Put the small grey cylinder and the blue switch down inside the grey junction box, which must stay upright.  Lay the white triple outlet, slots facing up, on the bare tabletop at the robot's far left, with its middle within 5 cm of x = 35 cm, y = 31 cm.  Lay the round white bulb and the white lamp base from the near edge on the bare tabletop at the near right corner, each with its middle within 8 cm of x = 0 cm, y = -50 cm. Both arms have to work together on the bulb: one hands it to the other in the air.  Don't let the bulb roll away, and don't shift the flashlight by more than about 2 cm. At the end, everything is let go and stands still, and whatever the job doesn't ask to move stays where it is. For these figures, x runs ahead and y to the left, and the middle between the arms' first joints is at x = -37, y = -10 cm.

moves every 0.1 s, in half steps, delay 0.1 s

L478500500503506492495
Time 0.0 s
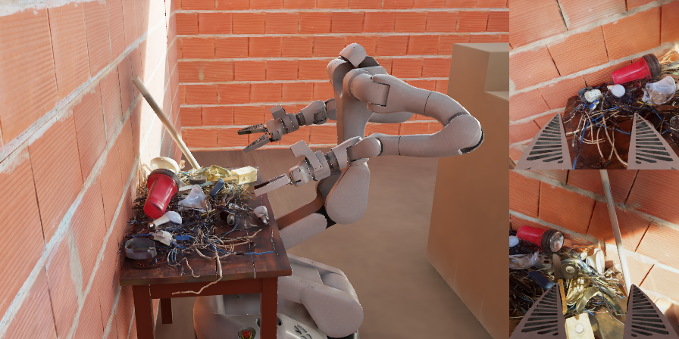C520 R487656764407535492480470593119e652622757 L501660636408537489499527596119e646597599

L456502500504512484495
L437498506504512484490
L426498513501510486490e415562463
L433492507499508492490
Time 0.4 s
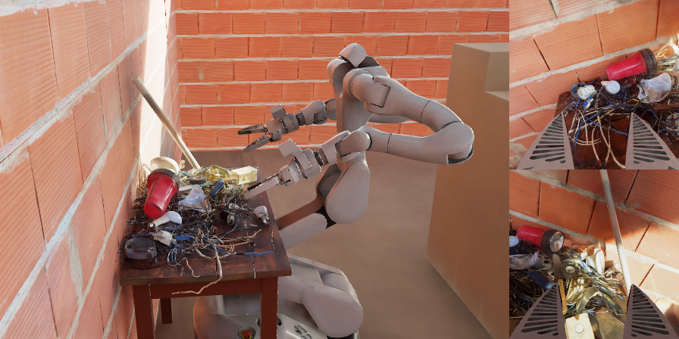C520 R487656764407535492480470593119e652622757 L494662637412548496507522597107e640602595

L431488507497506494490
L429498511499504490490
L435494509497504492490
L431492509497500492490e371460463
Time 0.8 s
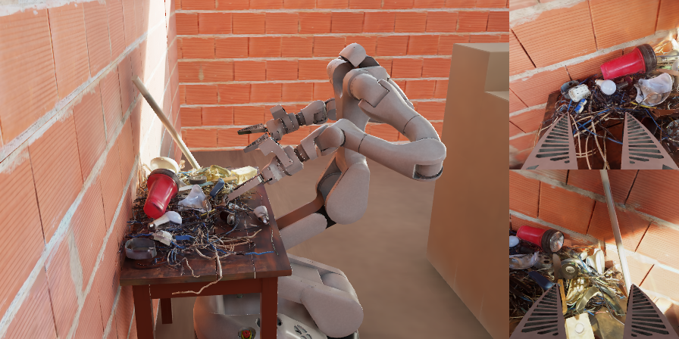C520 R487656764407535492480470593119e652622757 L482664640417555500513520597090e619607588

L428500519499498488490e353434467
L429486509497498494490
L423478504494496497493
L424492514497494492500e373510503
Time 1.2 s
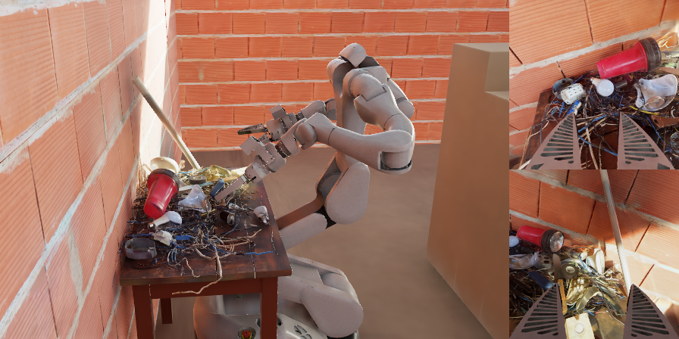C520 R487656764407535492480470593119e652622757 L473668646423564500515517597073e594599583

L416474497496490496500e389516505
L405474521502494496500e373486507
L422466520498494500500e389436505
L410466515502492498500e376412512
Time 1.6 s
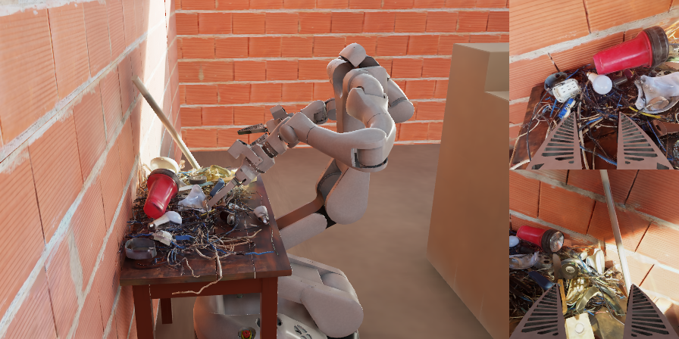C520 R487656764407535492480470593119e652622757 L466674649429570498514516598072e577596583

L424460500500490500500e390388513
L435454491496486504500e402374516
L437456492494486501500e390348533
L420466498494480497500e347306579
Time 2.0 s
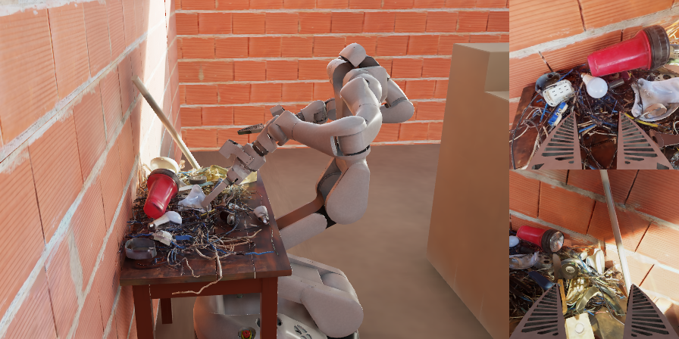C520 R487656764407535492480470593119e652622757 L461676653432573499513514598072e562587585

L404474496493474493500e332308608
L398474478489472493500e347322617
L392472459484468494500e367338625
L392464459486470499500e398376618
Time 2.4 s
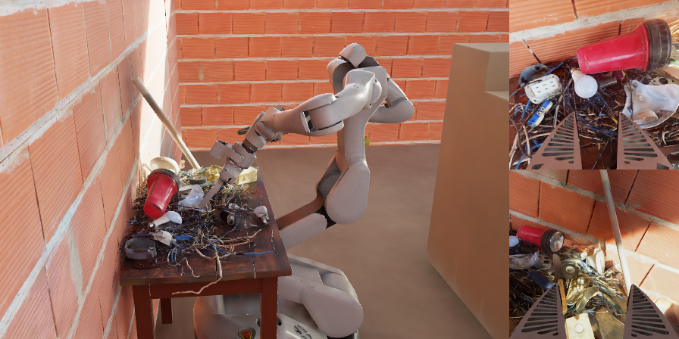C520 R487656764407535492480470593119e652622757 L456681659441581495505510599072e543573595

L406452498493482505500
L460494518500490498500
L483506510500494498500
L491512505500492496500e477476544
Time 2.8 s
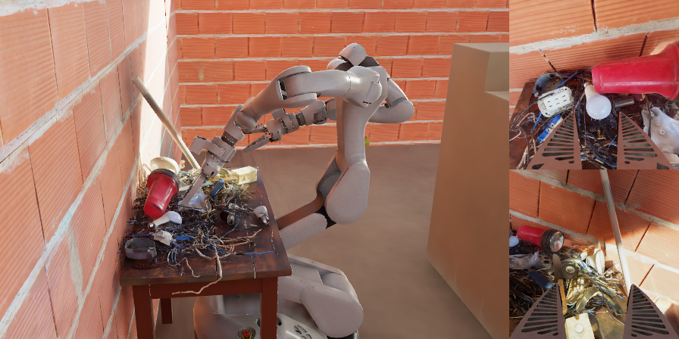C520 R487656764407535492480470593119e652622757 L442677657443580484493515599072e529558611

L492512503501488494500e477468552
L479496508500490498500
L483500506502492496500
L489506505502492496500e486482537
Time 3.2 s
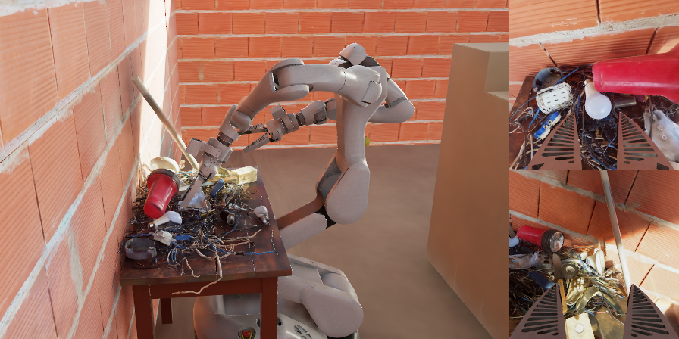C520 R487656764407535492480470593119e652622757 L441679657447583480486514598072e526555618

L494510503500492496500e485476545
L485498507500492498500
L487498507502494498500
L494500503
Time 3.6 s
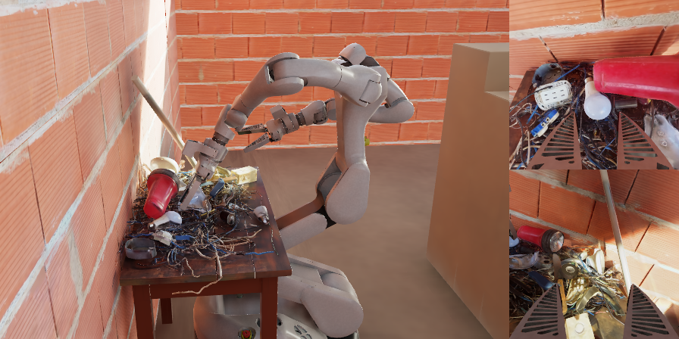C520 R487656764407535492480470593119e652622757 L439681658451584478481514597072e523553624

Le498486518
Le498486518
L494492501
L496494502
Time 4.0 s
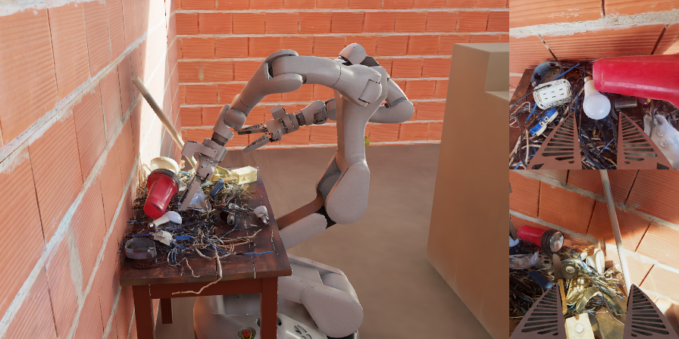C520 R487656764407535492480470593119e652622757 L439681658452585478481514597072e523551626

hold
hold
hold
hold
hold
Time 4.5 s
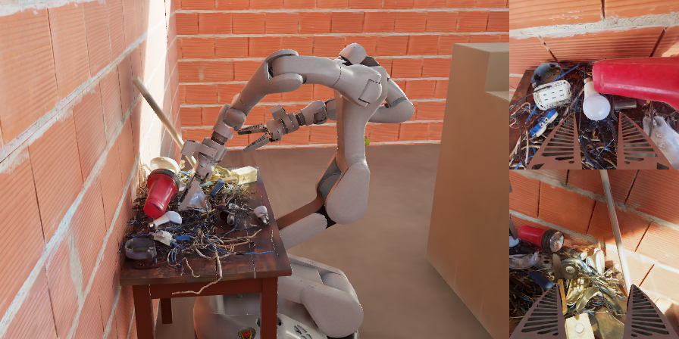C520 R487656764407535492480470593119e652622757 L439681658452585478480514597072e523552627

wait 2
L486524495500502500500
L473548487498504500500
L473556485
L479552488498504498500e483520530
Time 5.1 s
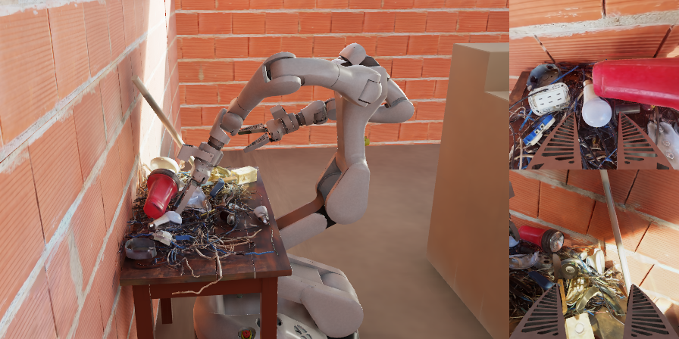C520 R487656764407535492480470593119e652622757 L435686657451584479481514597072e521554628

L485540492e487510531
L484524498
L488514499500502502495
L498516496500500500495
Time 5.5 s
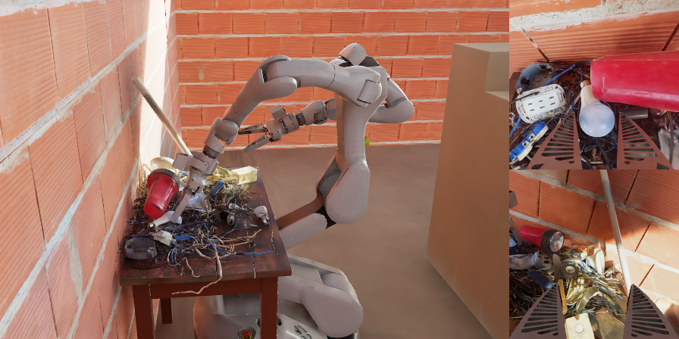C520 R487656764407535492480470593119e652622757 L431692655451585479483514597070e519557633

L500508500500500500490e497498512
L500504500500500500490e499496512
L500500498500500500490
L500500498500500500495
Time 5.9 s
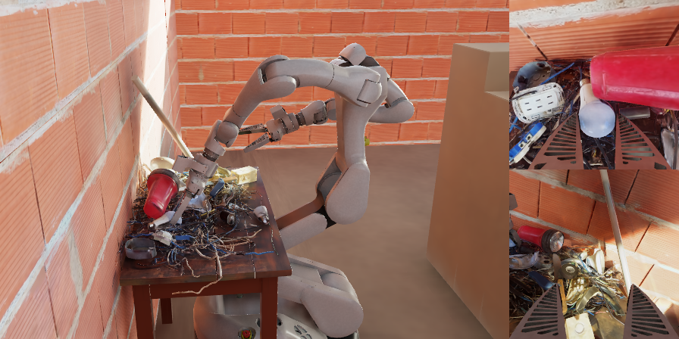C520 R487656764407535492480470593119e652622757 L431694655451585479483514598063e518557634

L500500498500500500495
L500500498500500500495
L502492496500500500505
L503482492
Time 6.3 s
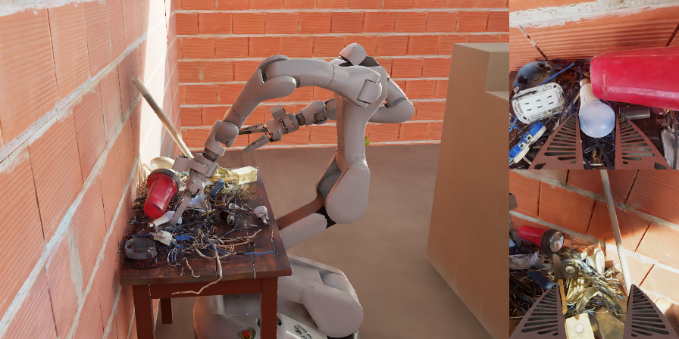C520 R487656764407535492480470593119e652622757 L431694655451584479483514598062e518557634

L507460487
L512444483
L521424488
L529414493
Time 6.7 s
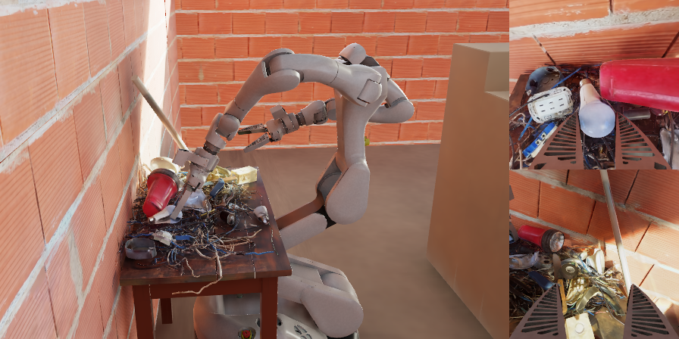C520 R487656764407535492480470593119e652622757 L433685652451584479483514598063e521551631

L519442496
L506478501
L504498502
L504502502
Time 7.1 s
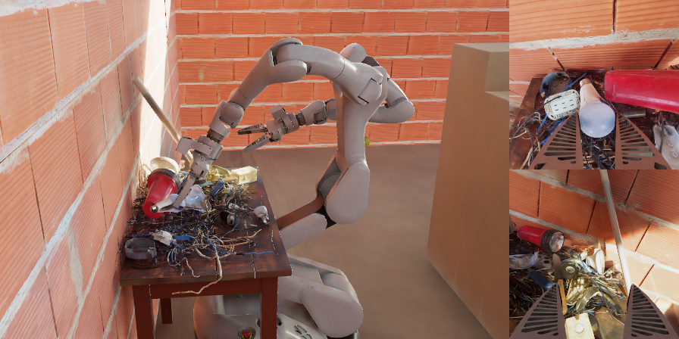C520 R487656764407535492480470593119e651623758 L436676651450584479483514598063e526544627

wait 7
R489494489504486498495 L512486501500516500500
R478490478510472497495 L524470500500532500500
R466480462512464497490 L532456503500538500500
R459476450510464497490 L535450512500540500500
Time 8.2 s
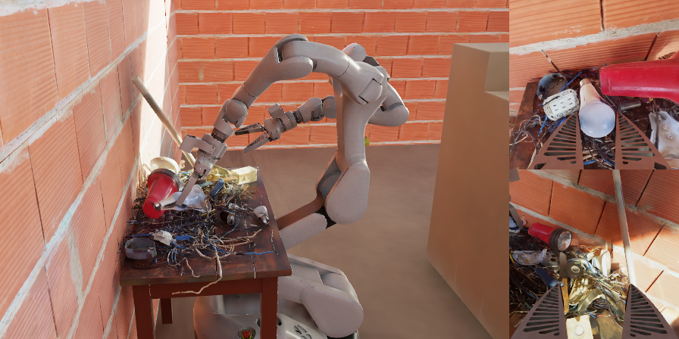C520 R485655762409538482468466588112e646631764 L440674652449585487497514599063e531541623

R456474443510464499490 L534454520500540502500
R458474443510464499490 L532460521500538502500
R460480444512464499490 L530470525500538500500
R461480444512464499490 L525476527500538500500e538494464
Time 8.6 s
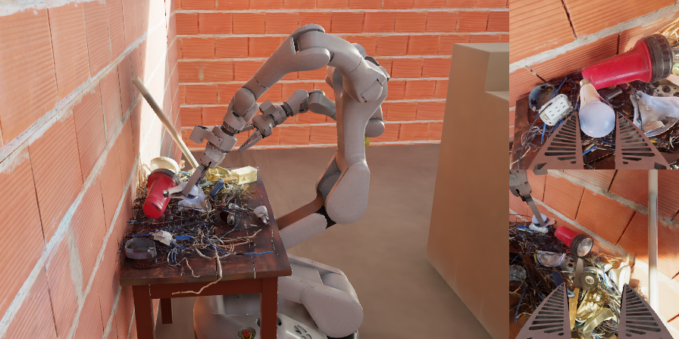C520 R478652750418542462446461575094e626648780 L447667657447585502525514596063e540534616

R463484444512464499490 L523482527500538502500e534502463
R463484446514466499490 L523488527502538500500
R463486446514466497490 L522490524502538500500
R466488442512464497490 L518490524500538500500
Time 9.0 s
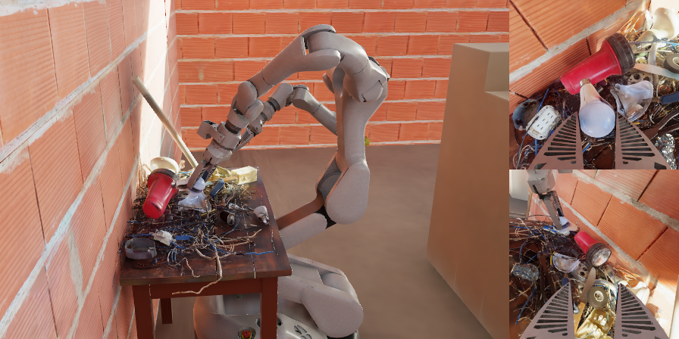C520 R472651739430548447429457556077e601655796 L453664663450585517551514585063e546533610

R465486446512464499490 L515492526500538500500
R465486444512464499490 L513494525500538500500
R468488442512464499491e377450560 L511496525500536500500e503512486
R465486444514466499495e379438558 L509496527500536502500e499514488
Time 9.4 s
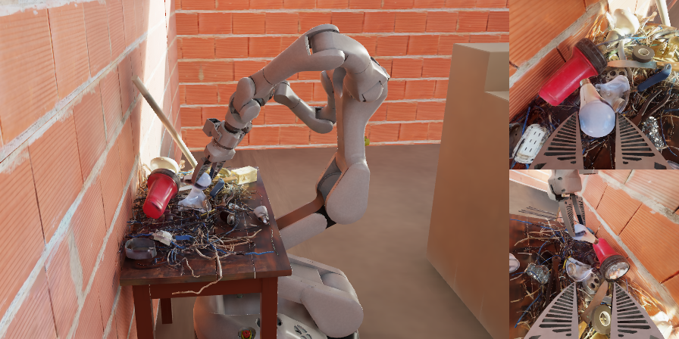C520 R467650726448554435415457532060e576652805 L457662669457585530573513567063e548533609

R463490452516466502500 L513502527500538500500
R463486450514466501500 L511502531500538500500
R465486450512466501500e392434515 L507502529500536500500
R466482456510470501500e404434512 L505504529500534500500
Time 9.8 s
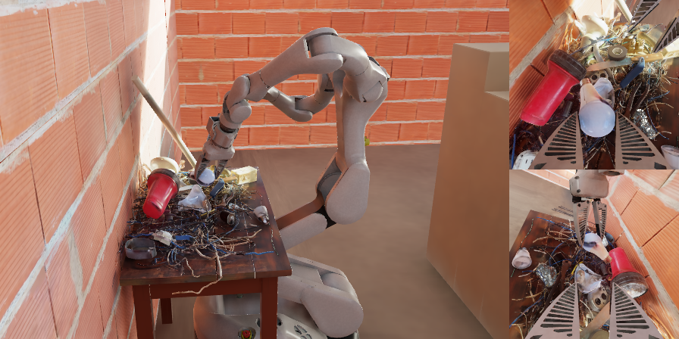C520 R464652714467562429409459506057e554642812 L460662675467585540588513545063e546535608

R464480478508482505500 L502502522502524500500
R474482477506482503500 L502502518502522500500e486516501
R487496475506480501500e448462495 L500502516500522502500e486516501
R484492476506484503500e454458499 L501504512500518500500
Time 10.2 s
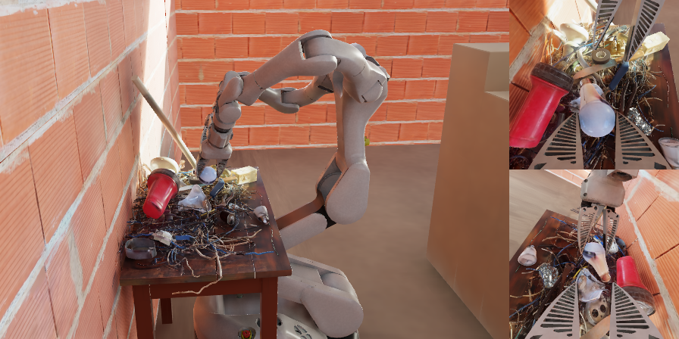C520 R460652707480566428409460489057e540633811 L461663679475585546595513528062e543537610

R479488488504488502500 L501504510500516500500
R487488491502492502500 L499502506500512502500
R495494489502490500500e478472502 L499502506500512500500
R499502490504488500500e475466506 L499500506500514500500
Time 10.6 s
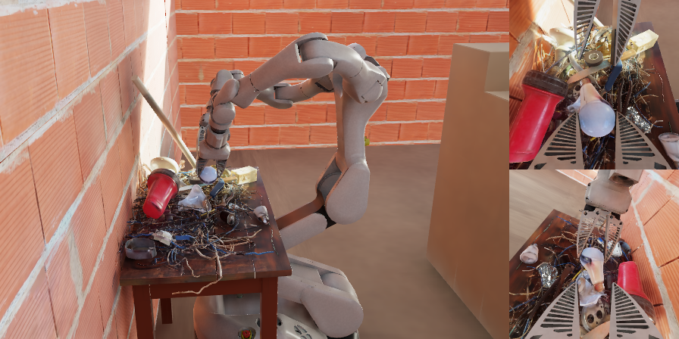C520 R459652704486568428410460480057e533628810 L461663681479585548597513519062e540539611

R486492495504490502500 L499500506500514502500
R489494493504488502500 L499502506500514500500
R497500490504488500500 L499502506500514500500
R497500490502488500500e476468500 L500502504500514502500
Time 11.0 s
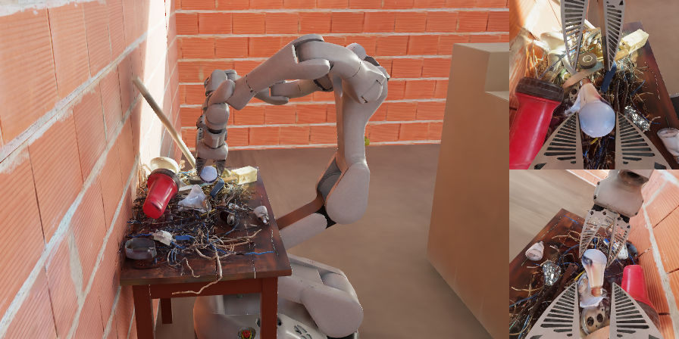C520 R458653703492570429412461472057e529624809 L461663682484585550599513510062e538540612

R499498494502492500500e485470507 L500502502500508500500
R485484505
R494492499
R498498500
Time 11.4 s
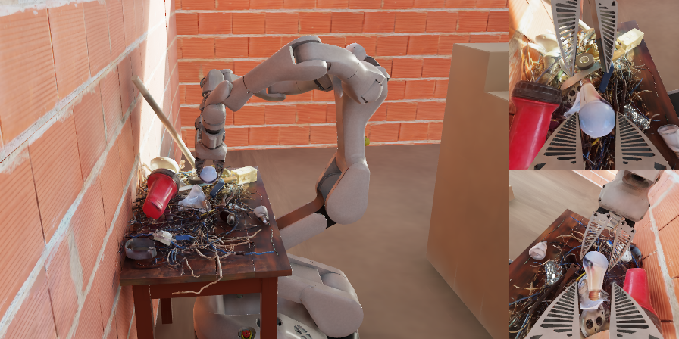C520 R458653702495571430413462467057e526621809 L461664683486585551599513505062e537541613

hold
R496516483
R495536467
R500542460
R502538464500498500500e491498491
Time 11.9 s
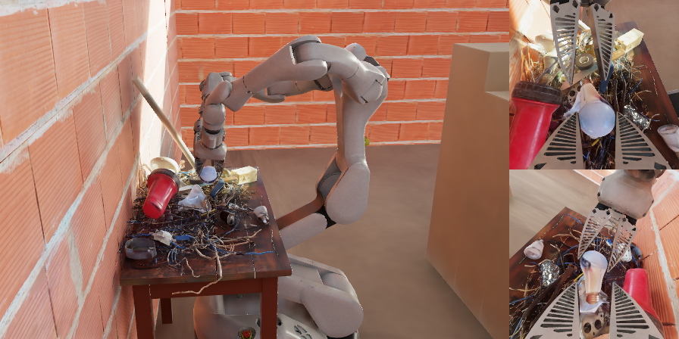C520 R457657698494571430414461467057e525622807 L461663683486585551599513505062e537541613

R501530474e492488499
R494510483
R495504487500500502495
R501508488500500500495
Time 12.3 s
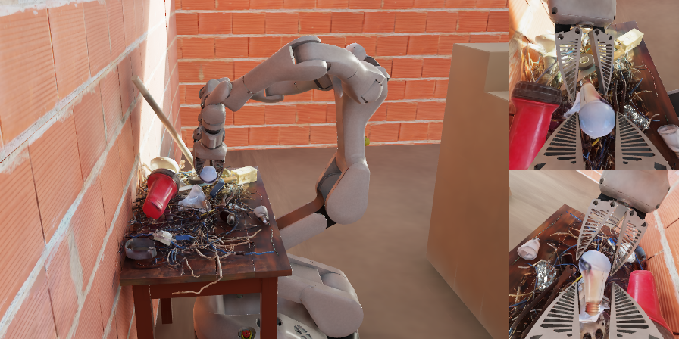C520 R457662693495571430414461467055e524622806 L461663683486585551599513505062e537541613

R501504494500500500490
R500504498500500500490e497490506
R500504500500500500490e497490506
R498498502500500500490
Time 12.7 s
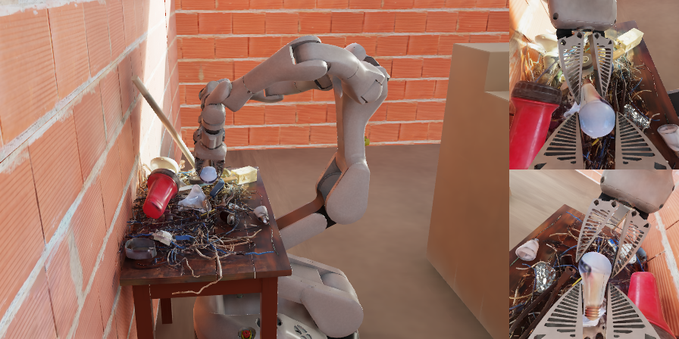C520 R457663692495571430414461467042e524621806 L461664683486585551599513505062e537541613

R500500500500500500495
R500500500500500500495
R500500500500500500495 L502498498500500500517
R500500500500500500505 L502496498500500500517
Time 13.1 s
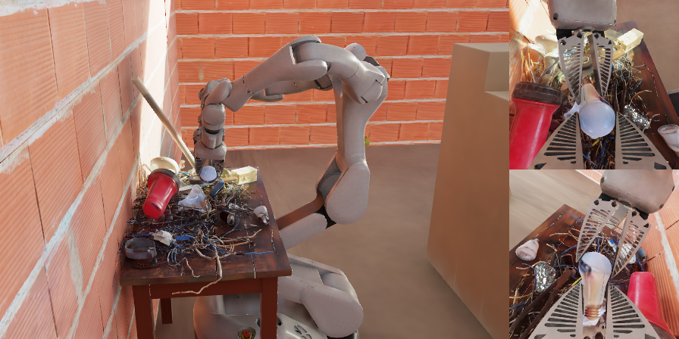C520 R457663692495571430414461467042e524621806 L461663683486585551599513505065e537541613

L503488490500500500511
L506482484
R502496504e497482512 L504474478
R501492508e497478514 L504472476
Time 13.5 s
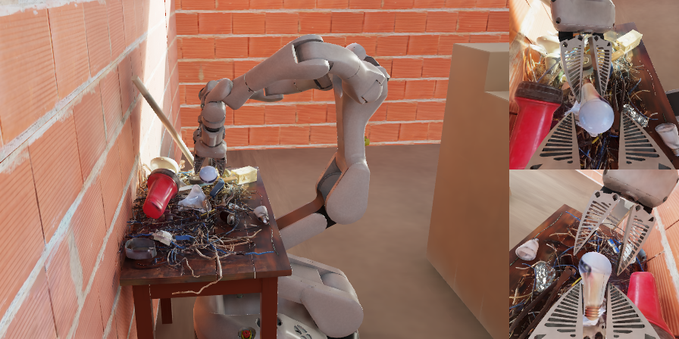C520 R458663692495571430414462467042e524620806 L462661681486585551599513505078e538540612

R495482510 L504472478
R498488504 L503484488
R504492502 L501488490
R504490502 L503488488
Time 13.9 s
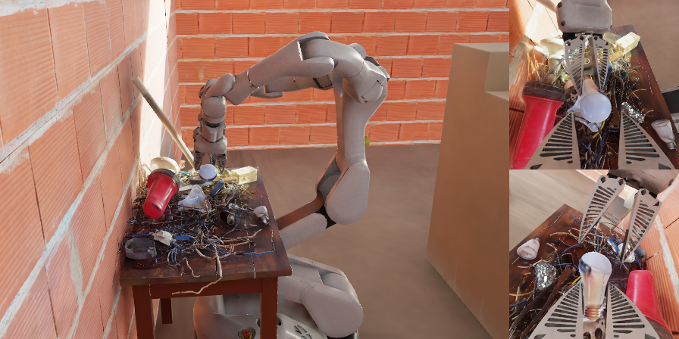C520 R457662694495572430414461467042e524618808 L462656678486585551599513505078e541538610

R504490504 L503486486
R502490504e497482510 L501490488
R502490502e497480510 L503492490
R498488504 L503492490
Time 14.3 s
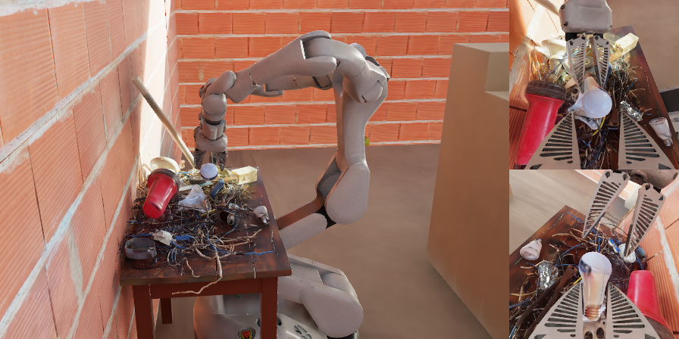C520 R458661695495572430414462467042e524616809 L463654676486585551599513505078e543537610

R500490502 L503492490
R502494502 L503494490
R502494500 L501496492e507504489
R504496498 L500498496e505506490
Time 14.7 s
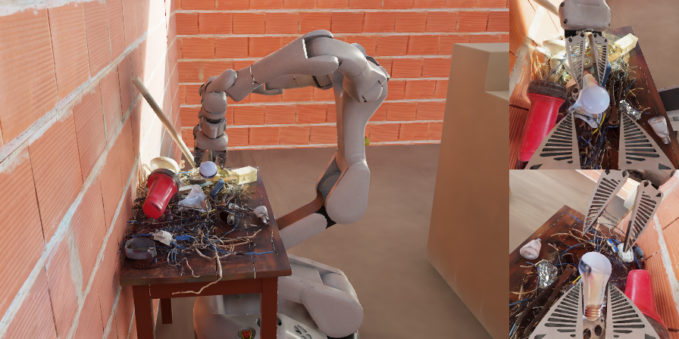C520 R457659696495571430414461467042e524615810 L463652675486585551599513505078e544537609

R504498498 L502504496
R504498498 L504506496
L502504498
L502504498
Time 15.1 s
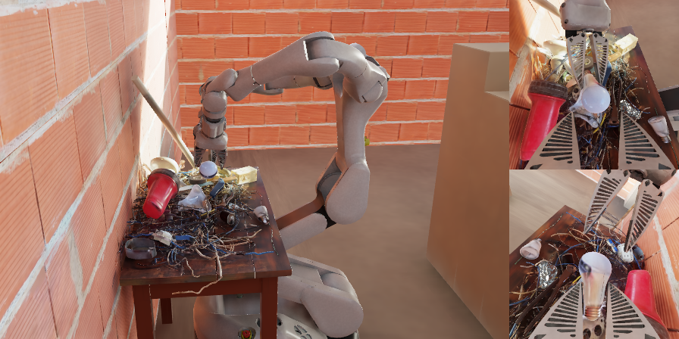C520 R457659696495571430414461467042e524614811 L463652675486585551599513505078e545537608

hold
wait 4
R510496525497512494500 L501498486500490500495
R521494552495524489500 L501498474500480498495
R521506574497526490500 L497496466500480498490
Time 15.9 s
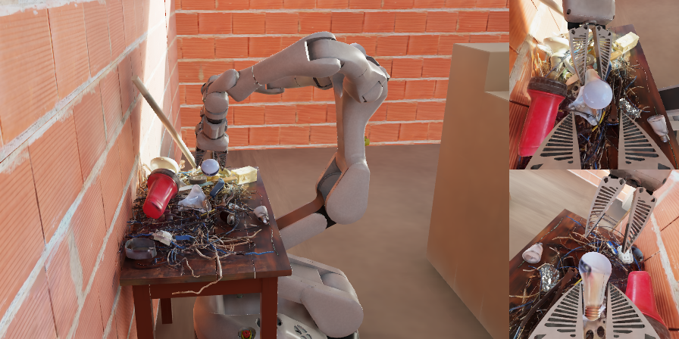C520 R459657697494570429412463471042e527614814 L463653673485585550599513509074e546537607

R524512579499522492500 L495498465500484498490
R522510579499520492500 L495500465502484498490
R514510556499514494500 L496498478502488500490
R512510556498514496500 L494500477502488500490
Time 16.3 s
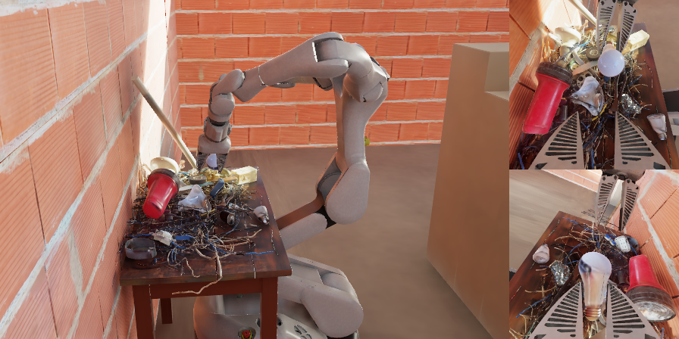C520 R464657711488569428407468485042e539609826 L463653666480585548597511519057e550537604

R520506562497518494500 L495504473502486498490
R524510577499520492500e576464542 L493506467500484498492
R514510556500514496500e554478526 L494502479500490498500
R525526553499512492500 L494504479500490498500e512514483
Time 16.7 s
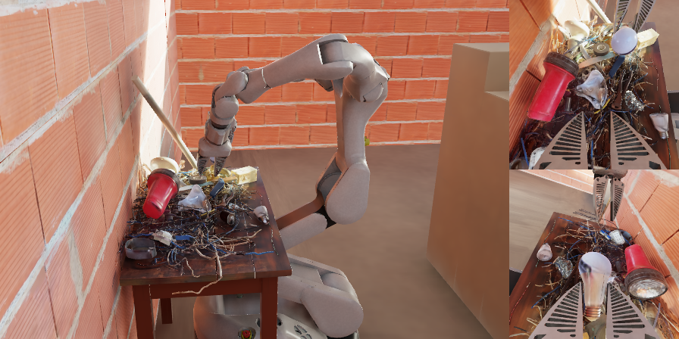C520 R467656722482567428405470496042e550604832 L462655661477586547596510528042e552538601

R528520561497516492500 L493508471502486498500e514518479
R548542581496520483500e596550508 L498516464502484498500
R555552574498518482500e588562501 L498510476500490498500
R557554594496524479500e603590494 L494504479500490500500
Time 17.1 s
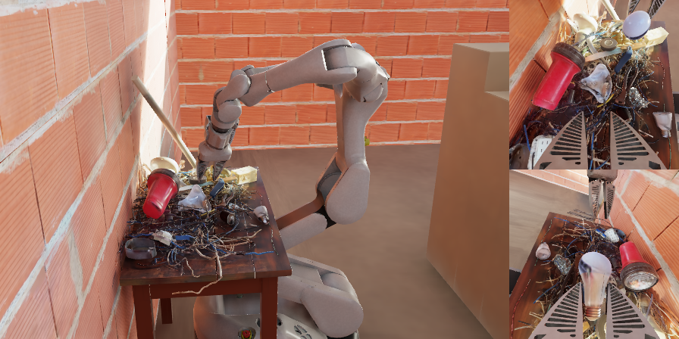C520 R467653727478565428405469501042e558607834 L462657656475586545593509535042e554540598

R557556612496528478500e616602488 L493508473500486498500
R558560622494532475500e622594486 L493512469502484498500
R549556589496526479500e594560489 L494508479502488500500
R544550563496518483500 L492508477500488498500
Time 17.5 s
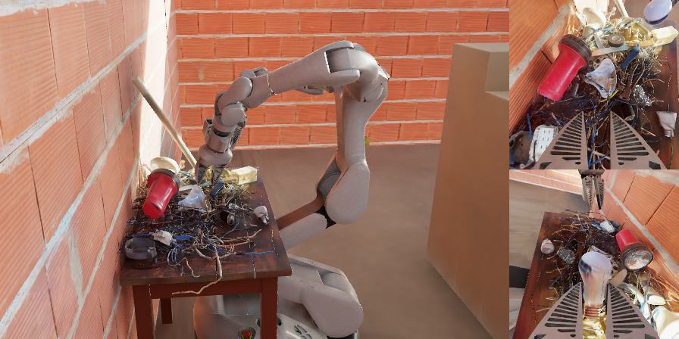C520 R474657743473565429404476515042e573620832 L461659651472586543590508542042e556542597

R532528562495516489500 L493510473500486498500
R529528571495520489500 L489516467500484498500e508518485
R521524548497514492500e548500501 L494510477502490498500e507518487
R523524549497514492500e546492503 L494514475500490498500
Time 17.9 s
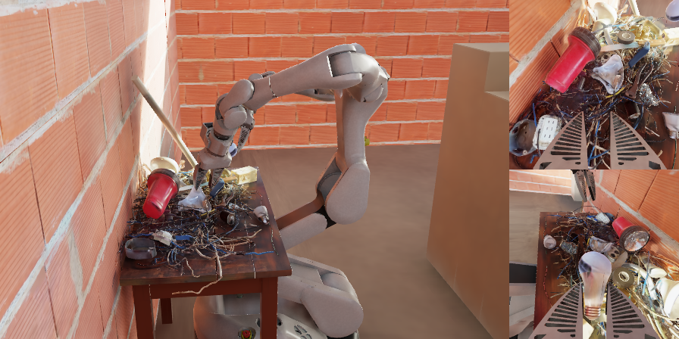C520 R479661755469565430405483526042e586626830 L460661647470586541586507550042e557543595

R524524561497516492500 L493518469500486498500
R529528569497520490500 L491520467500482498500
R521522550499514492500 L494514477500488498500
R521526548497514492500e542486502 L494514477500490498500
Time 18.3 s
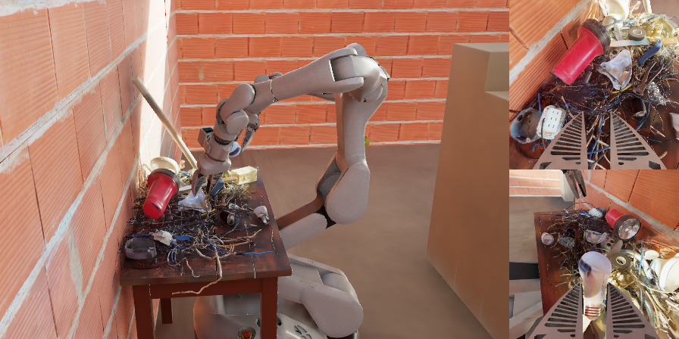C520 R483664766465565432407488535042e595625830 L458663642467587538582506557042e558545594

R522528563497518492500e548480501 L493518473500486498500
R529534571497520490500 L491522467500484498500
R519524548497514494500 L496516478502488498500
R519526546497512494500 L494518477502488498500
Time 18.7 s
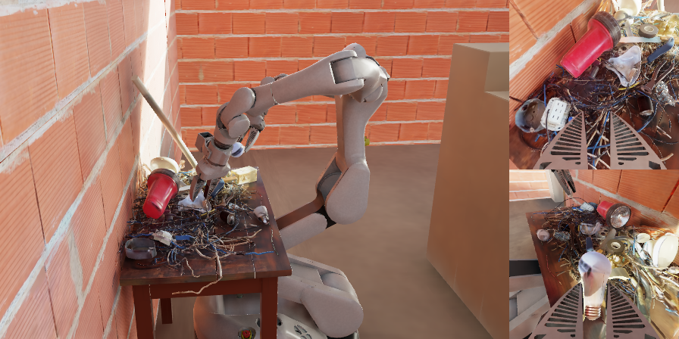C520 R487668776462565435411493545042e603623829 L457666637465587535578506563042e557547593

R520530558497516494500e536482500 L493520473500486498500
R523536571497520492500e542476500 L491524469500484496500
R519530548499514492500 L494516479500488498500
R518534544500506496500 L492516479500488498500e499514494
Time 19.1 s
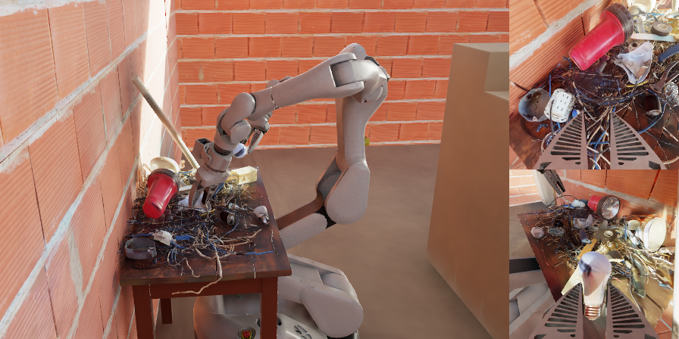C520 R491673787458565437416498554041e609621828 L456670633464587533572504569042e557549593

R517542552 L492520479500486498500
R522554559e510488503 L495530471500484496500
R514536540e505480509 L496520481500490498500
R511548529 L490520481500488498500
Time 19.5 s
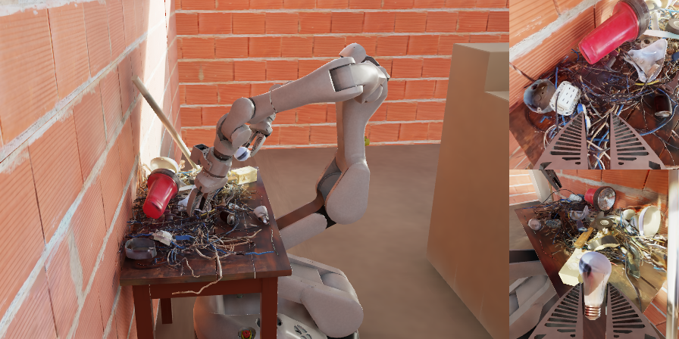C520 R493680796457565437417498555041e611621828 L455674629462588529566503575042e556551592

R511564527 L486526476502482498500
R505558529 L490528475500484498500
R498540516e491494507 L490532479500482498500
R497536508e491488509 L486536480500478498500
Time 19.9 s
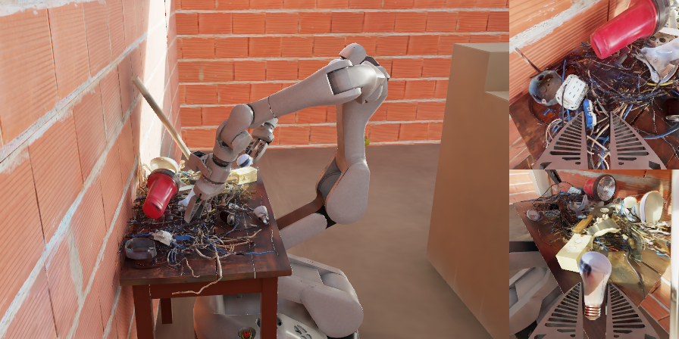C520 R495690800458565437417499555041e611621828 L452679625460588526558503581042e554553592

R502536502 L489538485500478496500
R502530502 L493532491501478494500
R498518504 L497518494500486496500
R498512504 L500508496
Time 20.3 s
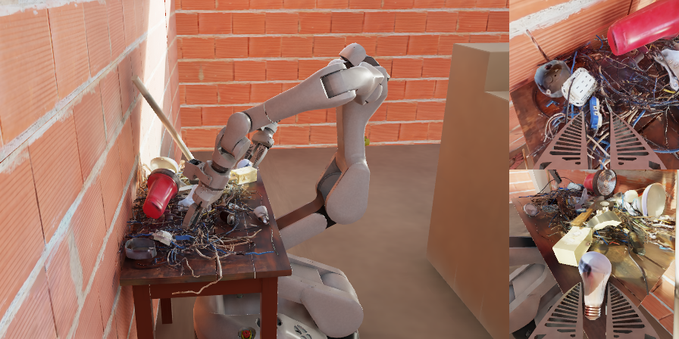C520 R496695800458565437417499555041e610620829 L450684623459589521546501589042e551555593

R499506506500500500522e497486508 L498502496
R501502506500500500522e499482510
R507496509502500498514
R509486513
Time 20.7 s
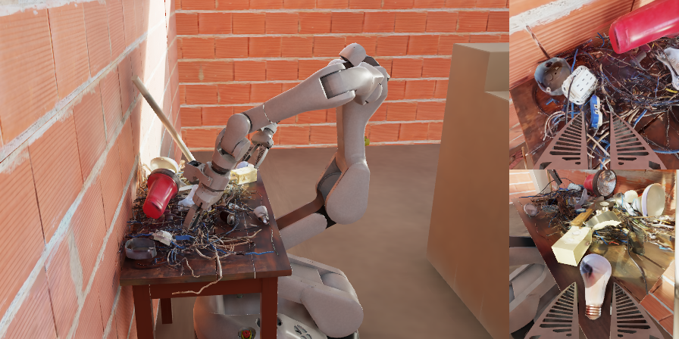C520 R495695801458565437416499555060e609618830 L450685623459589520545501589042e550555593

R514472520
R518468522
R516476518
R517482514
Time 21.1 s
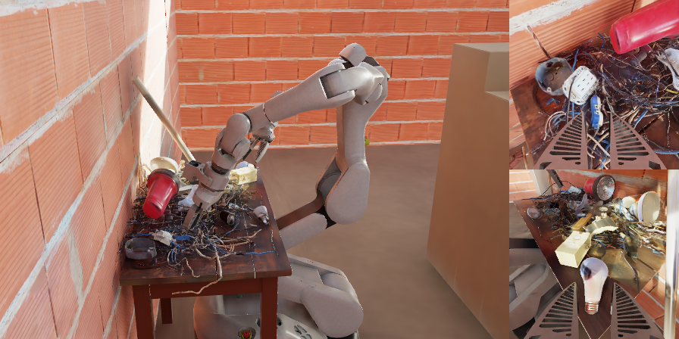C520 R497689804458565437416498555061e611616831 L450685623459589520545501589042e550555593

R515484514e510480505
R511486513e508480505
R511492511
R507492509
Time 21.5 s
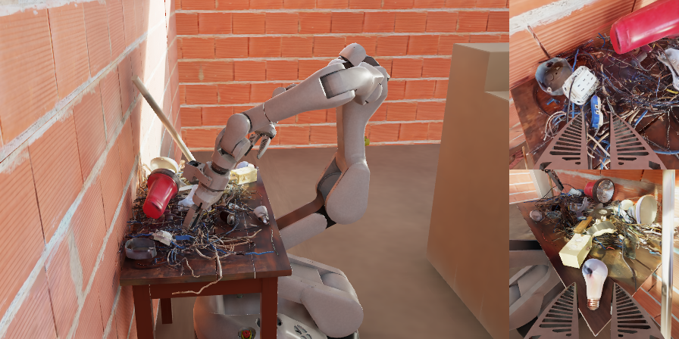C520 R498685806458565437416499555061e612613831 L450685623459589520545501589042e550555593

R507494507
R505494507
R505494507
R505494509
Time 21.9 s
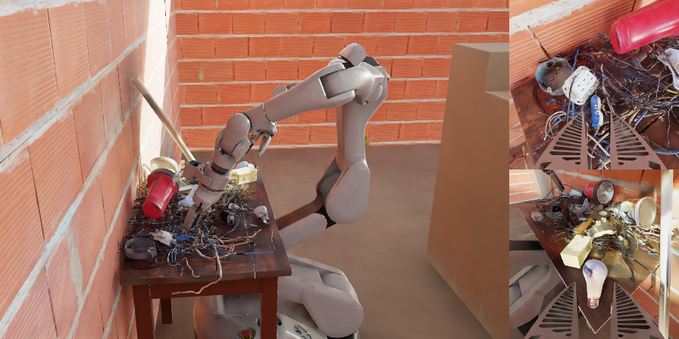C520 R499683807458565437416498555061e613612831 L450685623459589520545501589042e550555593

R507496507
R505500507
R504504504
R504504504
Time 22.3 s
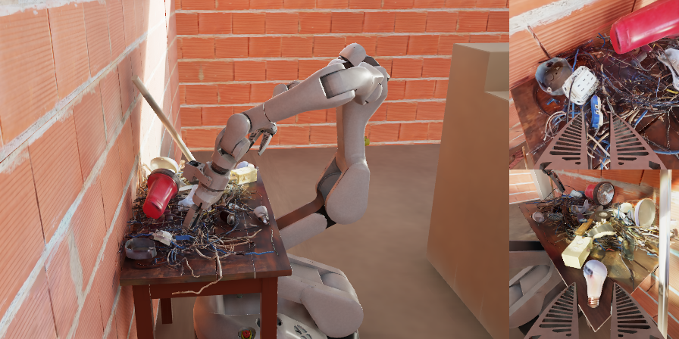C520 R500682808458565437416498555061e613612831 L450685623459589520545501589042e550555593

R502504504
R502504504
R502502502
hold
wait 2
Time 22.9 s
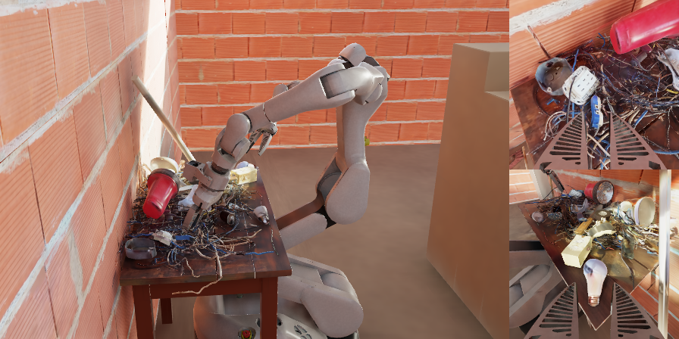C520 R500682808458566437417499555061e613612831 L450685623459589520545501589042e550556594

hold
L491518505
L483536508
L483542512
L485540511
L489530509
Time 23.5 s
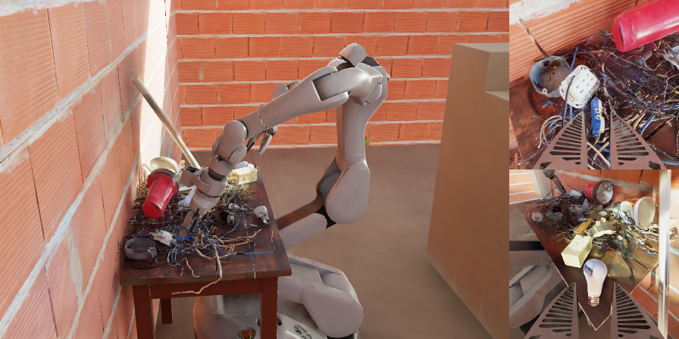C520 R500682808458566437417499555061e613612831 L447691624459589520545501590042e545558596

L491522505
L493512505500498500495
L495506506500498500495
L498502504500500500490
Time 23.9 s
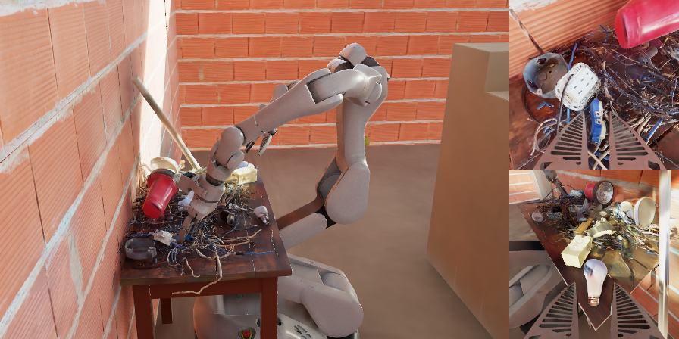C520 R500682808458566437417499555061e613612831 L446695625459589519544501590038e542560597

L498500502500502502490
L498498502500502502490
L500498504500502500490
L499500506500500500490
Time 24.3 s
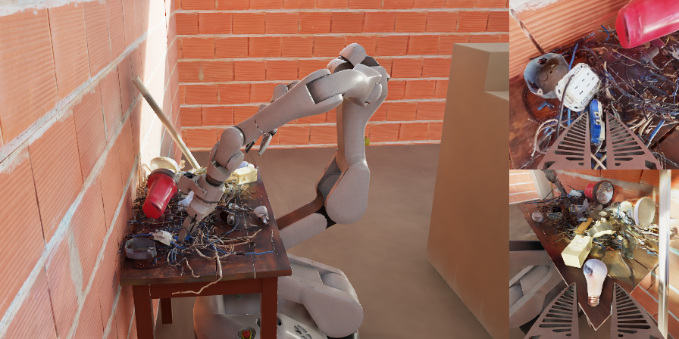C520 R500682808458566437417499555061e613612831 L445695624458589519544501590026e542560597

L501500506500500500495
L502492504500502500495
L504482504500502500495
L506460505500502500505e524488486
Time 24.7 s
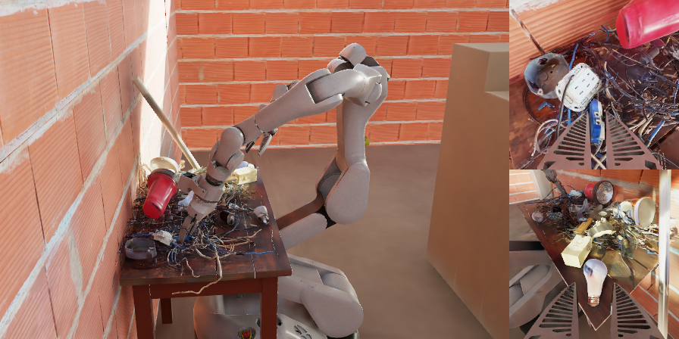C520 R500682808458566437417499555061e613612831 L445695625458589519544501590026e542560597

L510446501e532484481
L508430499
L506418499
L500440502
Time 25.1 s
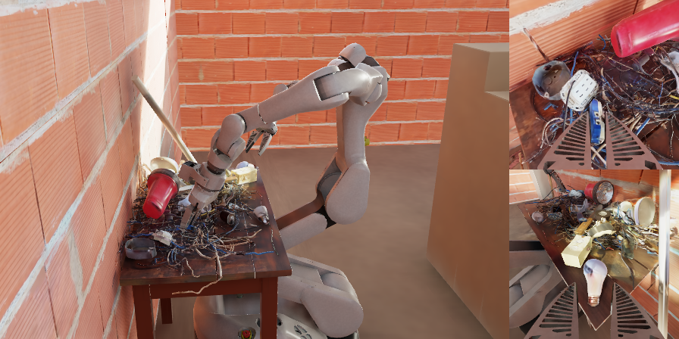C520 R500682808458566437417499555061e613612831 L447684625459589519544501590026e547557595

L500474504
L502494504
L504498504
L504498504
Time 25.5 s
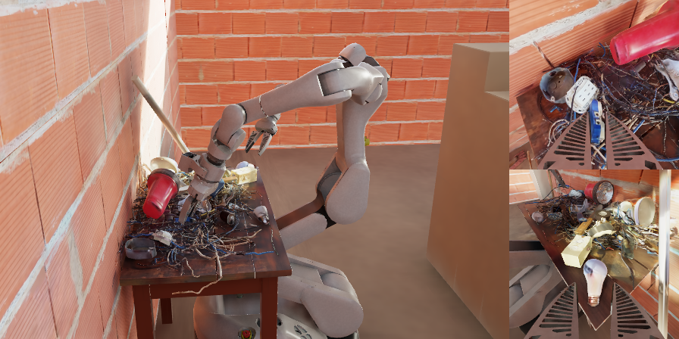C520 R500682808458566437417499555061e613612831 L447679625458589519544502590026e549554594

L502498502
hold
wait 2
L479488494498504502500
L457478486496510504500
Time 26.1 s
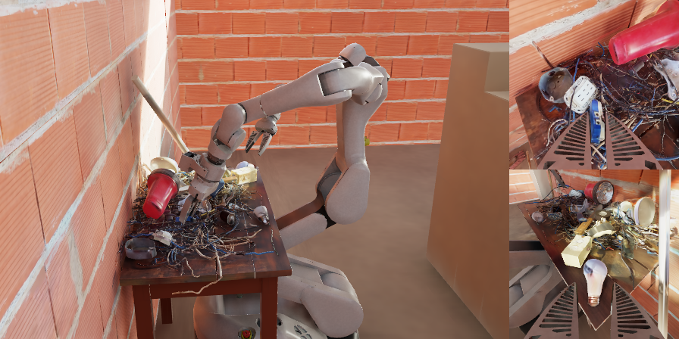C520 R500682808458566437417499555061e613612831 L446678625459589519545501589026e549554595

L436484473494510503500
L431494471494508503500
L434498473494508503500
L436508473494508503500
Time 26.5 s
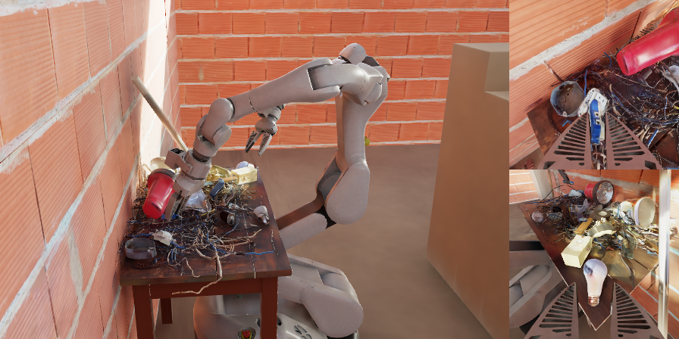C520 R500682808458566437417499555061e613612831 L435675621458589519550505586026e541553601

L433516471494510503500e448536535
L437522471494510503500e448542533
L447542470494506501500
L447548472494508501500
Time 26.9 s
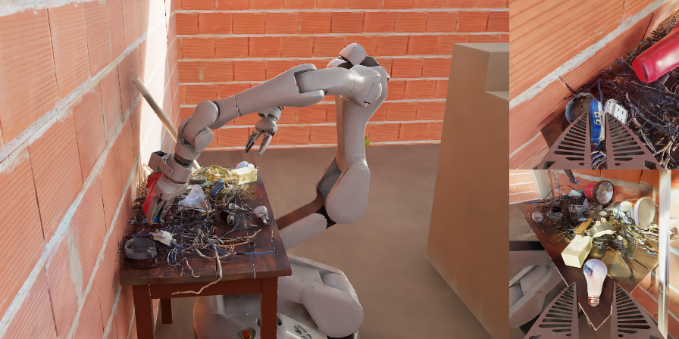C520 R500682808458566437417499555061e613612831 L422677615457588519555509583026e532559608

L450546479494510501500
L460558482494510503500
L469570487494510503500
L485558492494508501500
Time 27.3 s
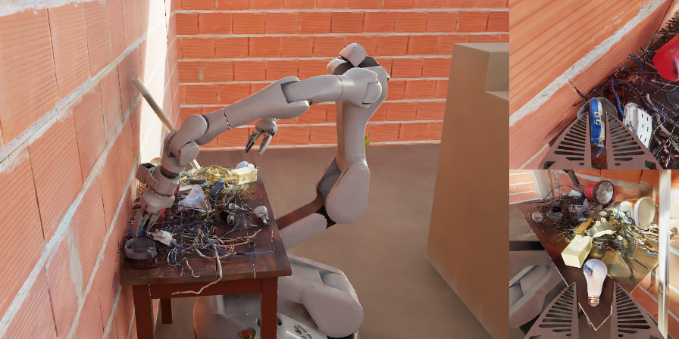C520 R500682808458566437417499555061e613612831 L413685611456588518559513579026e523570616

L494546499
L498538502
L500536500
L502530500
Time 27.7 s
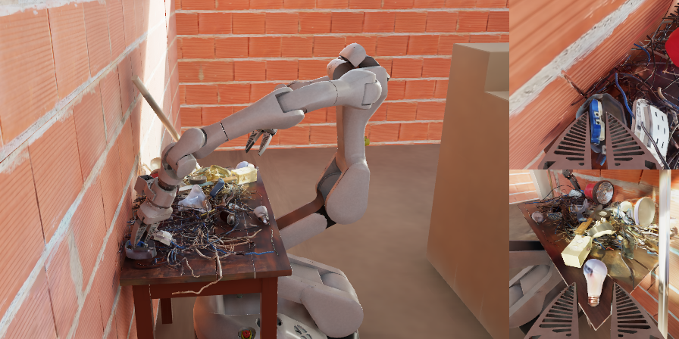C520 R500682808458566437417499555061e613612831 L411694610456588517561515578026e519578621

L500520502
L500514502
L500504502500502500514
L500498502500500500508
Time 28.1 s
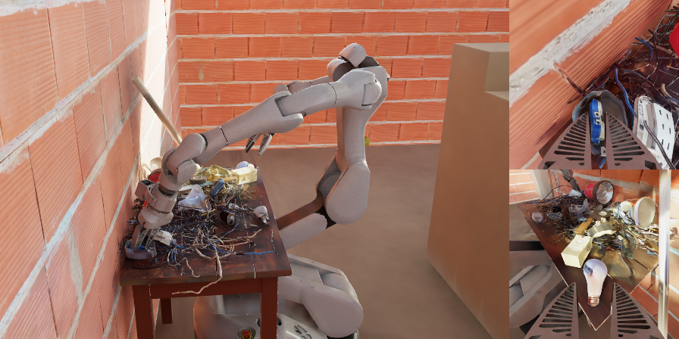C520 R500682808458566437417499555061e613612831 L412697610457588518561515578027e519581622

L498486502
L500476500
L502456496e517464470
L504440496e522454464
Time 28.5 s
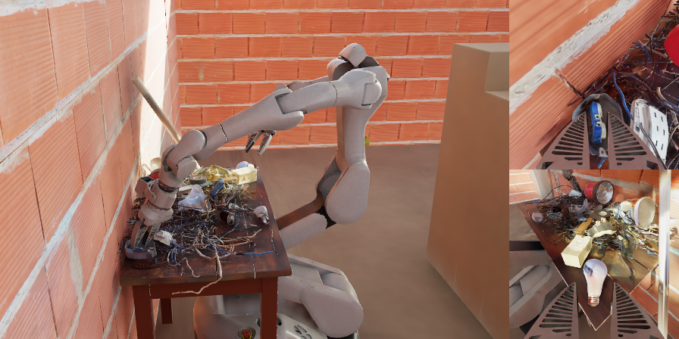C520 R500682808458566437417499555061e613612831 L411693612457588518562514577033e520577620

L505430492
L505422494
L500450496
L501482494
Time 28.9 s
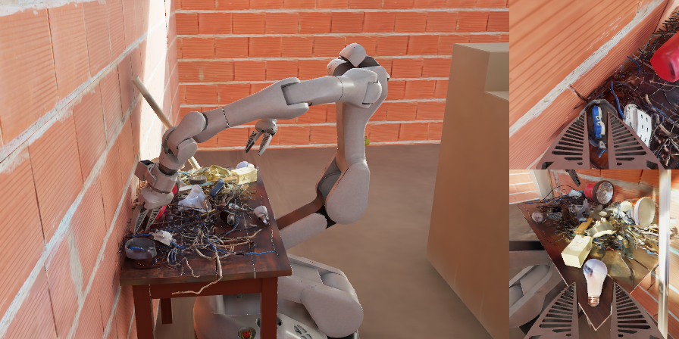C520 R500682808458566437417499555061e613612831 L412680612456588518561514578033e523568615

L503502494
L503504494
L503504494
L503504494
L500502496
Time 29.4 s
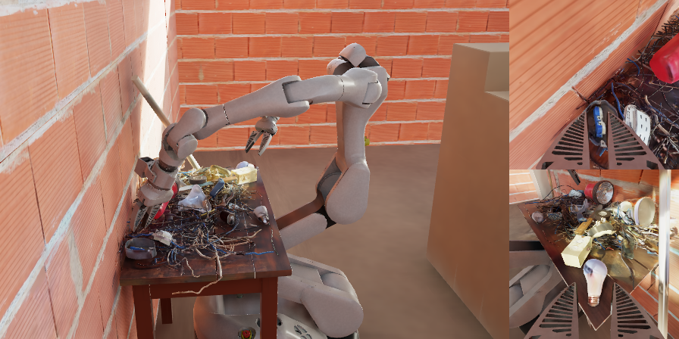C520 R500682808458566437417499555061e613612831 L412679611456588518561515578033e524567615

hold
hold
hold
R494486475504492502500 L504496502500490502540
R489472451510484503500 L508490505500478504540
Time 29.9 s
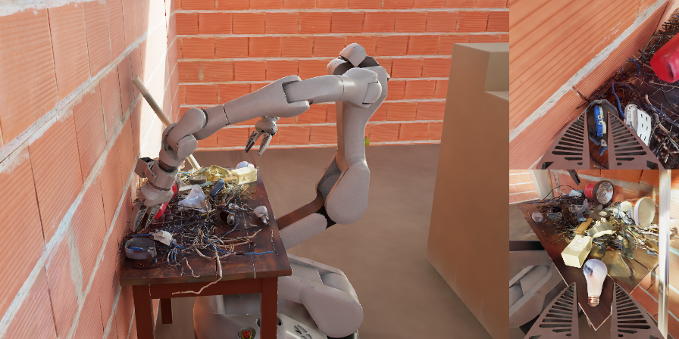C520 R500681807458566437416499554061e613611832 L412680611456588516560515578042e525567614

R491474435510482503500 L513486513502478504524
R497482429508484503500 L515486516502482504505
R499484430508486503500 L513488515502482504500
R501488452506490501500 L509490513502488502500
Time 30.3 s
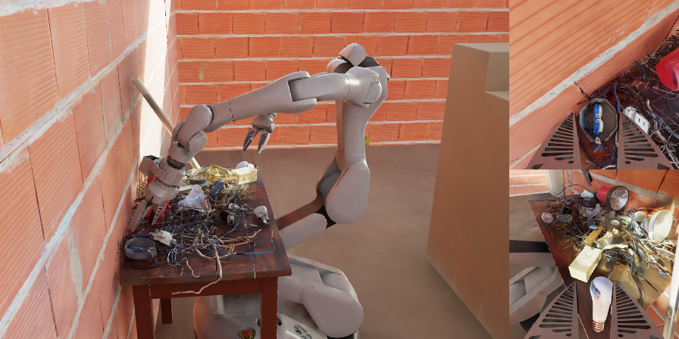C520 R498676794463568437411494545061e612609833 L415678612451587509548517586074e530562609

R503492450506490501500e494510499 L511492511500488502500
R502490440508488501500e492512499 L511492513500484502500
R502484426508486503500 L514492518502484502500
R501490448506490503500 L509494513502488502500
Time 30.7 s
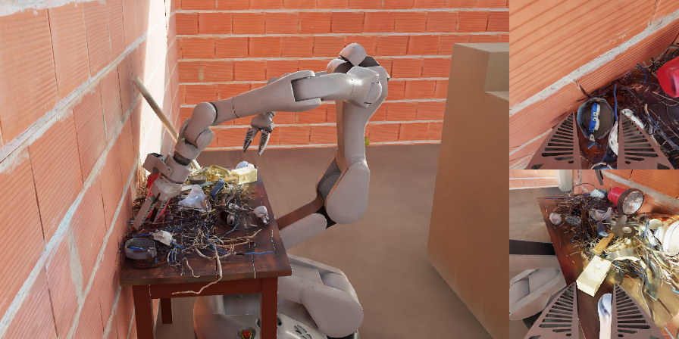C520 R499674783468571437408492537061e611609833 L417677614450586504538519591074e532561606

R501492448506490503500 L509496513500488502500
R502494438508488503500 L511496515500486502500
R505494428508486503500e476508504 L516498518500484502500e514512483
R505496450506490503500e482512500 L513500513502488502500e512512485
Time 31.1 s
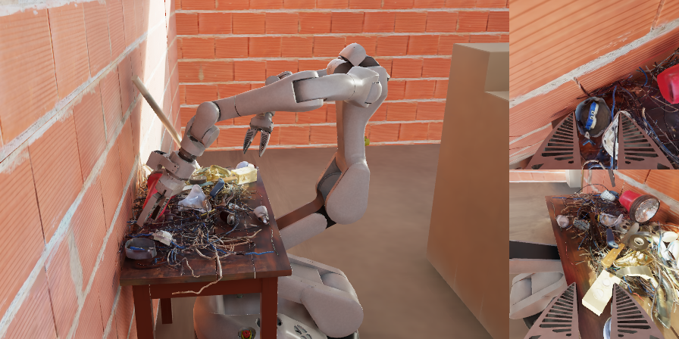C520 R500672770472573438405489530061e608609834 L418675616447585498529520594074e534561604

R501494448506490503500 L519512510502488500500
R503496436508488503500 L515506512500484502500
R508496424508486503500 L512500519500484504500
R508498444506490503500 L508500517502490502500
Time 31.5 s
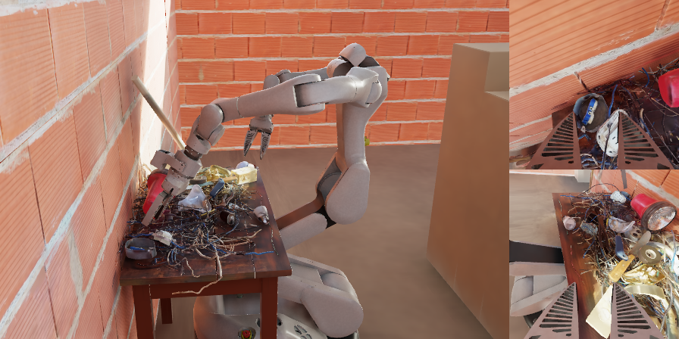C520 R500671759475575439404486522061e603609835 L421676618447584492519521596074e536562602

R508500444506490501500 L509500515502488502500
R507500432506488501500 L509498515502484504500
R510498423506484503500e439500506 L512502519502484504500
R508500444506488503500e456504502 L509502515502488502500
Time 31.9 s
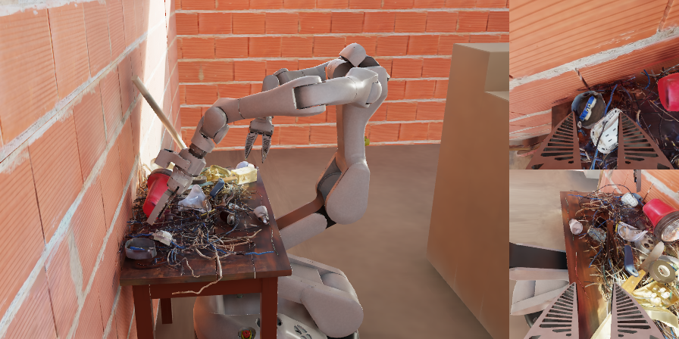C520 R502671746479578441402484514061e594607837 L423676620447583487509521597074e536563601

R501496446506490505500 L509502515502488502500
R505498434506488503500 L508500517500484504500
R509502427508486503500 L512502521500484504500
R505502448506490503500 L508502519502490502500
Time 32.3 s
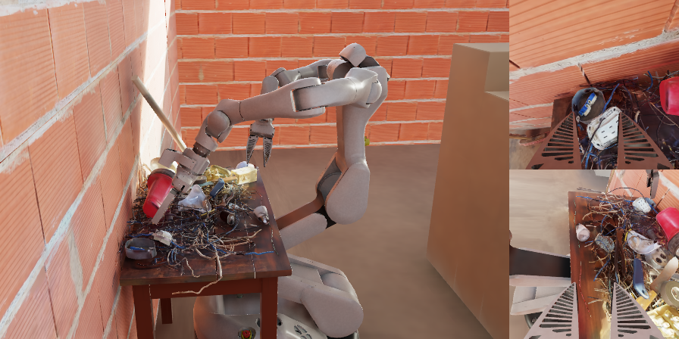C520 R504671734482579442402482506061e583606837 L425677622447582480498522597074e536565601

R507504446506488503500 L508502517502488502500
R508506437508486503500 L510502517502484504500
R509508429510486503500 L512504521502484504500
R484486440507488509500e391540481 L508504517502488502500
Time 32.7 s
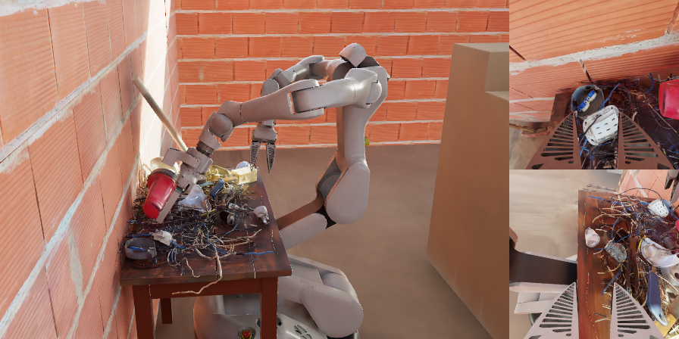C520 R509674724488582444401485499061e572603836 L427677624447581475489522597074e534566602

R475480425509486513500e364592452 L508506517502488502500e484490518
R477480405511482513500e339620421 L512506517502484502500e481486524
R482478380511476515500e314626393 L506494521499482506500
R487470374509472515500e316602391 L502494516500488504500
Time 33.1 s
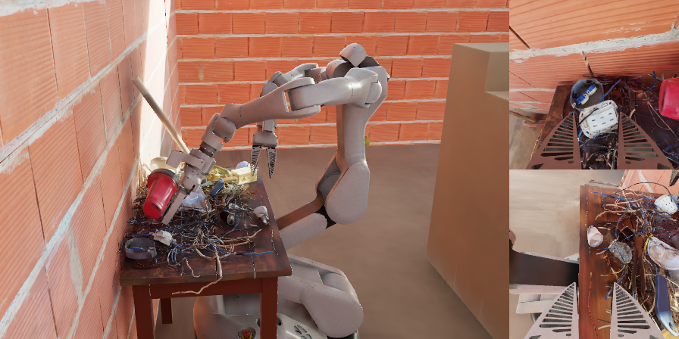C520 R509678720489583446401486498061e563612833 L430679626449581470478522595074e531565606

R494468357510468517500e302580373 L504500517500488502500
R497472351512466517500e301554361 L507502513500484504500
R496478357514466518500e311530358 L498492518499484508500
R491478391510472517500e355504387 L496490518501490506500
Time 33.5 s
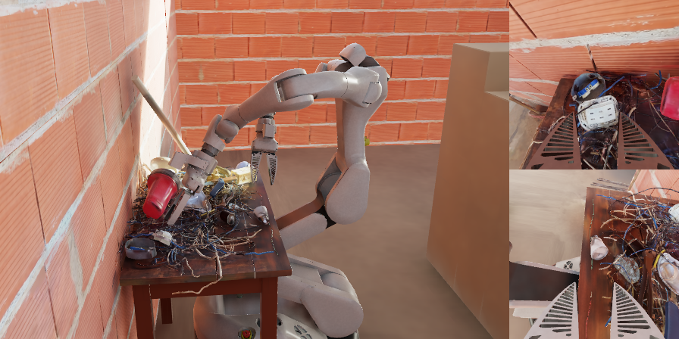C520 R510680704493585448402485488061e545626820 L433682628452580464468523592074e527561613

R487486412509478515500e393488409 L499496514502488504500
R484498436507484511500 L503506506500484502500e479480552
R485504450505490509500 L497502508498486504500e478482554
R488506461504492504500 L493496511499490506500
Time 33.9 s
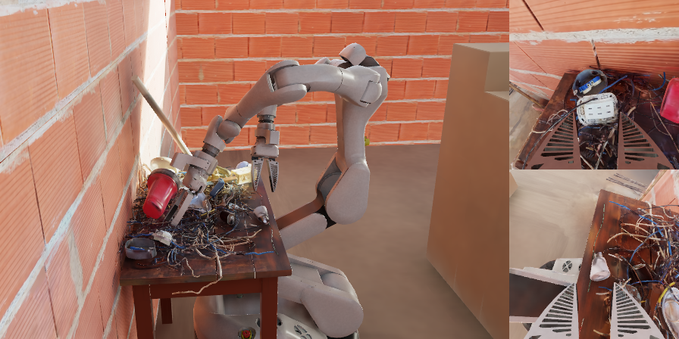C520 R511680689495588453406480473061e526626803 L434683629454579459460522589074e523558621

R492504475502494502500 L497498506502494504500
R494504479502494502500 L502502500500492502500e491488533
R498510482504492502500 L504506500500488500500e487486545
R498510484504492502500 L489494507500490504500
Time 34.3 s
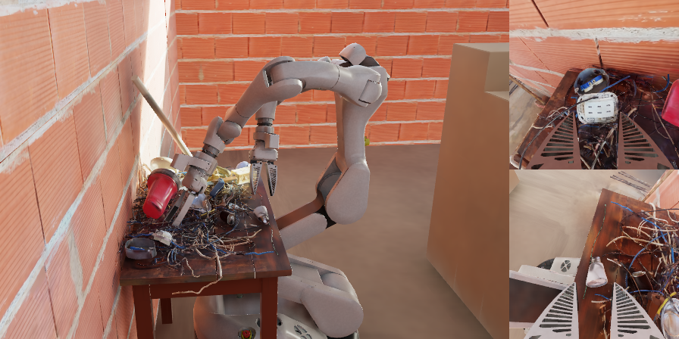C520 R510682684496589455407480468061e521625798 L434684629455578456454522586074e521557627

R495506485502494502500 L492496503500494504500
R497504488502494502500e484480494 L500502498500494502500e495492528
R499504490502494502500e484478494 L502504498500492500500e495490534
R493500489 L492494503500494502500
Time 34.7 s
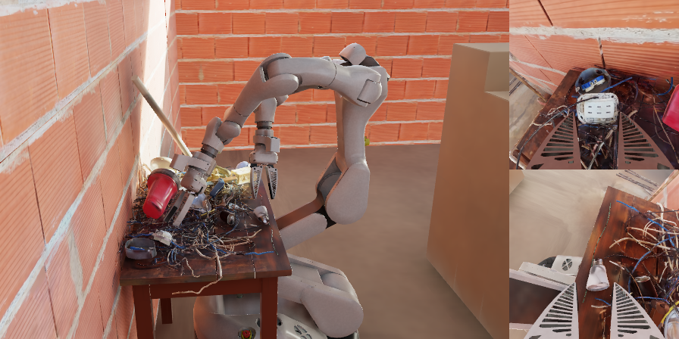C520 R510685682497590457409480464061e518623795 L434684629457577454450522584074e519556632

R495504489500496502500 L494496503502494502500
R499506490502494500500 L500500500502494502500
R497502494
R496498496 Le499496514
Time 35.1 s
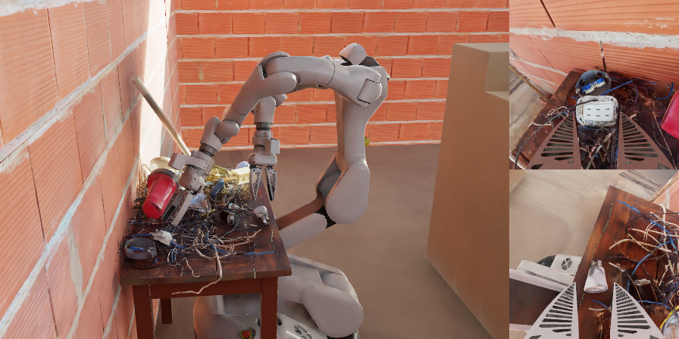C520 R510685681497590458410480462061e517621794 L432684629457577453447521582074e518555635

Le499496512
L496496502
hold
hold
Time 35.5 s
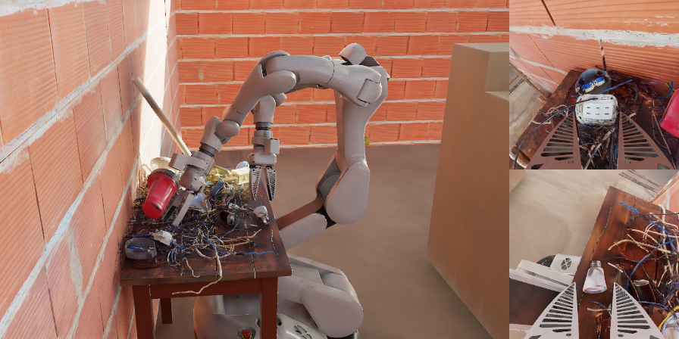C520 R510685680497591458410479462061e516621793 L433684630457577453447521582074e518555636

hold
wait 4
L491514491
L482528482
L486536480
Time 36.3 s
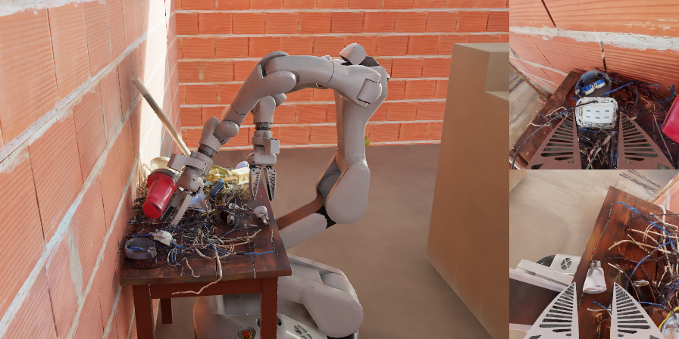C520 R510685680497591458410479461061e516621793 L431685629457577453446520582074e518556637

L487534485
L491526489
L495520493
L496514496498502500493
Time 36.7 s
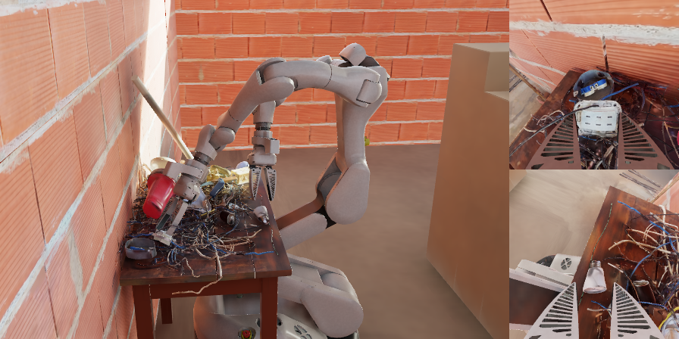C520 R510685680497591458410479461061e516621793 L428690625457577453446520582074e516560637

L498512498498502500493
L500508500500502500486
L500504500500502500486
L502502498500500500486
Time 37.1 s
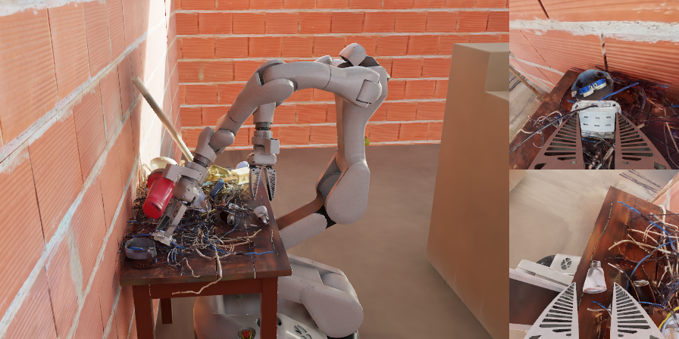C520 R510685680497591458410479461061e516621793 L428691625457577453446520582062e516562637

L502502498500500500486
L502502498500500498493
L502502498498500498493
L502494498498500500493
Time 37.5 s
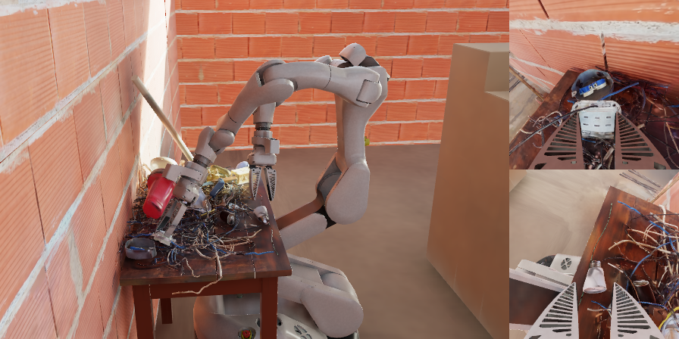C520 R510685680497591458410479461061e516621793 L427691625457577453446520582061e516561637

L504486498
L510464499
L514446497
L521428494
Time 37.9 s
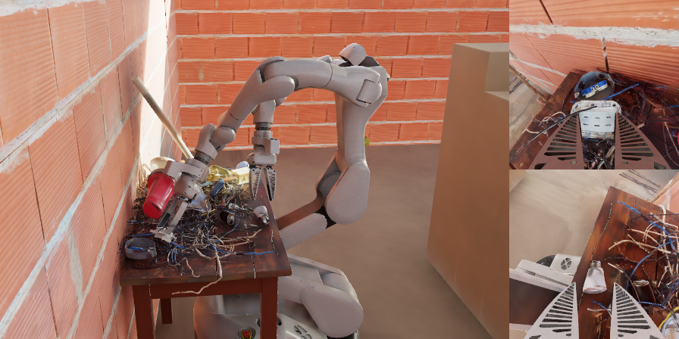C520 R510685680497591458410479461061e516621793 L429687625457576452447521582061e517558636

L527418495
L516446498
L506478499
L506498501
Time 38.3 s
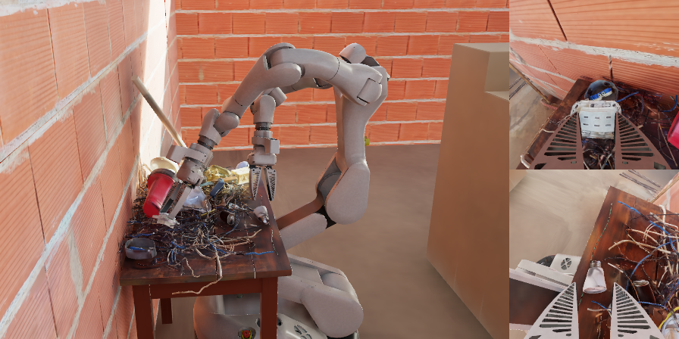C520 R510685680497591458410479461061e516621793 L432675624456576452446520582061e522549633

L506502501
L506502501
L506502501
L504502500
hold
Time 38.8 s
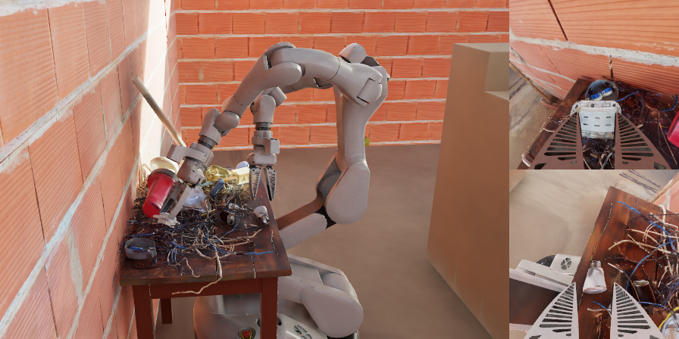C520 R510685680497591458410479461061e517621794 L432675624456576452446521582061e522549632

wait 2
R499522492494502499500 L500498480510488503490
R498544482488504497500 L500494462519474506490
R502552484488504495500 L488490442523468508490
R501544488490504495500 L481492430523468510490
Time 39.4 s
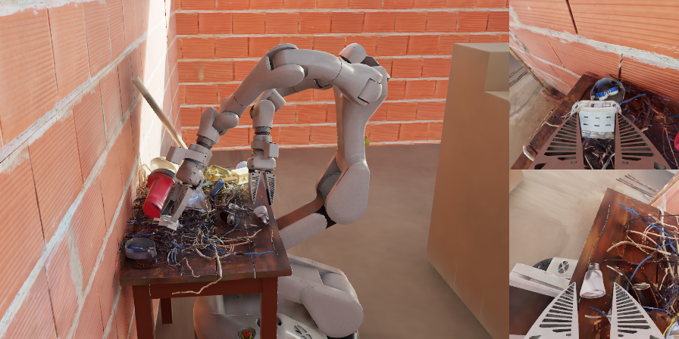C520 R509690678497588453410478463061e520624796 L433675619461580454437513577061e523549628

R501528492494502497500 L487496448516478506490
R503520494 L487504448514478505490e511528455
R501518492 L480508442518474506490e511538449
R501512494 L492514441514478503490
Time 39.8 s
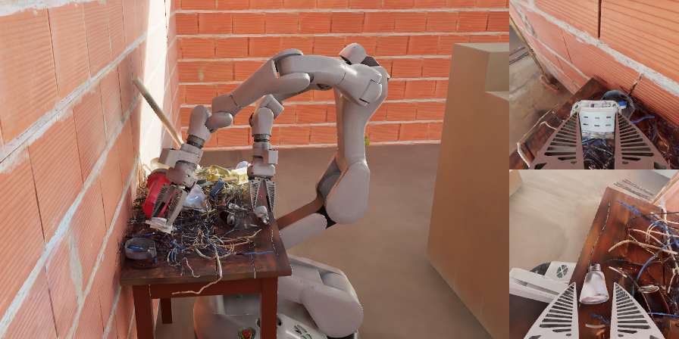C520 R509695676498587450409478465061e523628798 L429674609464583458425501566061e526552620

R501508494498500500493 L492520445514478503490
R498506496500502500493 L482522442519474506490
R500506498500502500486 L485516452514480505490e505538472
R500504500500502500486 L487526454514478505490e501548474
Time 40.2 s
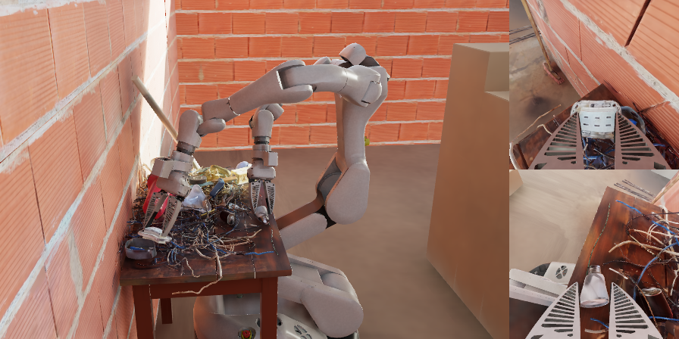C520 R509696675498586450409478465051e524629797 L426676599468587462415491552061e527558615

R500504502500500500486e494490503 L488546442518472504490
R500504502500500500486e494488503 L495542451512478501490
R498502504500502498493 L493542469514478505490e495550489
R500504504502502498493 L486550478519472508490e495564489
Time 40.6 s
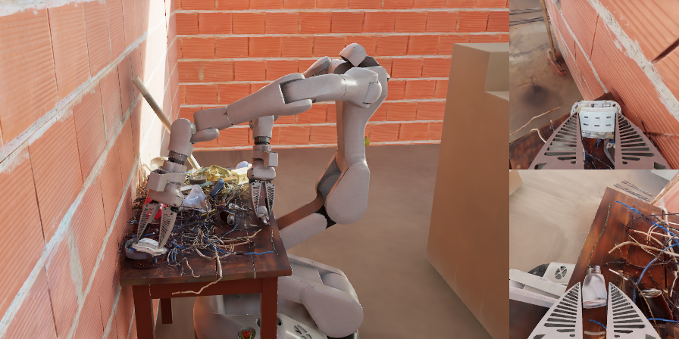C520 R509696674498586449409477465044e523628797 L423681591470590467409484537061e526566612

R500504504502502498493 L506564464510478501490
R500504504 L514560479502492498490
R501496506 L502538498
R501488506 L498526498e503534492
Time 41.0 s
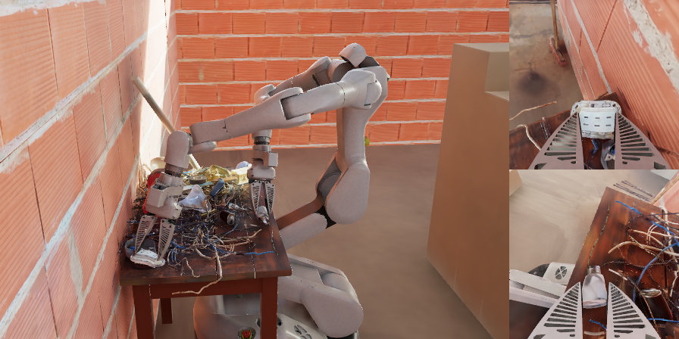C520 R509696674498586450409478465044e522627797 L423691588472591470406480526061e525575611

R499464506 L496516498e503532492
R497444506 L511524491
R495432514 L507512493498500498514
R494428519 L500498496498500500514
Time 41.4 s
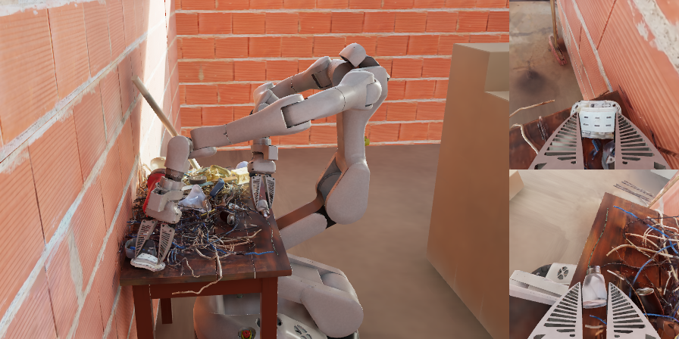C520 R510689676499587450409479465044e521625797 L423694588472591470406479526062e525579610

R492446515 L500498498498500500511
R495476508 L502490500e509506487
R498494504e493482507 L504480500e514502481
R500496502e493482507 L514478503
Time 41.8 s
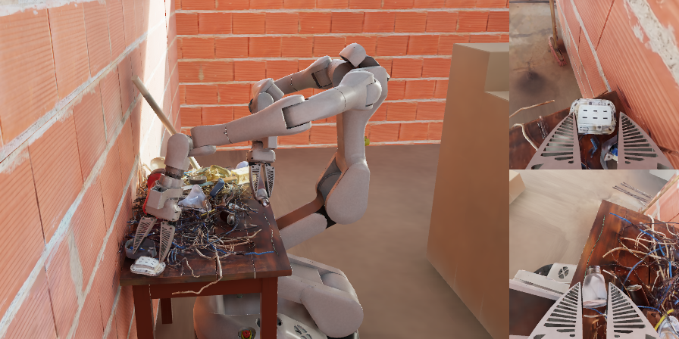C520 R509681678499587450409479465044e518621798 L423692589472591470406480526073e526578609

R492494499 L513470507
R496496498 L504464504
L504470502
L504474504
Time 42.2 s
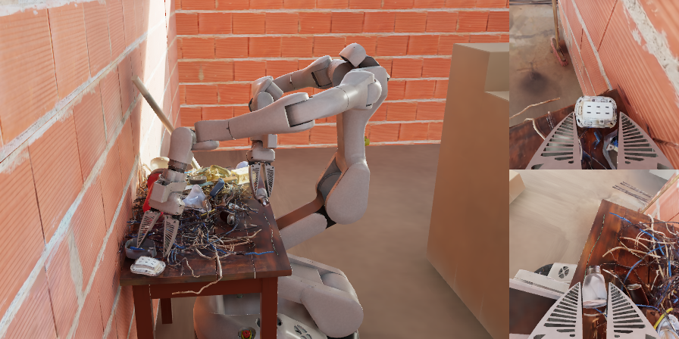C520 R509680678499587450409479465044e518619798 L425687591473591470406480527073e529576607

L500476504
Re495484508 L500480502
Re493480507 L500484500
R492496501 L500486500
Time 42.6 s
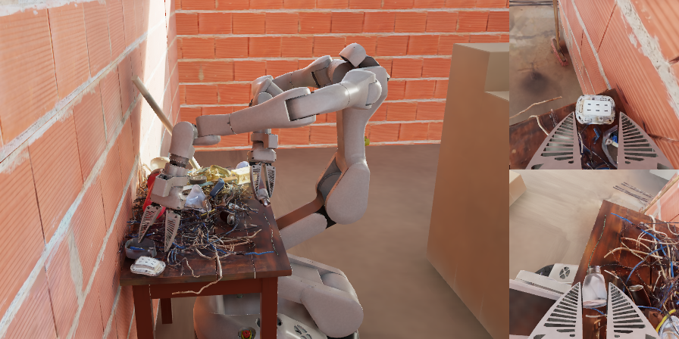C520 R509680678499587450409479465044e517618798 L426684592472591470406480527073e529572606

L502486500
L502486502
L500486500
L498492500
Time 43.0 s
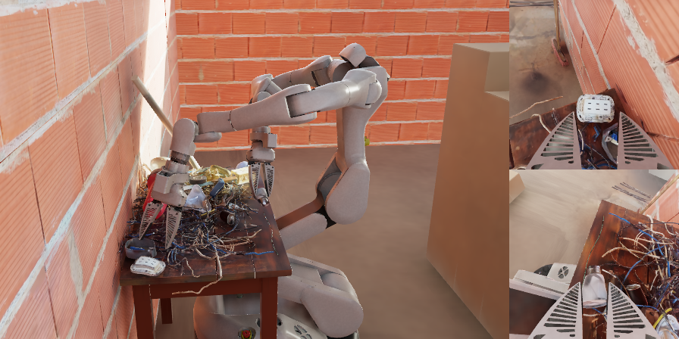C520 R509680678498587450409478465044e517617799 L427682592472591470406480527073e530570606

Re497488506 L498496498
Re498488504
R496498500
hold
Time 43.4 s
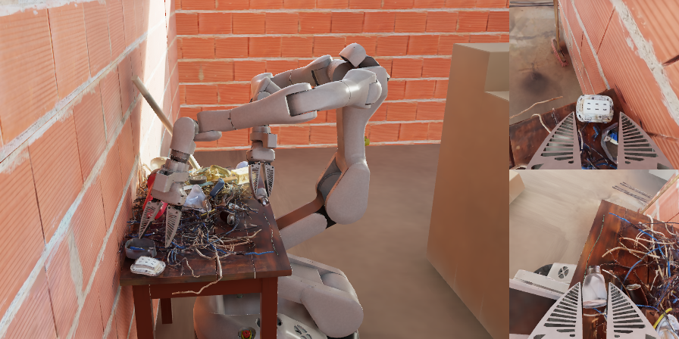C520 R509680678498587450409478465044e516615799 L427681592472591470406480526073e530569606

hold
hold
hold
hold
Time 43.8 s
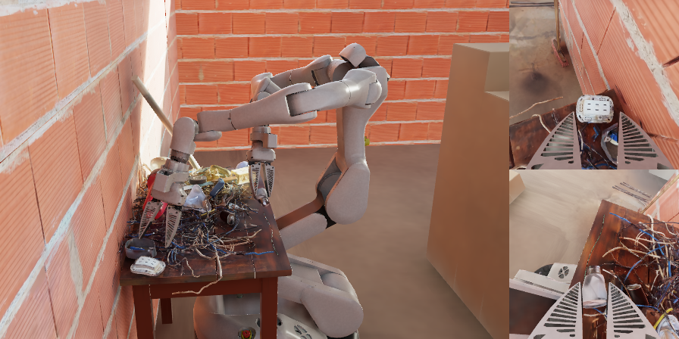C520 R509680678499587450409479465044e516616799 L427681592472591469406480526073e530569606

hold
R496498502494508499490 L505496511494516497493
R492496503490516499490 L510490521488530495493
R489496509486524497490 L514484536484538494486
R488500515484532494490 L516482544484538496486
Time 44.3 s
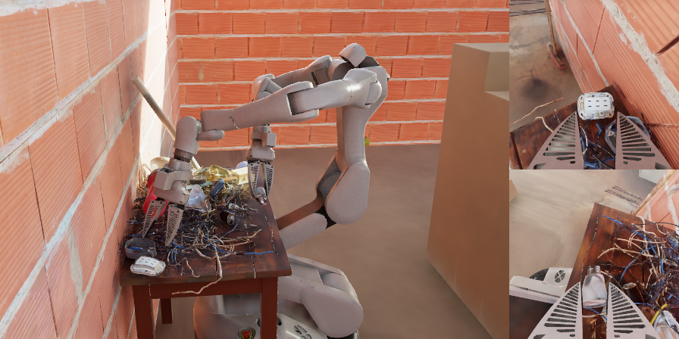C520 R507678678495584445406477474044e520618802 L429681595470590468409484539063e531568605

R488504523485534492490 L513482550484538496486
R491506527485534492490e558526544 L513484550484538494486
R489504533487536493490e555512548 L511484551484538494486
R478494534486536495490 L509486553484538494488
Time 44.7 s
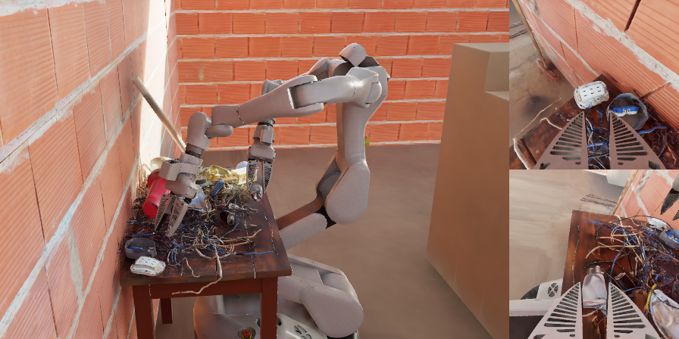C520 R503677681484577438402479499044e530625810 L433678604465588467422493562037e534563604

R476494542486536495490 L508490555484538494493e496464518
R479496550488536495490 L508490555484538494500e494460523
R480496562493532493490 L499482554486536497500
R477494568495530493490 L499486550486534499500
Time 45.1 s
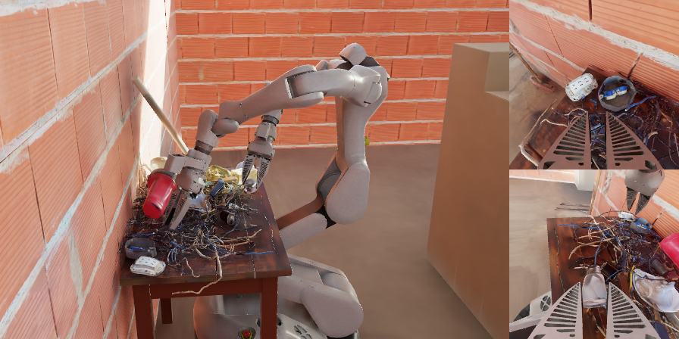C520 R497674689470572437405483526044e541624819 L435678614461586467440504580027e533558607

R478494560496524496490 L504496537488526497500
R482496560500518496490 L505498535490524497500e491466529
R481494568504518496490 L503498534490526497500e490460535
R476492574504518498490e541446536 L496484542490526499500
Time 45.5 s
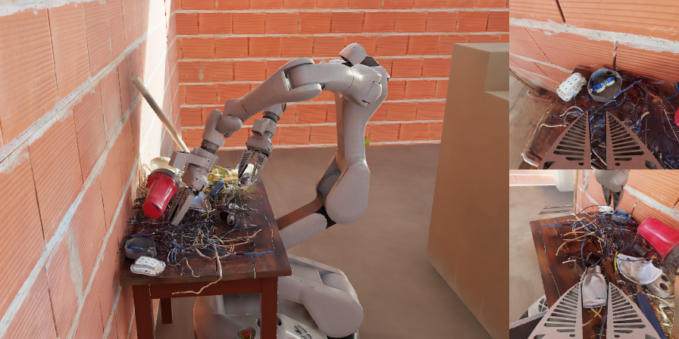C520 R493672701463572441410487541044e549616828 L437678621458585468456512589027e532554610

R483496549502510500490e532470521 L495488528494516499500
R503516549505506494490 L501498526494518497500
R494506562507508495490 L503500532490522497500e490470539
R484498575508510497490 L504502539488526495500e487464551
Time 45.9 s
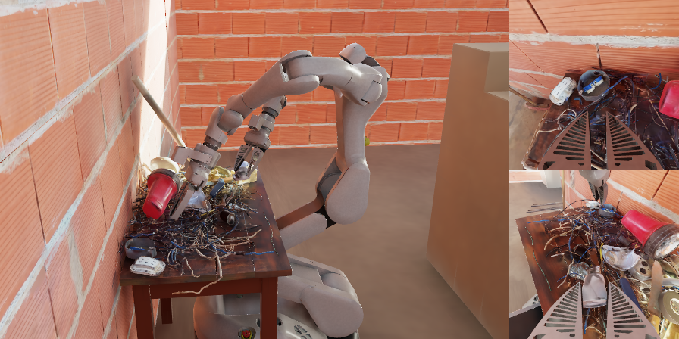C520 R487669712457572446413485548044e556608833 L438677626455584469468517593027e531549614

R513524552507506491490 L493490529494518499500
R524538559509504487490 L499494526492518499500
R513530570511504489490e535562492 L503500530490522497500e492480535
R506526575511504489490e531568487 L504502539488526495500e490476543
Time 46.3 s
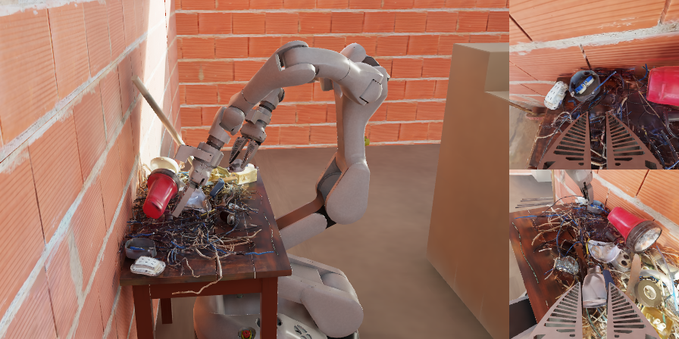C520 R484667723455575451415483551044e562607834 L438677631452583471481523595027e529545621

R497512572509502493490 L500498540488526497500
R491506573508502497490 L502502538488526497500
R496514576511502495490 L506504537490526495500
R505514549507500495490 L504504524494518495500
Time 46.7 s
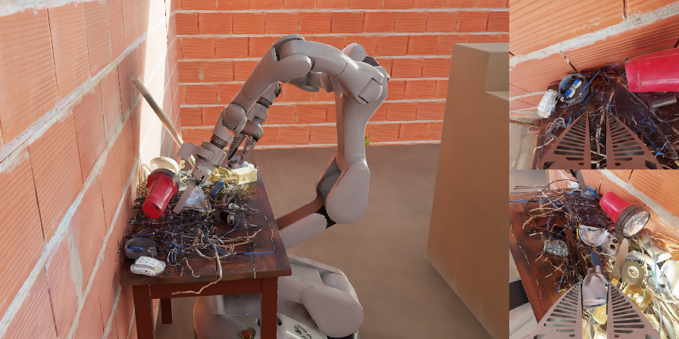C520 R481668738456579457416481550044e567615833 L439677639449582473498530595027e527542627

R503514549507500495490 L502504522492518497500e495488532
R496512564510498497490 L501504530488522497500e494488540
R494514576512498497490 L498500540488526497500
R501518570511496495490 L502504540490526495500
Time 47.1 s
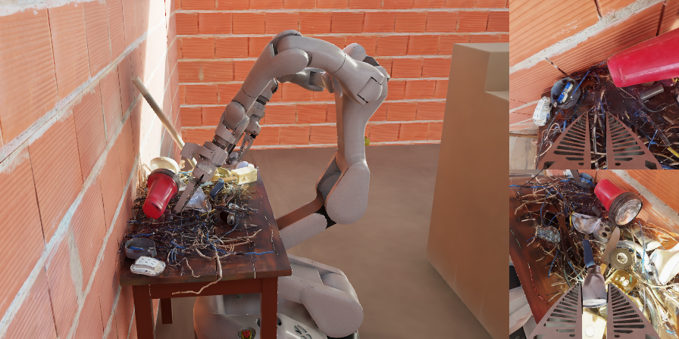C520 R479669750457582462415478548044e572615834 L439679644448582475511536593027e526540633

R501520570509494495490 L500504538490526497500
R499520572510494497490 L500504538488526497500
R506518543506498497490 L502504524492518497500
R504520543504496496490 L501504526492518497500
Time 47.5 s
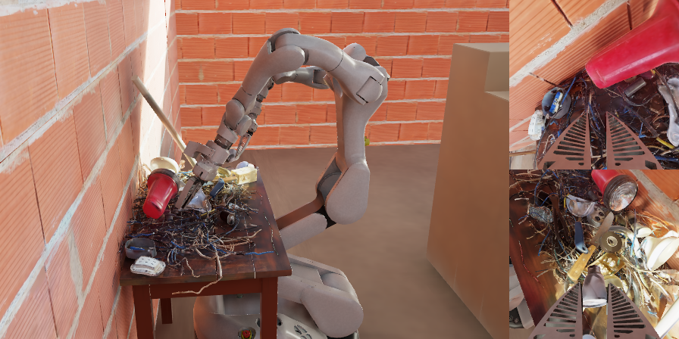C520 R477671763459585467414475544044e578613835 L439679650446581478527541587027e525540637

R494516562506492499490 L499506530490522497500
R496522574508492497490 L498508536488524495500
R504518545504496496490 L498506524492516497500
R500520544502496498490e517514496 L498508524494516497500
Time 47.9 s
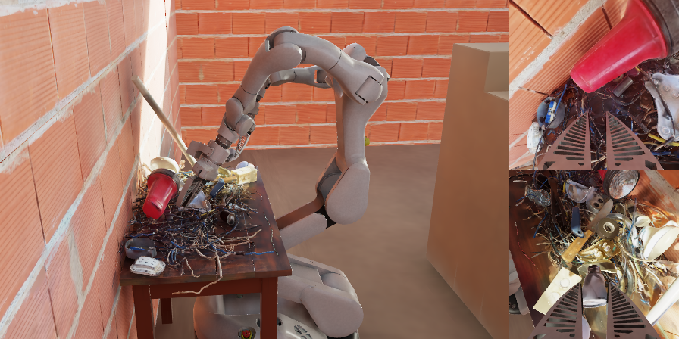C520 R476674774461586468412474539044e582612836 L439680655445581480539545580027e525539642

R494522560504492500490e521516496 L499512530492522495500
R493526570504492498490 L499512532488526495500
R498518544502494498490 L498508520492516497500
R498522544498494498490 L498510522492516497500e493510507
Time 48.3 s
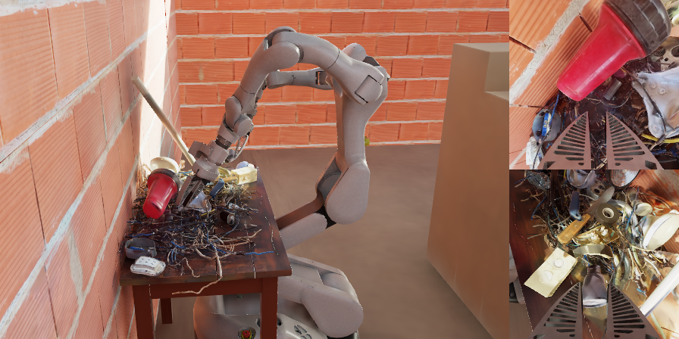C520 R475678785463587468410474534044e586614835 L439682660444582484550548572027e524540646

R494532556498490498490 L495514528490522497500e491512511
R495542568498490498490 L497518530488524495500
R500526542498494498490 L498512520492514497500
R500532538494494497490 L494516523492520497500
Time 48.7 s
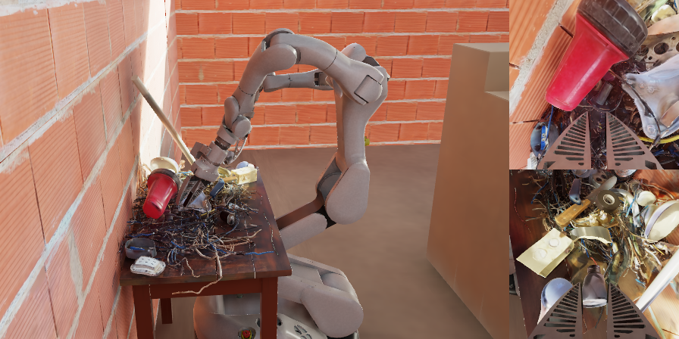C520 R473683795466587465408475529044e586614835 L438684665444582486560551562027e523541649

R498544544490490495490 L487522533488528495500
R496534538492494497490 L492522521488522495500
R492522519 L488524517486524497500
R498528502 L482530516484532494500
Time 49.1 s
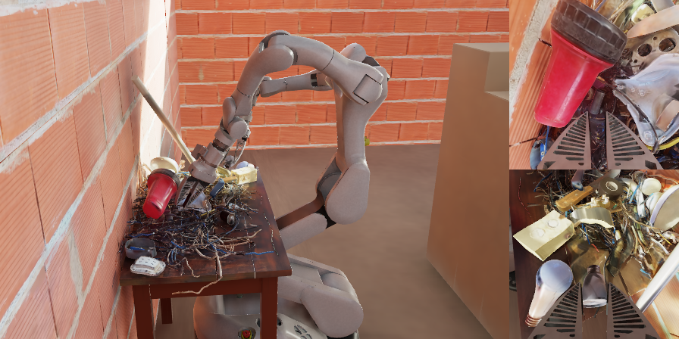C520 R473691802469586459406478526044e584615835 L436687670444582490570553548027e521544654

R498526500 L483528512485536492500e489522511
R498520500 L483524504482536494500e491520505
R498514500 L492516499490520497500
R498508500 L498508498496506498500
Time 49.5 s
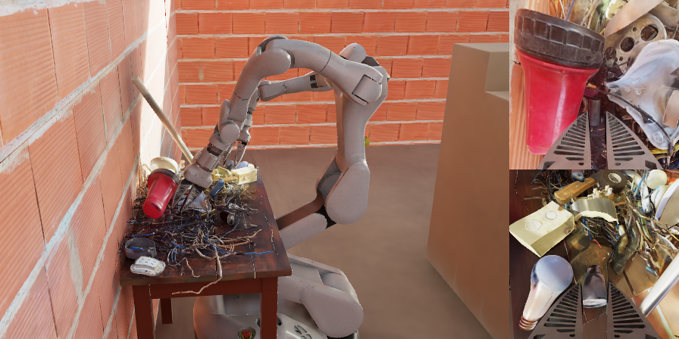C520 R473696801469586459406478526044e584615835 L432692673445583494580554525027e520547656

R500502502500500500514
R502500502500500498511
R504490504500500498508
R504480504e500510496
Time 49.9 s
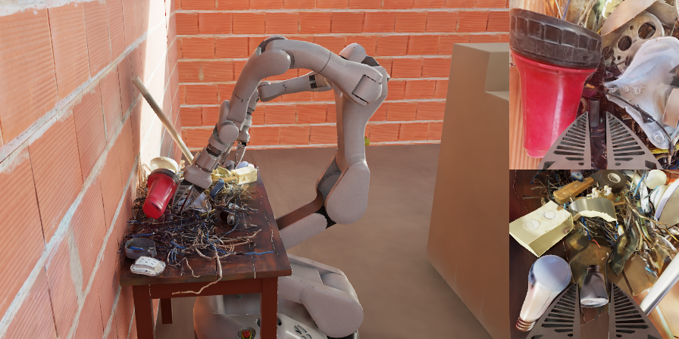C520 R473696801469586459406478526053e583615835 L432692673446584495581554524027e520547657

R501464510e502508498
R497456512
R499464510
R503476508
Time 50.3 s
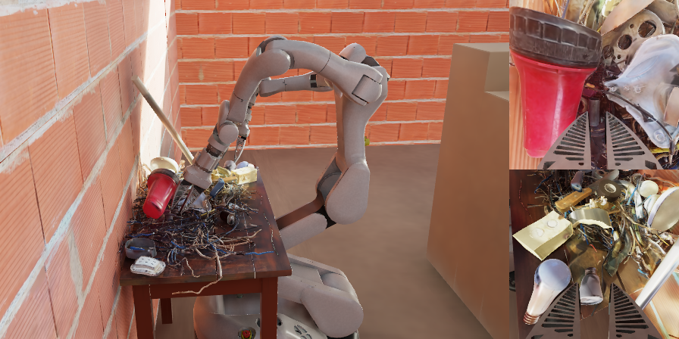C520 R472689802469585458406478525053e583616835 L432692673446584494581554523027e519548657

R505480511
R503482508
R503486508
R503488508e501484506
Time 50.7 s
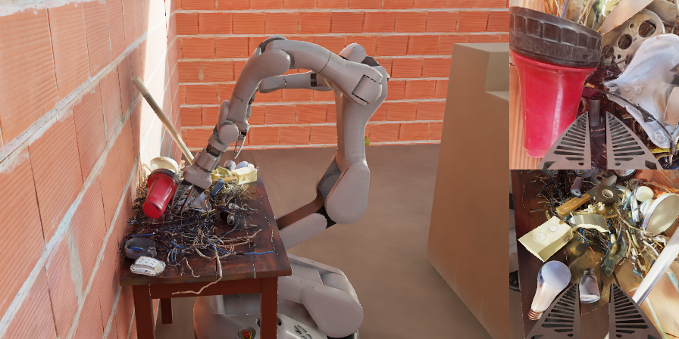C520 R472684803469585458406478525053e583615835 L432692672446584494581554523027e519548657

R503490506e501482506
R506496505
R504492504
R502490504
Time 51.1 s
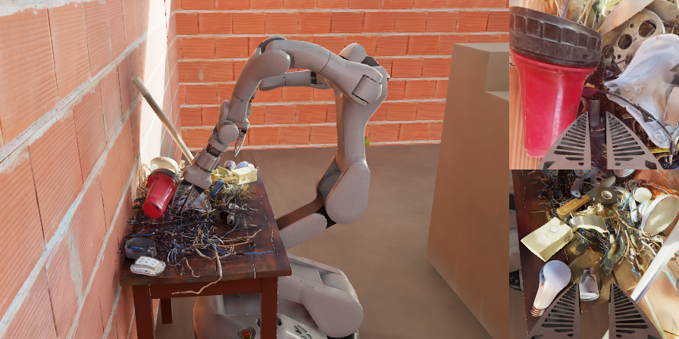C520 R473682804469586459406478525053e583613835 L432692672446584494581554523027e519548657

R504492502
R504496502
R504500502
R504502502
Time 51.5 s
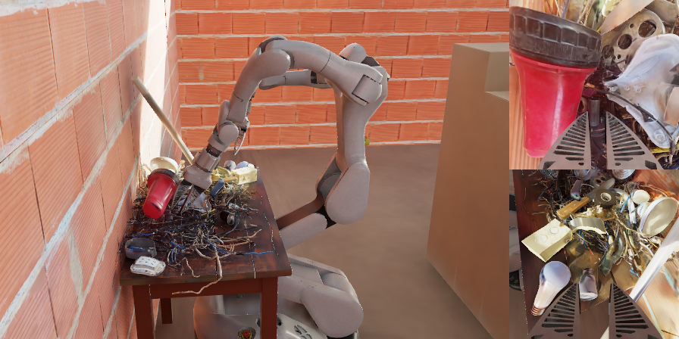C520 R472681804469586459406478525053e583613836 L432692672446584494581554523027e519548657

R504502502
R504502502
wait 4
L498504500
L496506498
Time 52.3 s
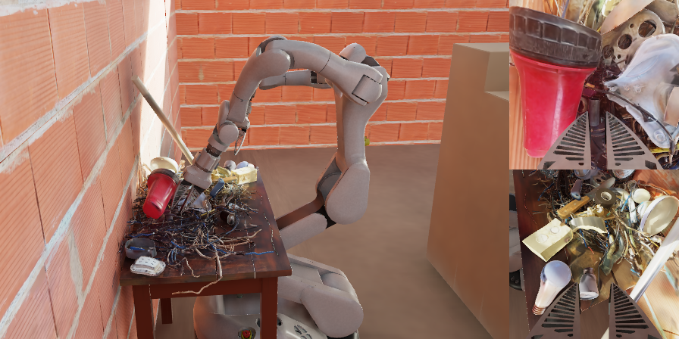C520 R473681805469586459406479526053e583613836 L432692672446584494581554523027e519548657

L494508497
L494508497
L494510499
L492510499
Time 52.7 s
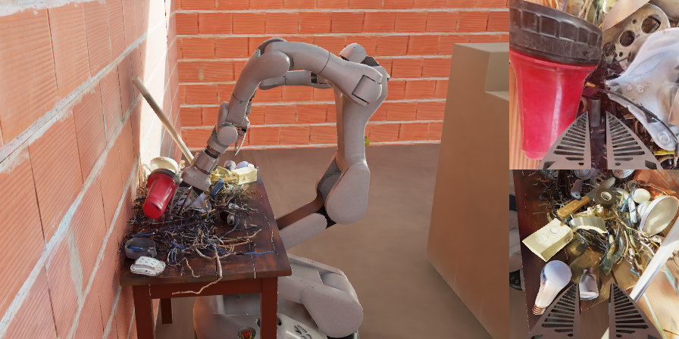C520 R473681805469586459406479526053e583613836 L431694672446584494581554523027e519549657

L492508501
L492508501
L494508501
L494508501502502500500
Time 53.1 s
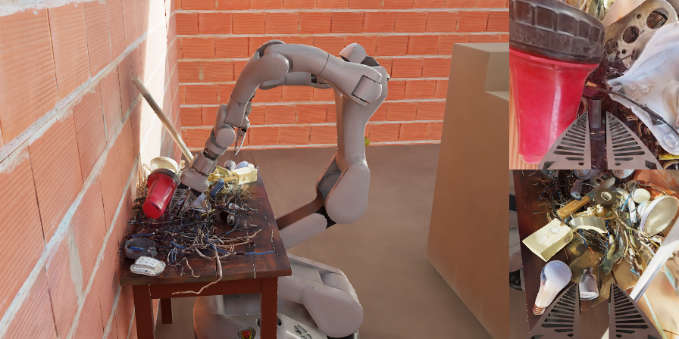C520 R473681805469586459406479526053e583613836 L430695671446584494581554523027e518551657

L494508501
L492508499
L492508499
L492508499
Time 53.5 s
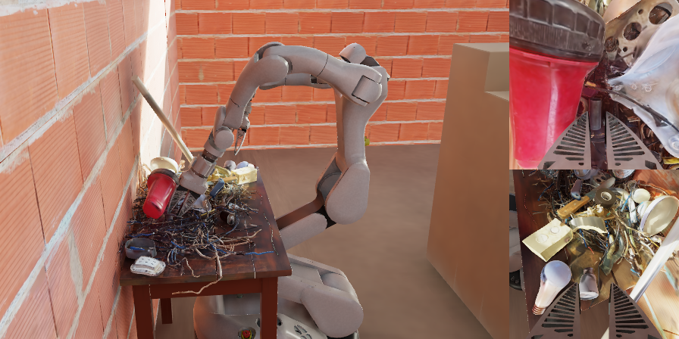C520 R473681805469586459406479526053e583613836 L429697671446584494581554523027e517553657

L492508501
L500500500
L500500500
hold
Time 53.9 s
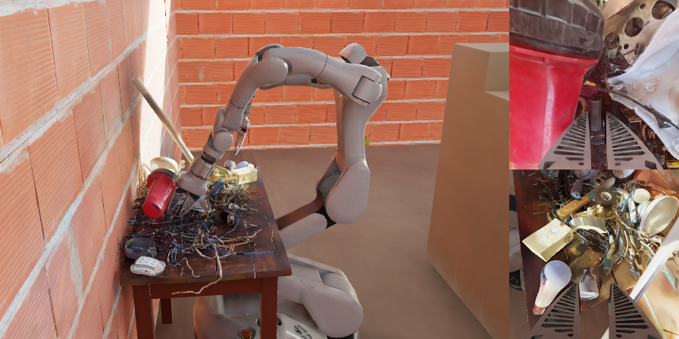C520 R473681805469586459406479526053e583613836 L428698670446584494581554523027e517554657

hold
hold
L498500502499502506500
L498502502497502512500
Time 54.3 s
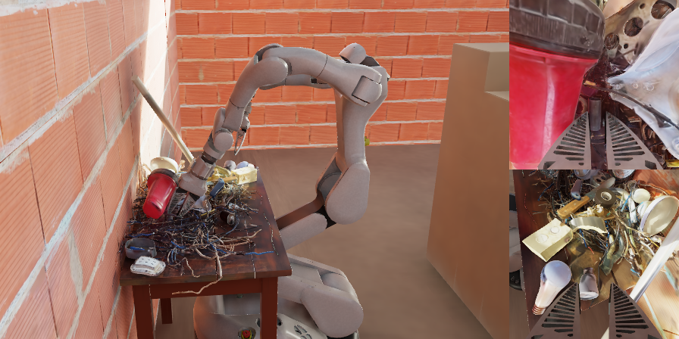C520 R473681805469586459406479526053e583613836 L428698670445584495581554522027e517554657

L498504502497502514500
L500506504497504514500
L502508504499502508500
L501508506
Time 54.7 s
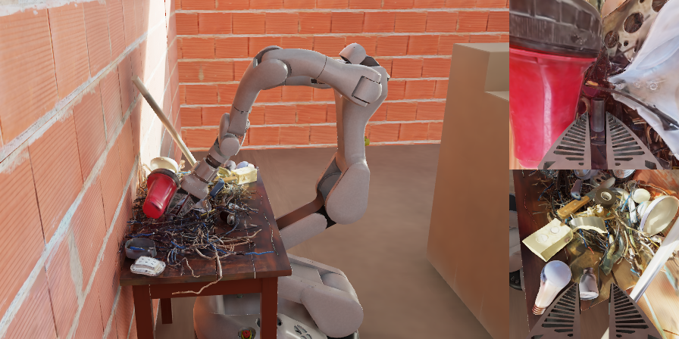C520 R473681805469586459406479526053e583613836 L427698670438578494576562520027e516555657

L500500500
L500500500
hold
hold
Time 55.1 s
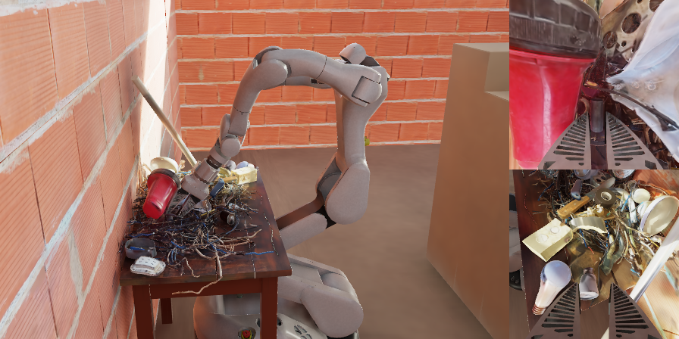C520 R473681805469586459406479526053e583613836 L427699670438578494576562520027e516556657

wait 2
L498500500
L496502500
L496504500
L498502500500500500495
L500502500500500500495
L500502502500500500490
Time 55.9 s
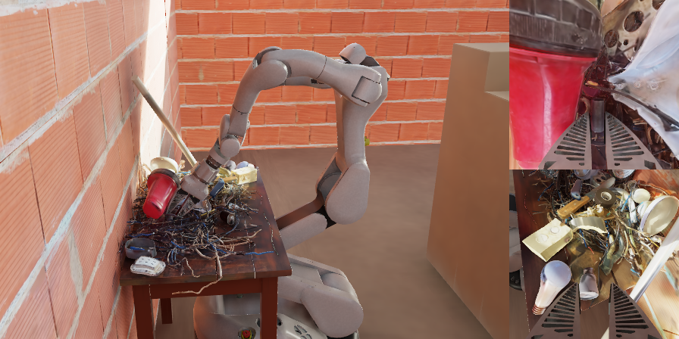C520 R473681805469586459406479526053e583613836 L426699670438578494576562520023e516556657

L500502502500500500490
L500500502500500500491
L500500500500500500495
L500500500500500500495
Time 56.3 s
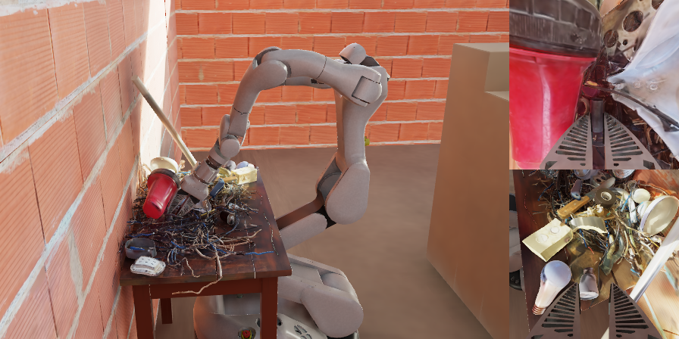C520 R473681805469586459406479526053e583613836 L426699670438578494576562520020e516556657

L500500500500500500495
L500500500500500500505
L500496500494500501500
L498492500490498503500
L500488500483498506500
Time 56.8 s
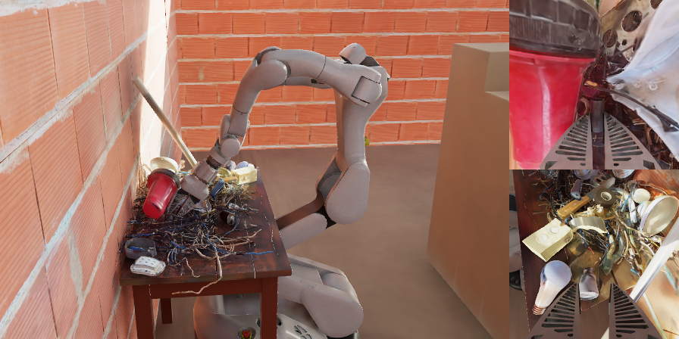C520 R473681805469586459406479526053e583613836 L426699670437577492575563519020e516556658

L504486498479498508500
L508488501479500508500
L508488501479502508500
L510486499483502504500
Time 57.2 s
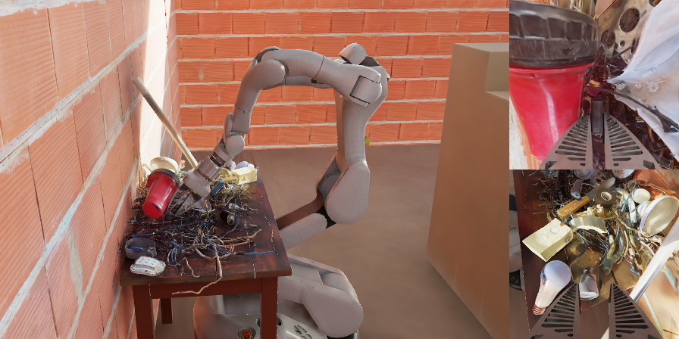C520 R473681805469586459406479526053e583613836 L426695670433572482571569510020e517557665

L512484501488504503500e501500506
L518476500494504503500e501484486
L527474495496506500500
L539452496
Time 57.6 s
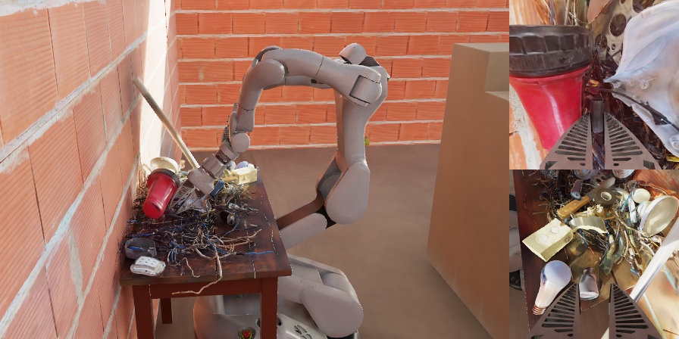C520 R473681805469586459406479526053e583613836 L429692670431569479570572503020e518555667

L544430498
L529450495
L509478493e504486484
L503496494e497500488
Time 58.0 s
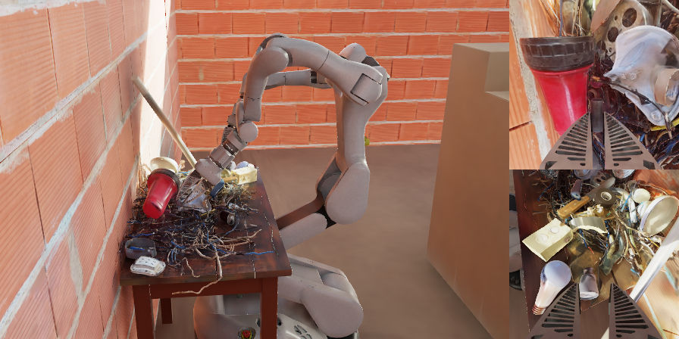C520 R473681805469586459406479526053e583613836 L436683670430569480570571502020e521547665

L502500496
hold
hold
hold
hold
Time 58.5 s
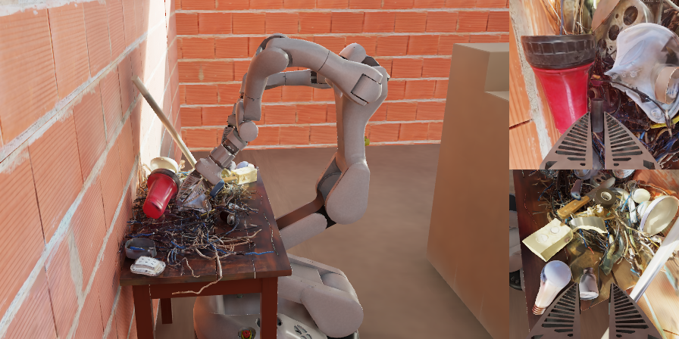C520 R473681805469586459406479526053e583613836 L436683670431569479570571502020e521546663

hold
L503486486512490497500
L505472470525482492500
L495466449529478491500
L482466436525480492500
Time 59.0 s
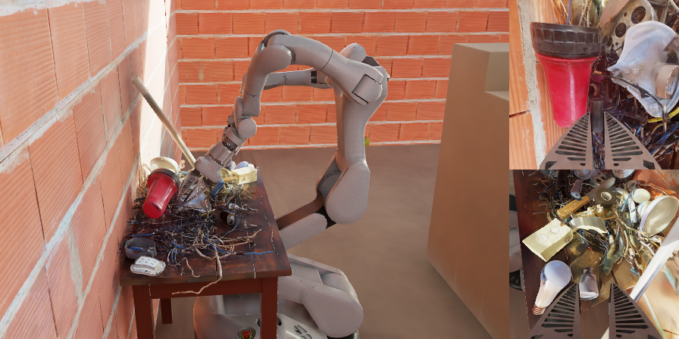C520 R473681805469586459406479526053e583613836 L437681666435574481572567514020e522542656

L483474446519486494500
L479480448521486494500e515490427
L472484437523482494500e516498421
L476486439519482496500
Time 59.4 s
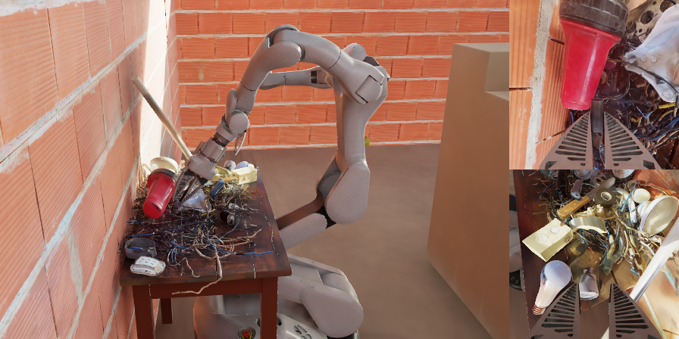C520 R473681805469586459406479526053e583613836 L435677655441580486574560531020e526538642

L476490443519484494500
L470494439523484492500
L470492443519484496500
L471496445519484496500
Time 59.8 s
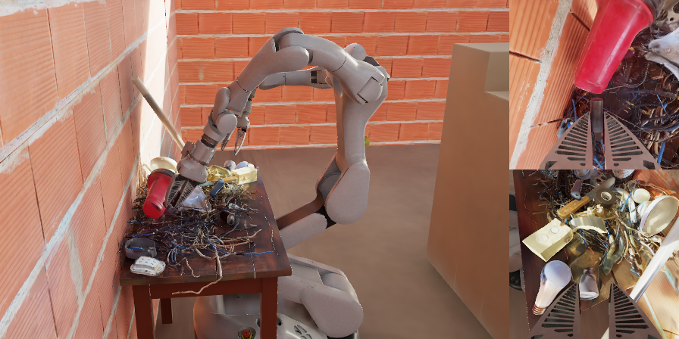C520 R473681805469586459406479526053e583613836 L431676643447585491573550546020e528539631

L470502439523484492500e505528450
L474504443519486494500e502528456
L476512441519482494500
L474516439521482492500
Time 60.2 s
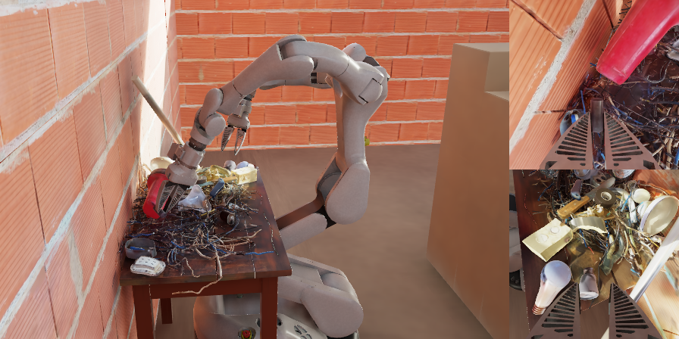C520 R473681805469586459406479526053e583613836 L426676633452588497570540560020e528543624

L473512447519486494500
L475520447519486494500
L474528441521482492500
L477526449519484494500
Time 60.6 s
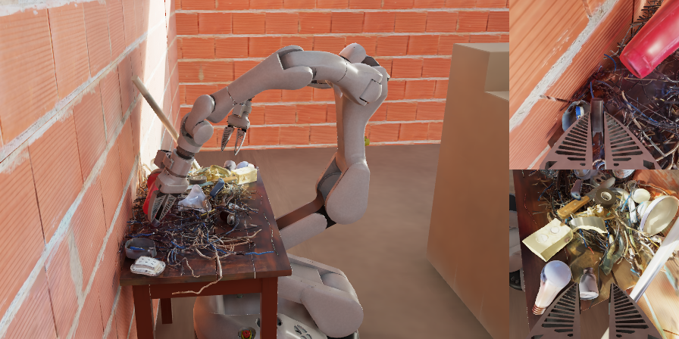C520 R473681805469586459406479526053e583613836 L421680622457590505564527571020e526551621

L478536460521484494500e478566496
L478546464527480493500
L492556463515486493500
L499552486504496496500
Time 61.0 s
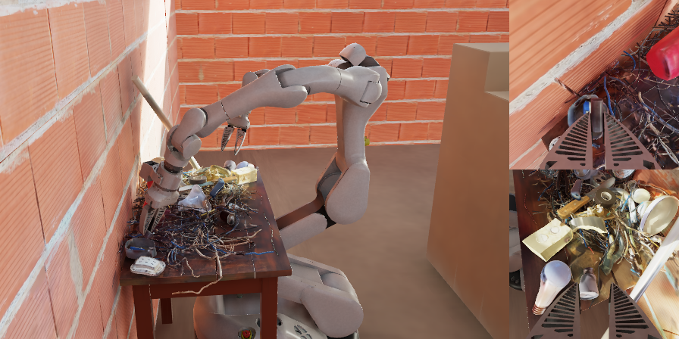C520 R473681805469586459406479526053e583613836 L417686614460591513556513582020e521563621

L499534508
L497526506
L495516506
L496510504
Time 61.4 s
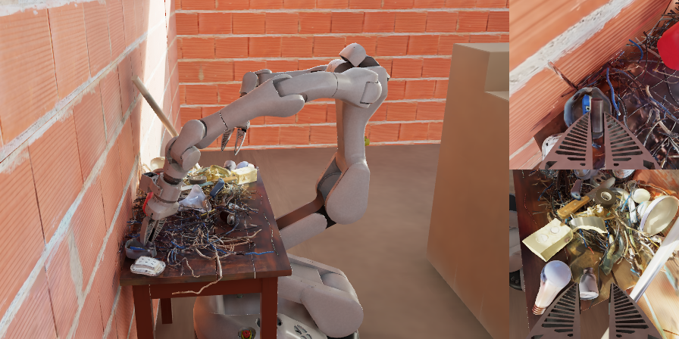C520 R473681805469586459406479526053e583613836 L418693613461591514556511582020e519570623

L495498506502500502514
L497494506502500500508
L499482508
L501472508
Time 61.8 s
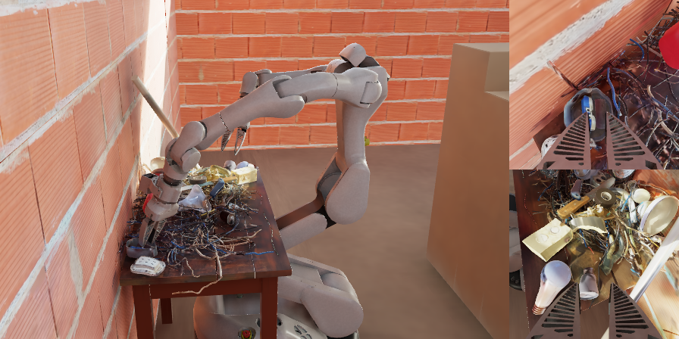C520 R473681805469586459406479526053e583613836 L417693613461591514556512582028e519570623

L501448506
L502432502
L500416504500498502533
L502412504500498502533e528444479
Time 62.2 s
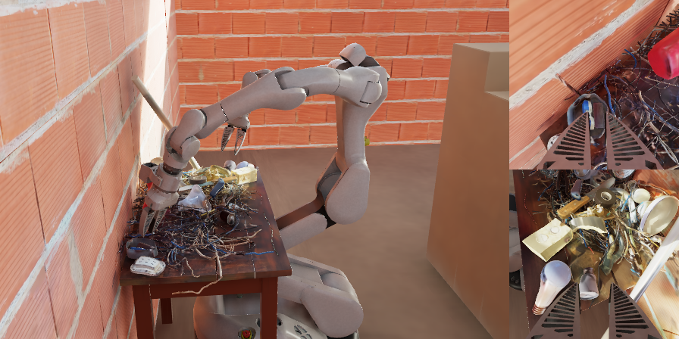C520 R473681805469586459406479526053e583613836 L418683615461591514556511582035e521563621

L500442500500500502518e520468482
L501478494
hold
hold
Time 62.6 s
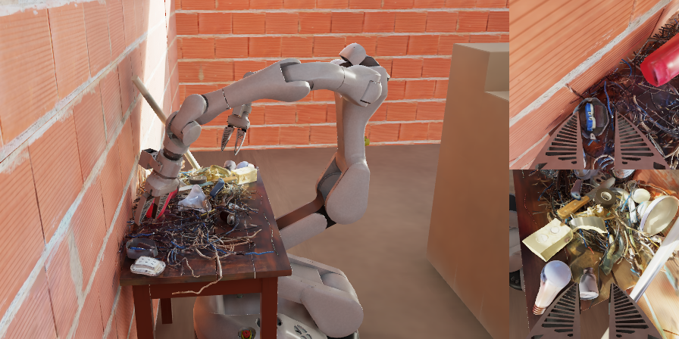C520 R473681805469586459406479526053e583613836 L418675615461591514556512582059e524557619

hold
hold
hold
hold
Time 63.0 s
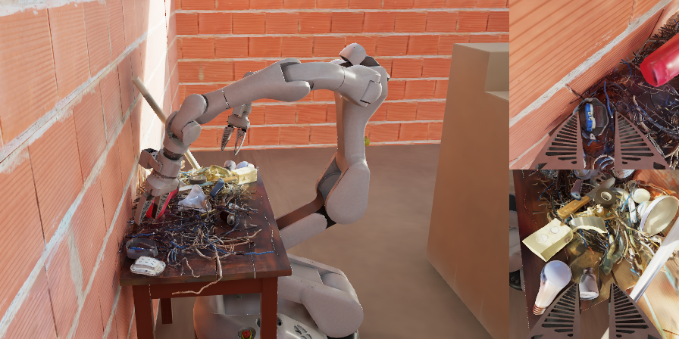C520 R473681805469586459406479526053e583613836 L418674615461591514556511582059e524557619

hold
hold
hold
hold
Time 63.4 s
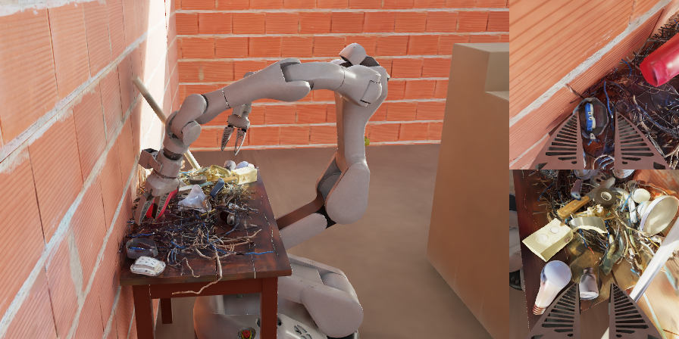C520 R473681805469586459406479526053e583613836 L418674615461591514556511582059e524557619

hold
hold
hold
hold
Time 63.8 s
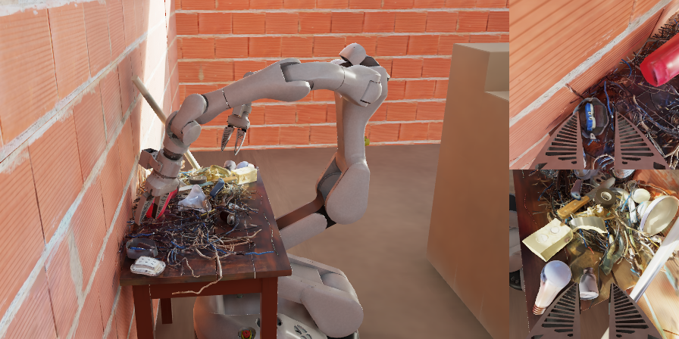C520 R473681805469586459406479526053e583613836 L418674615461591514556511582059e524557619

done
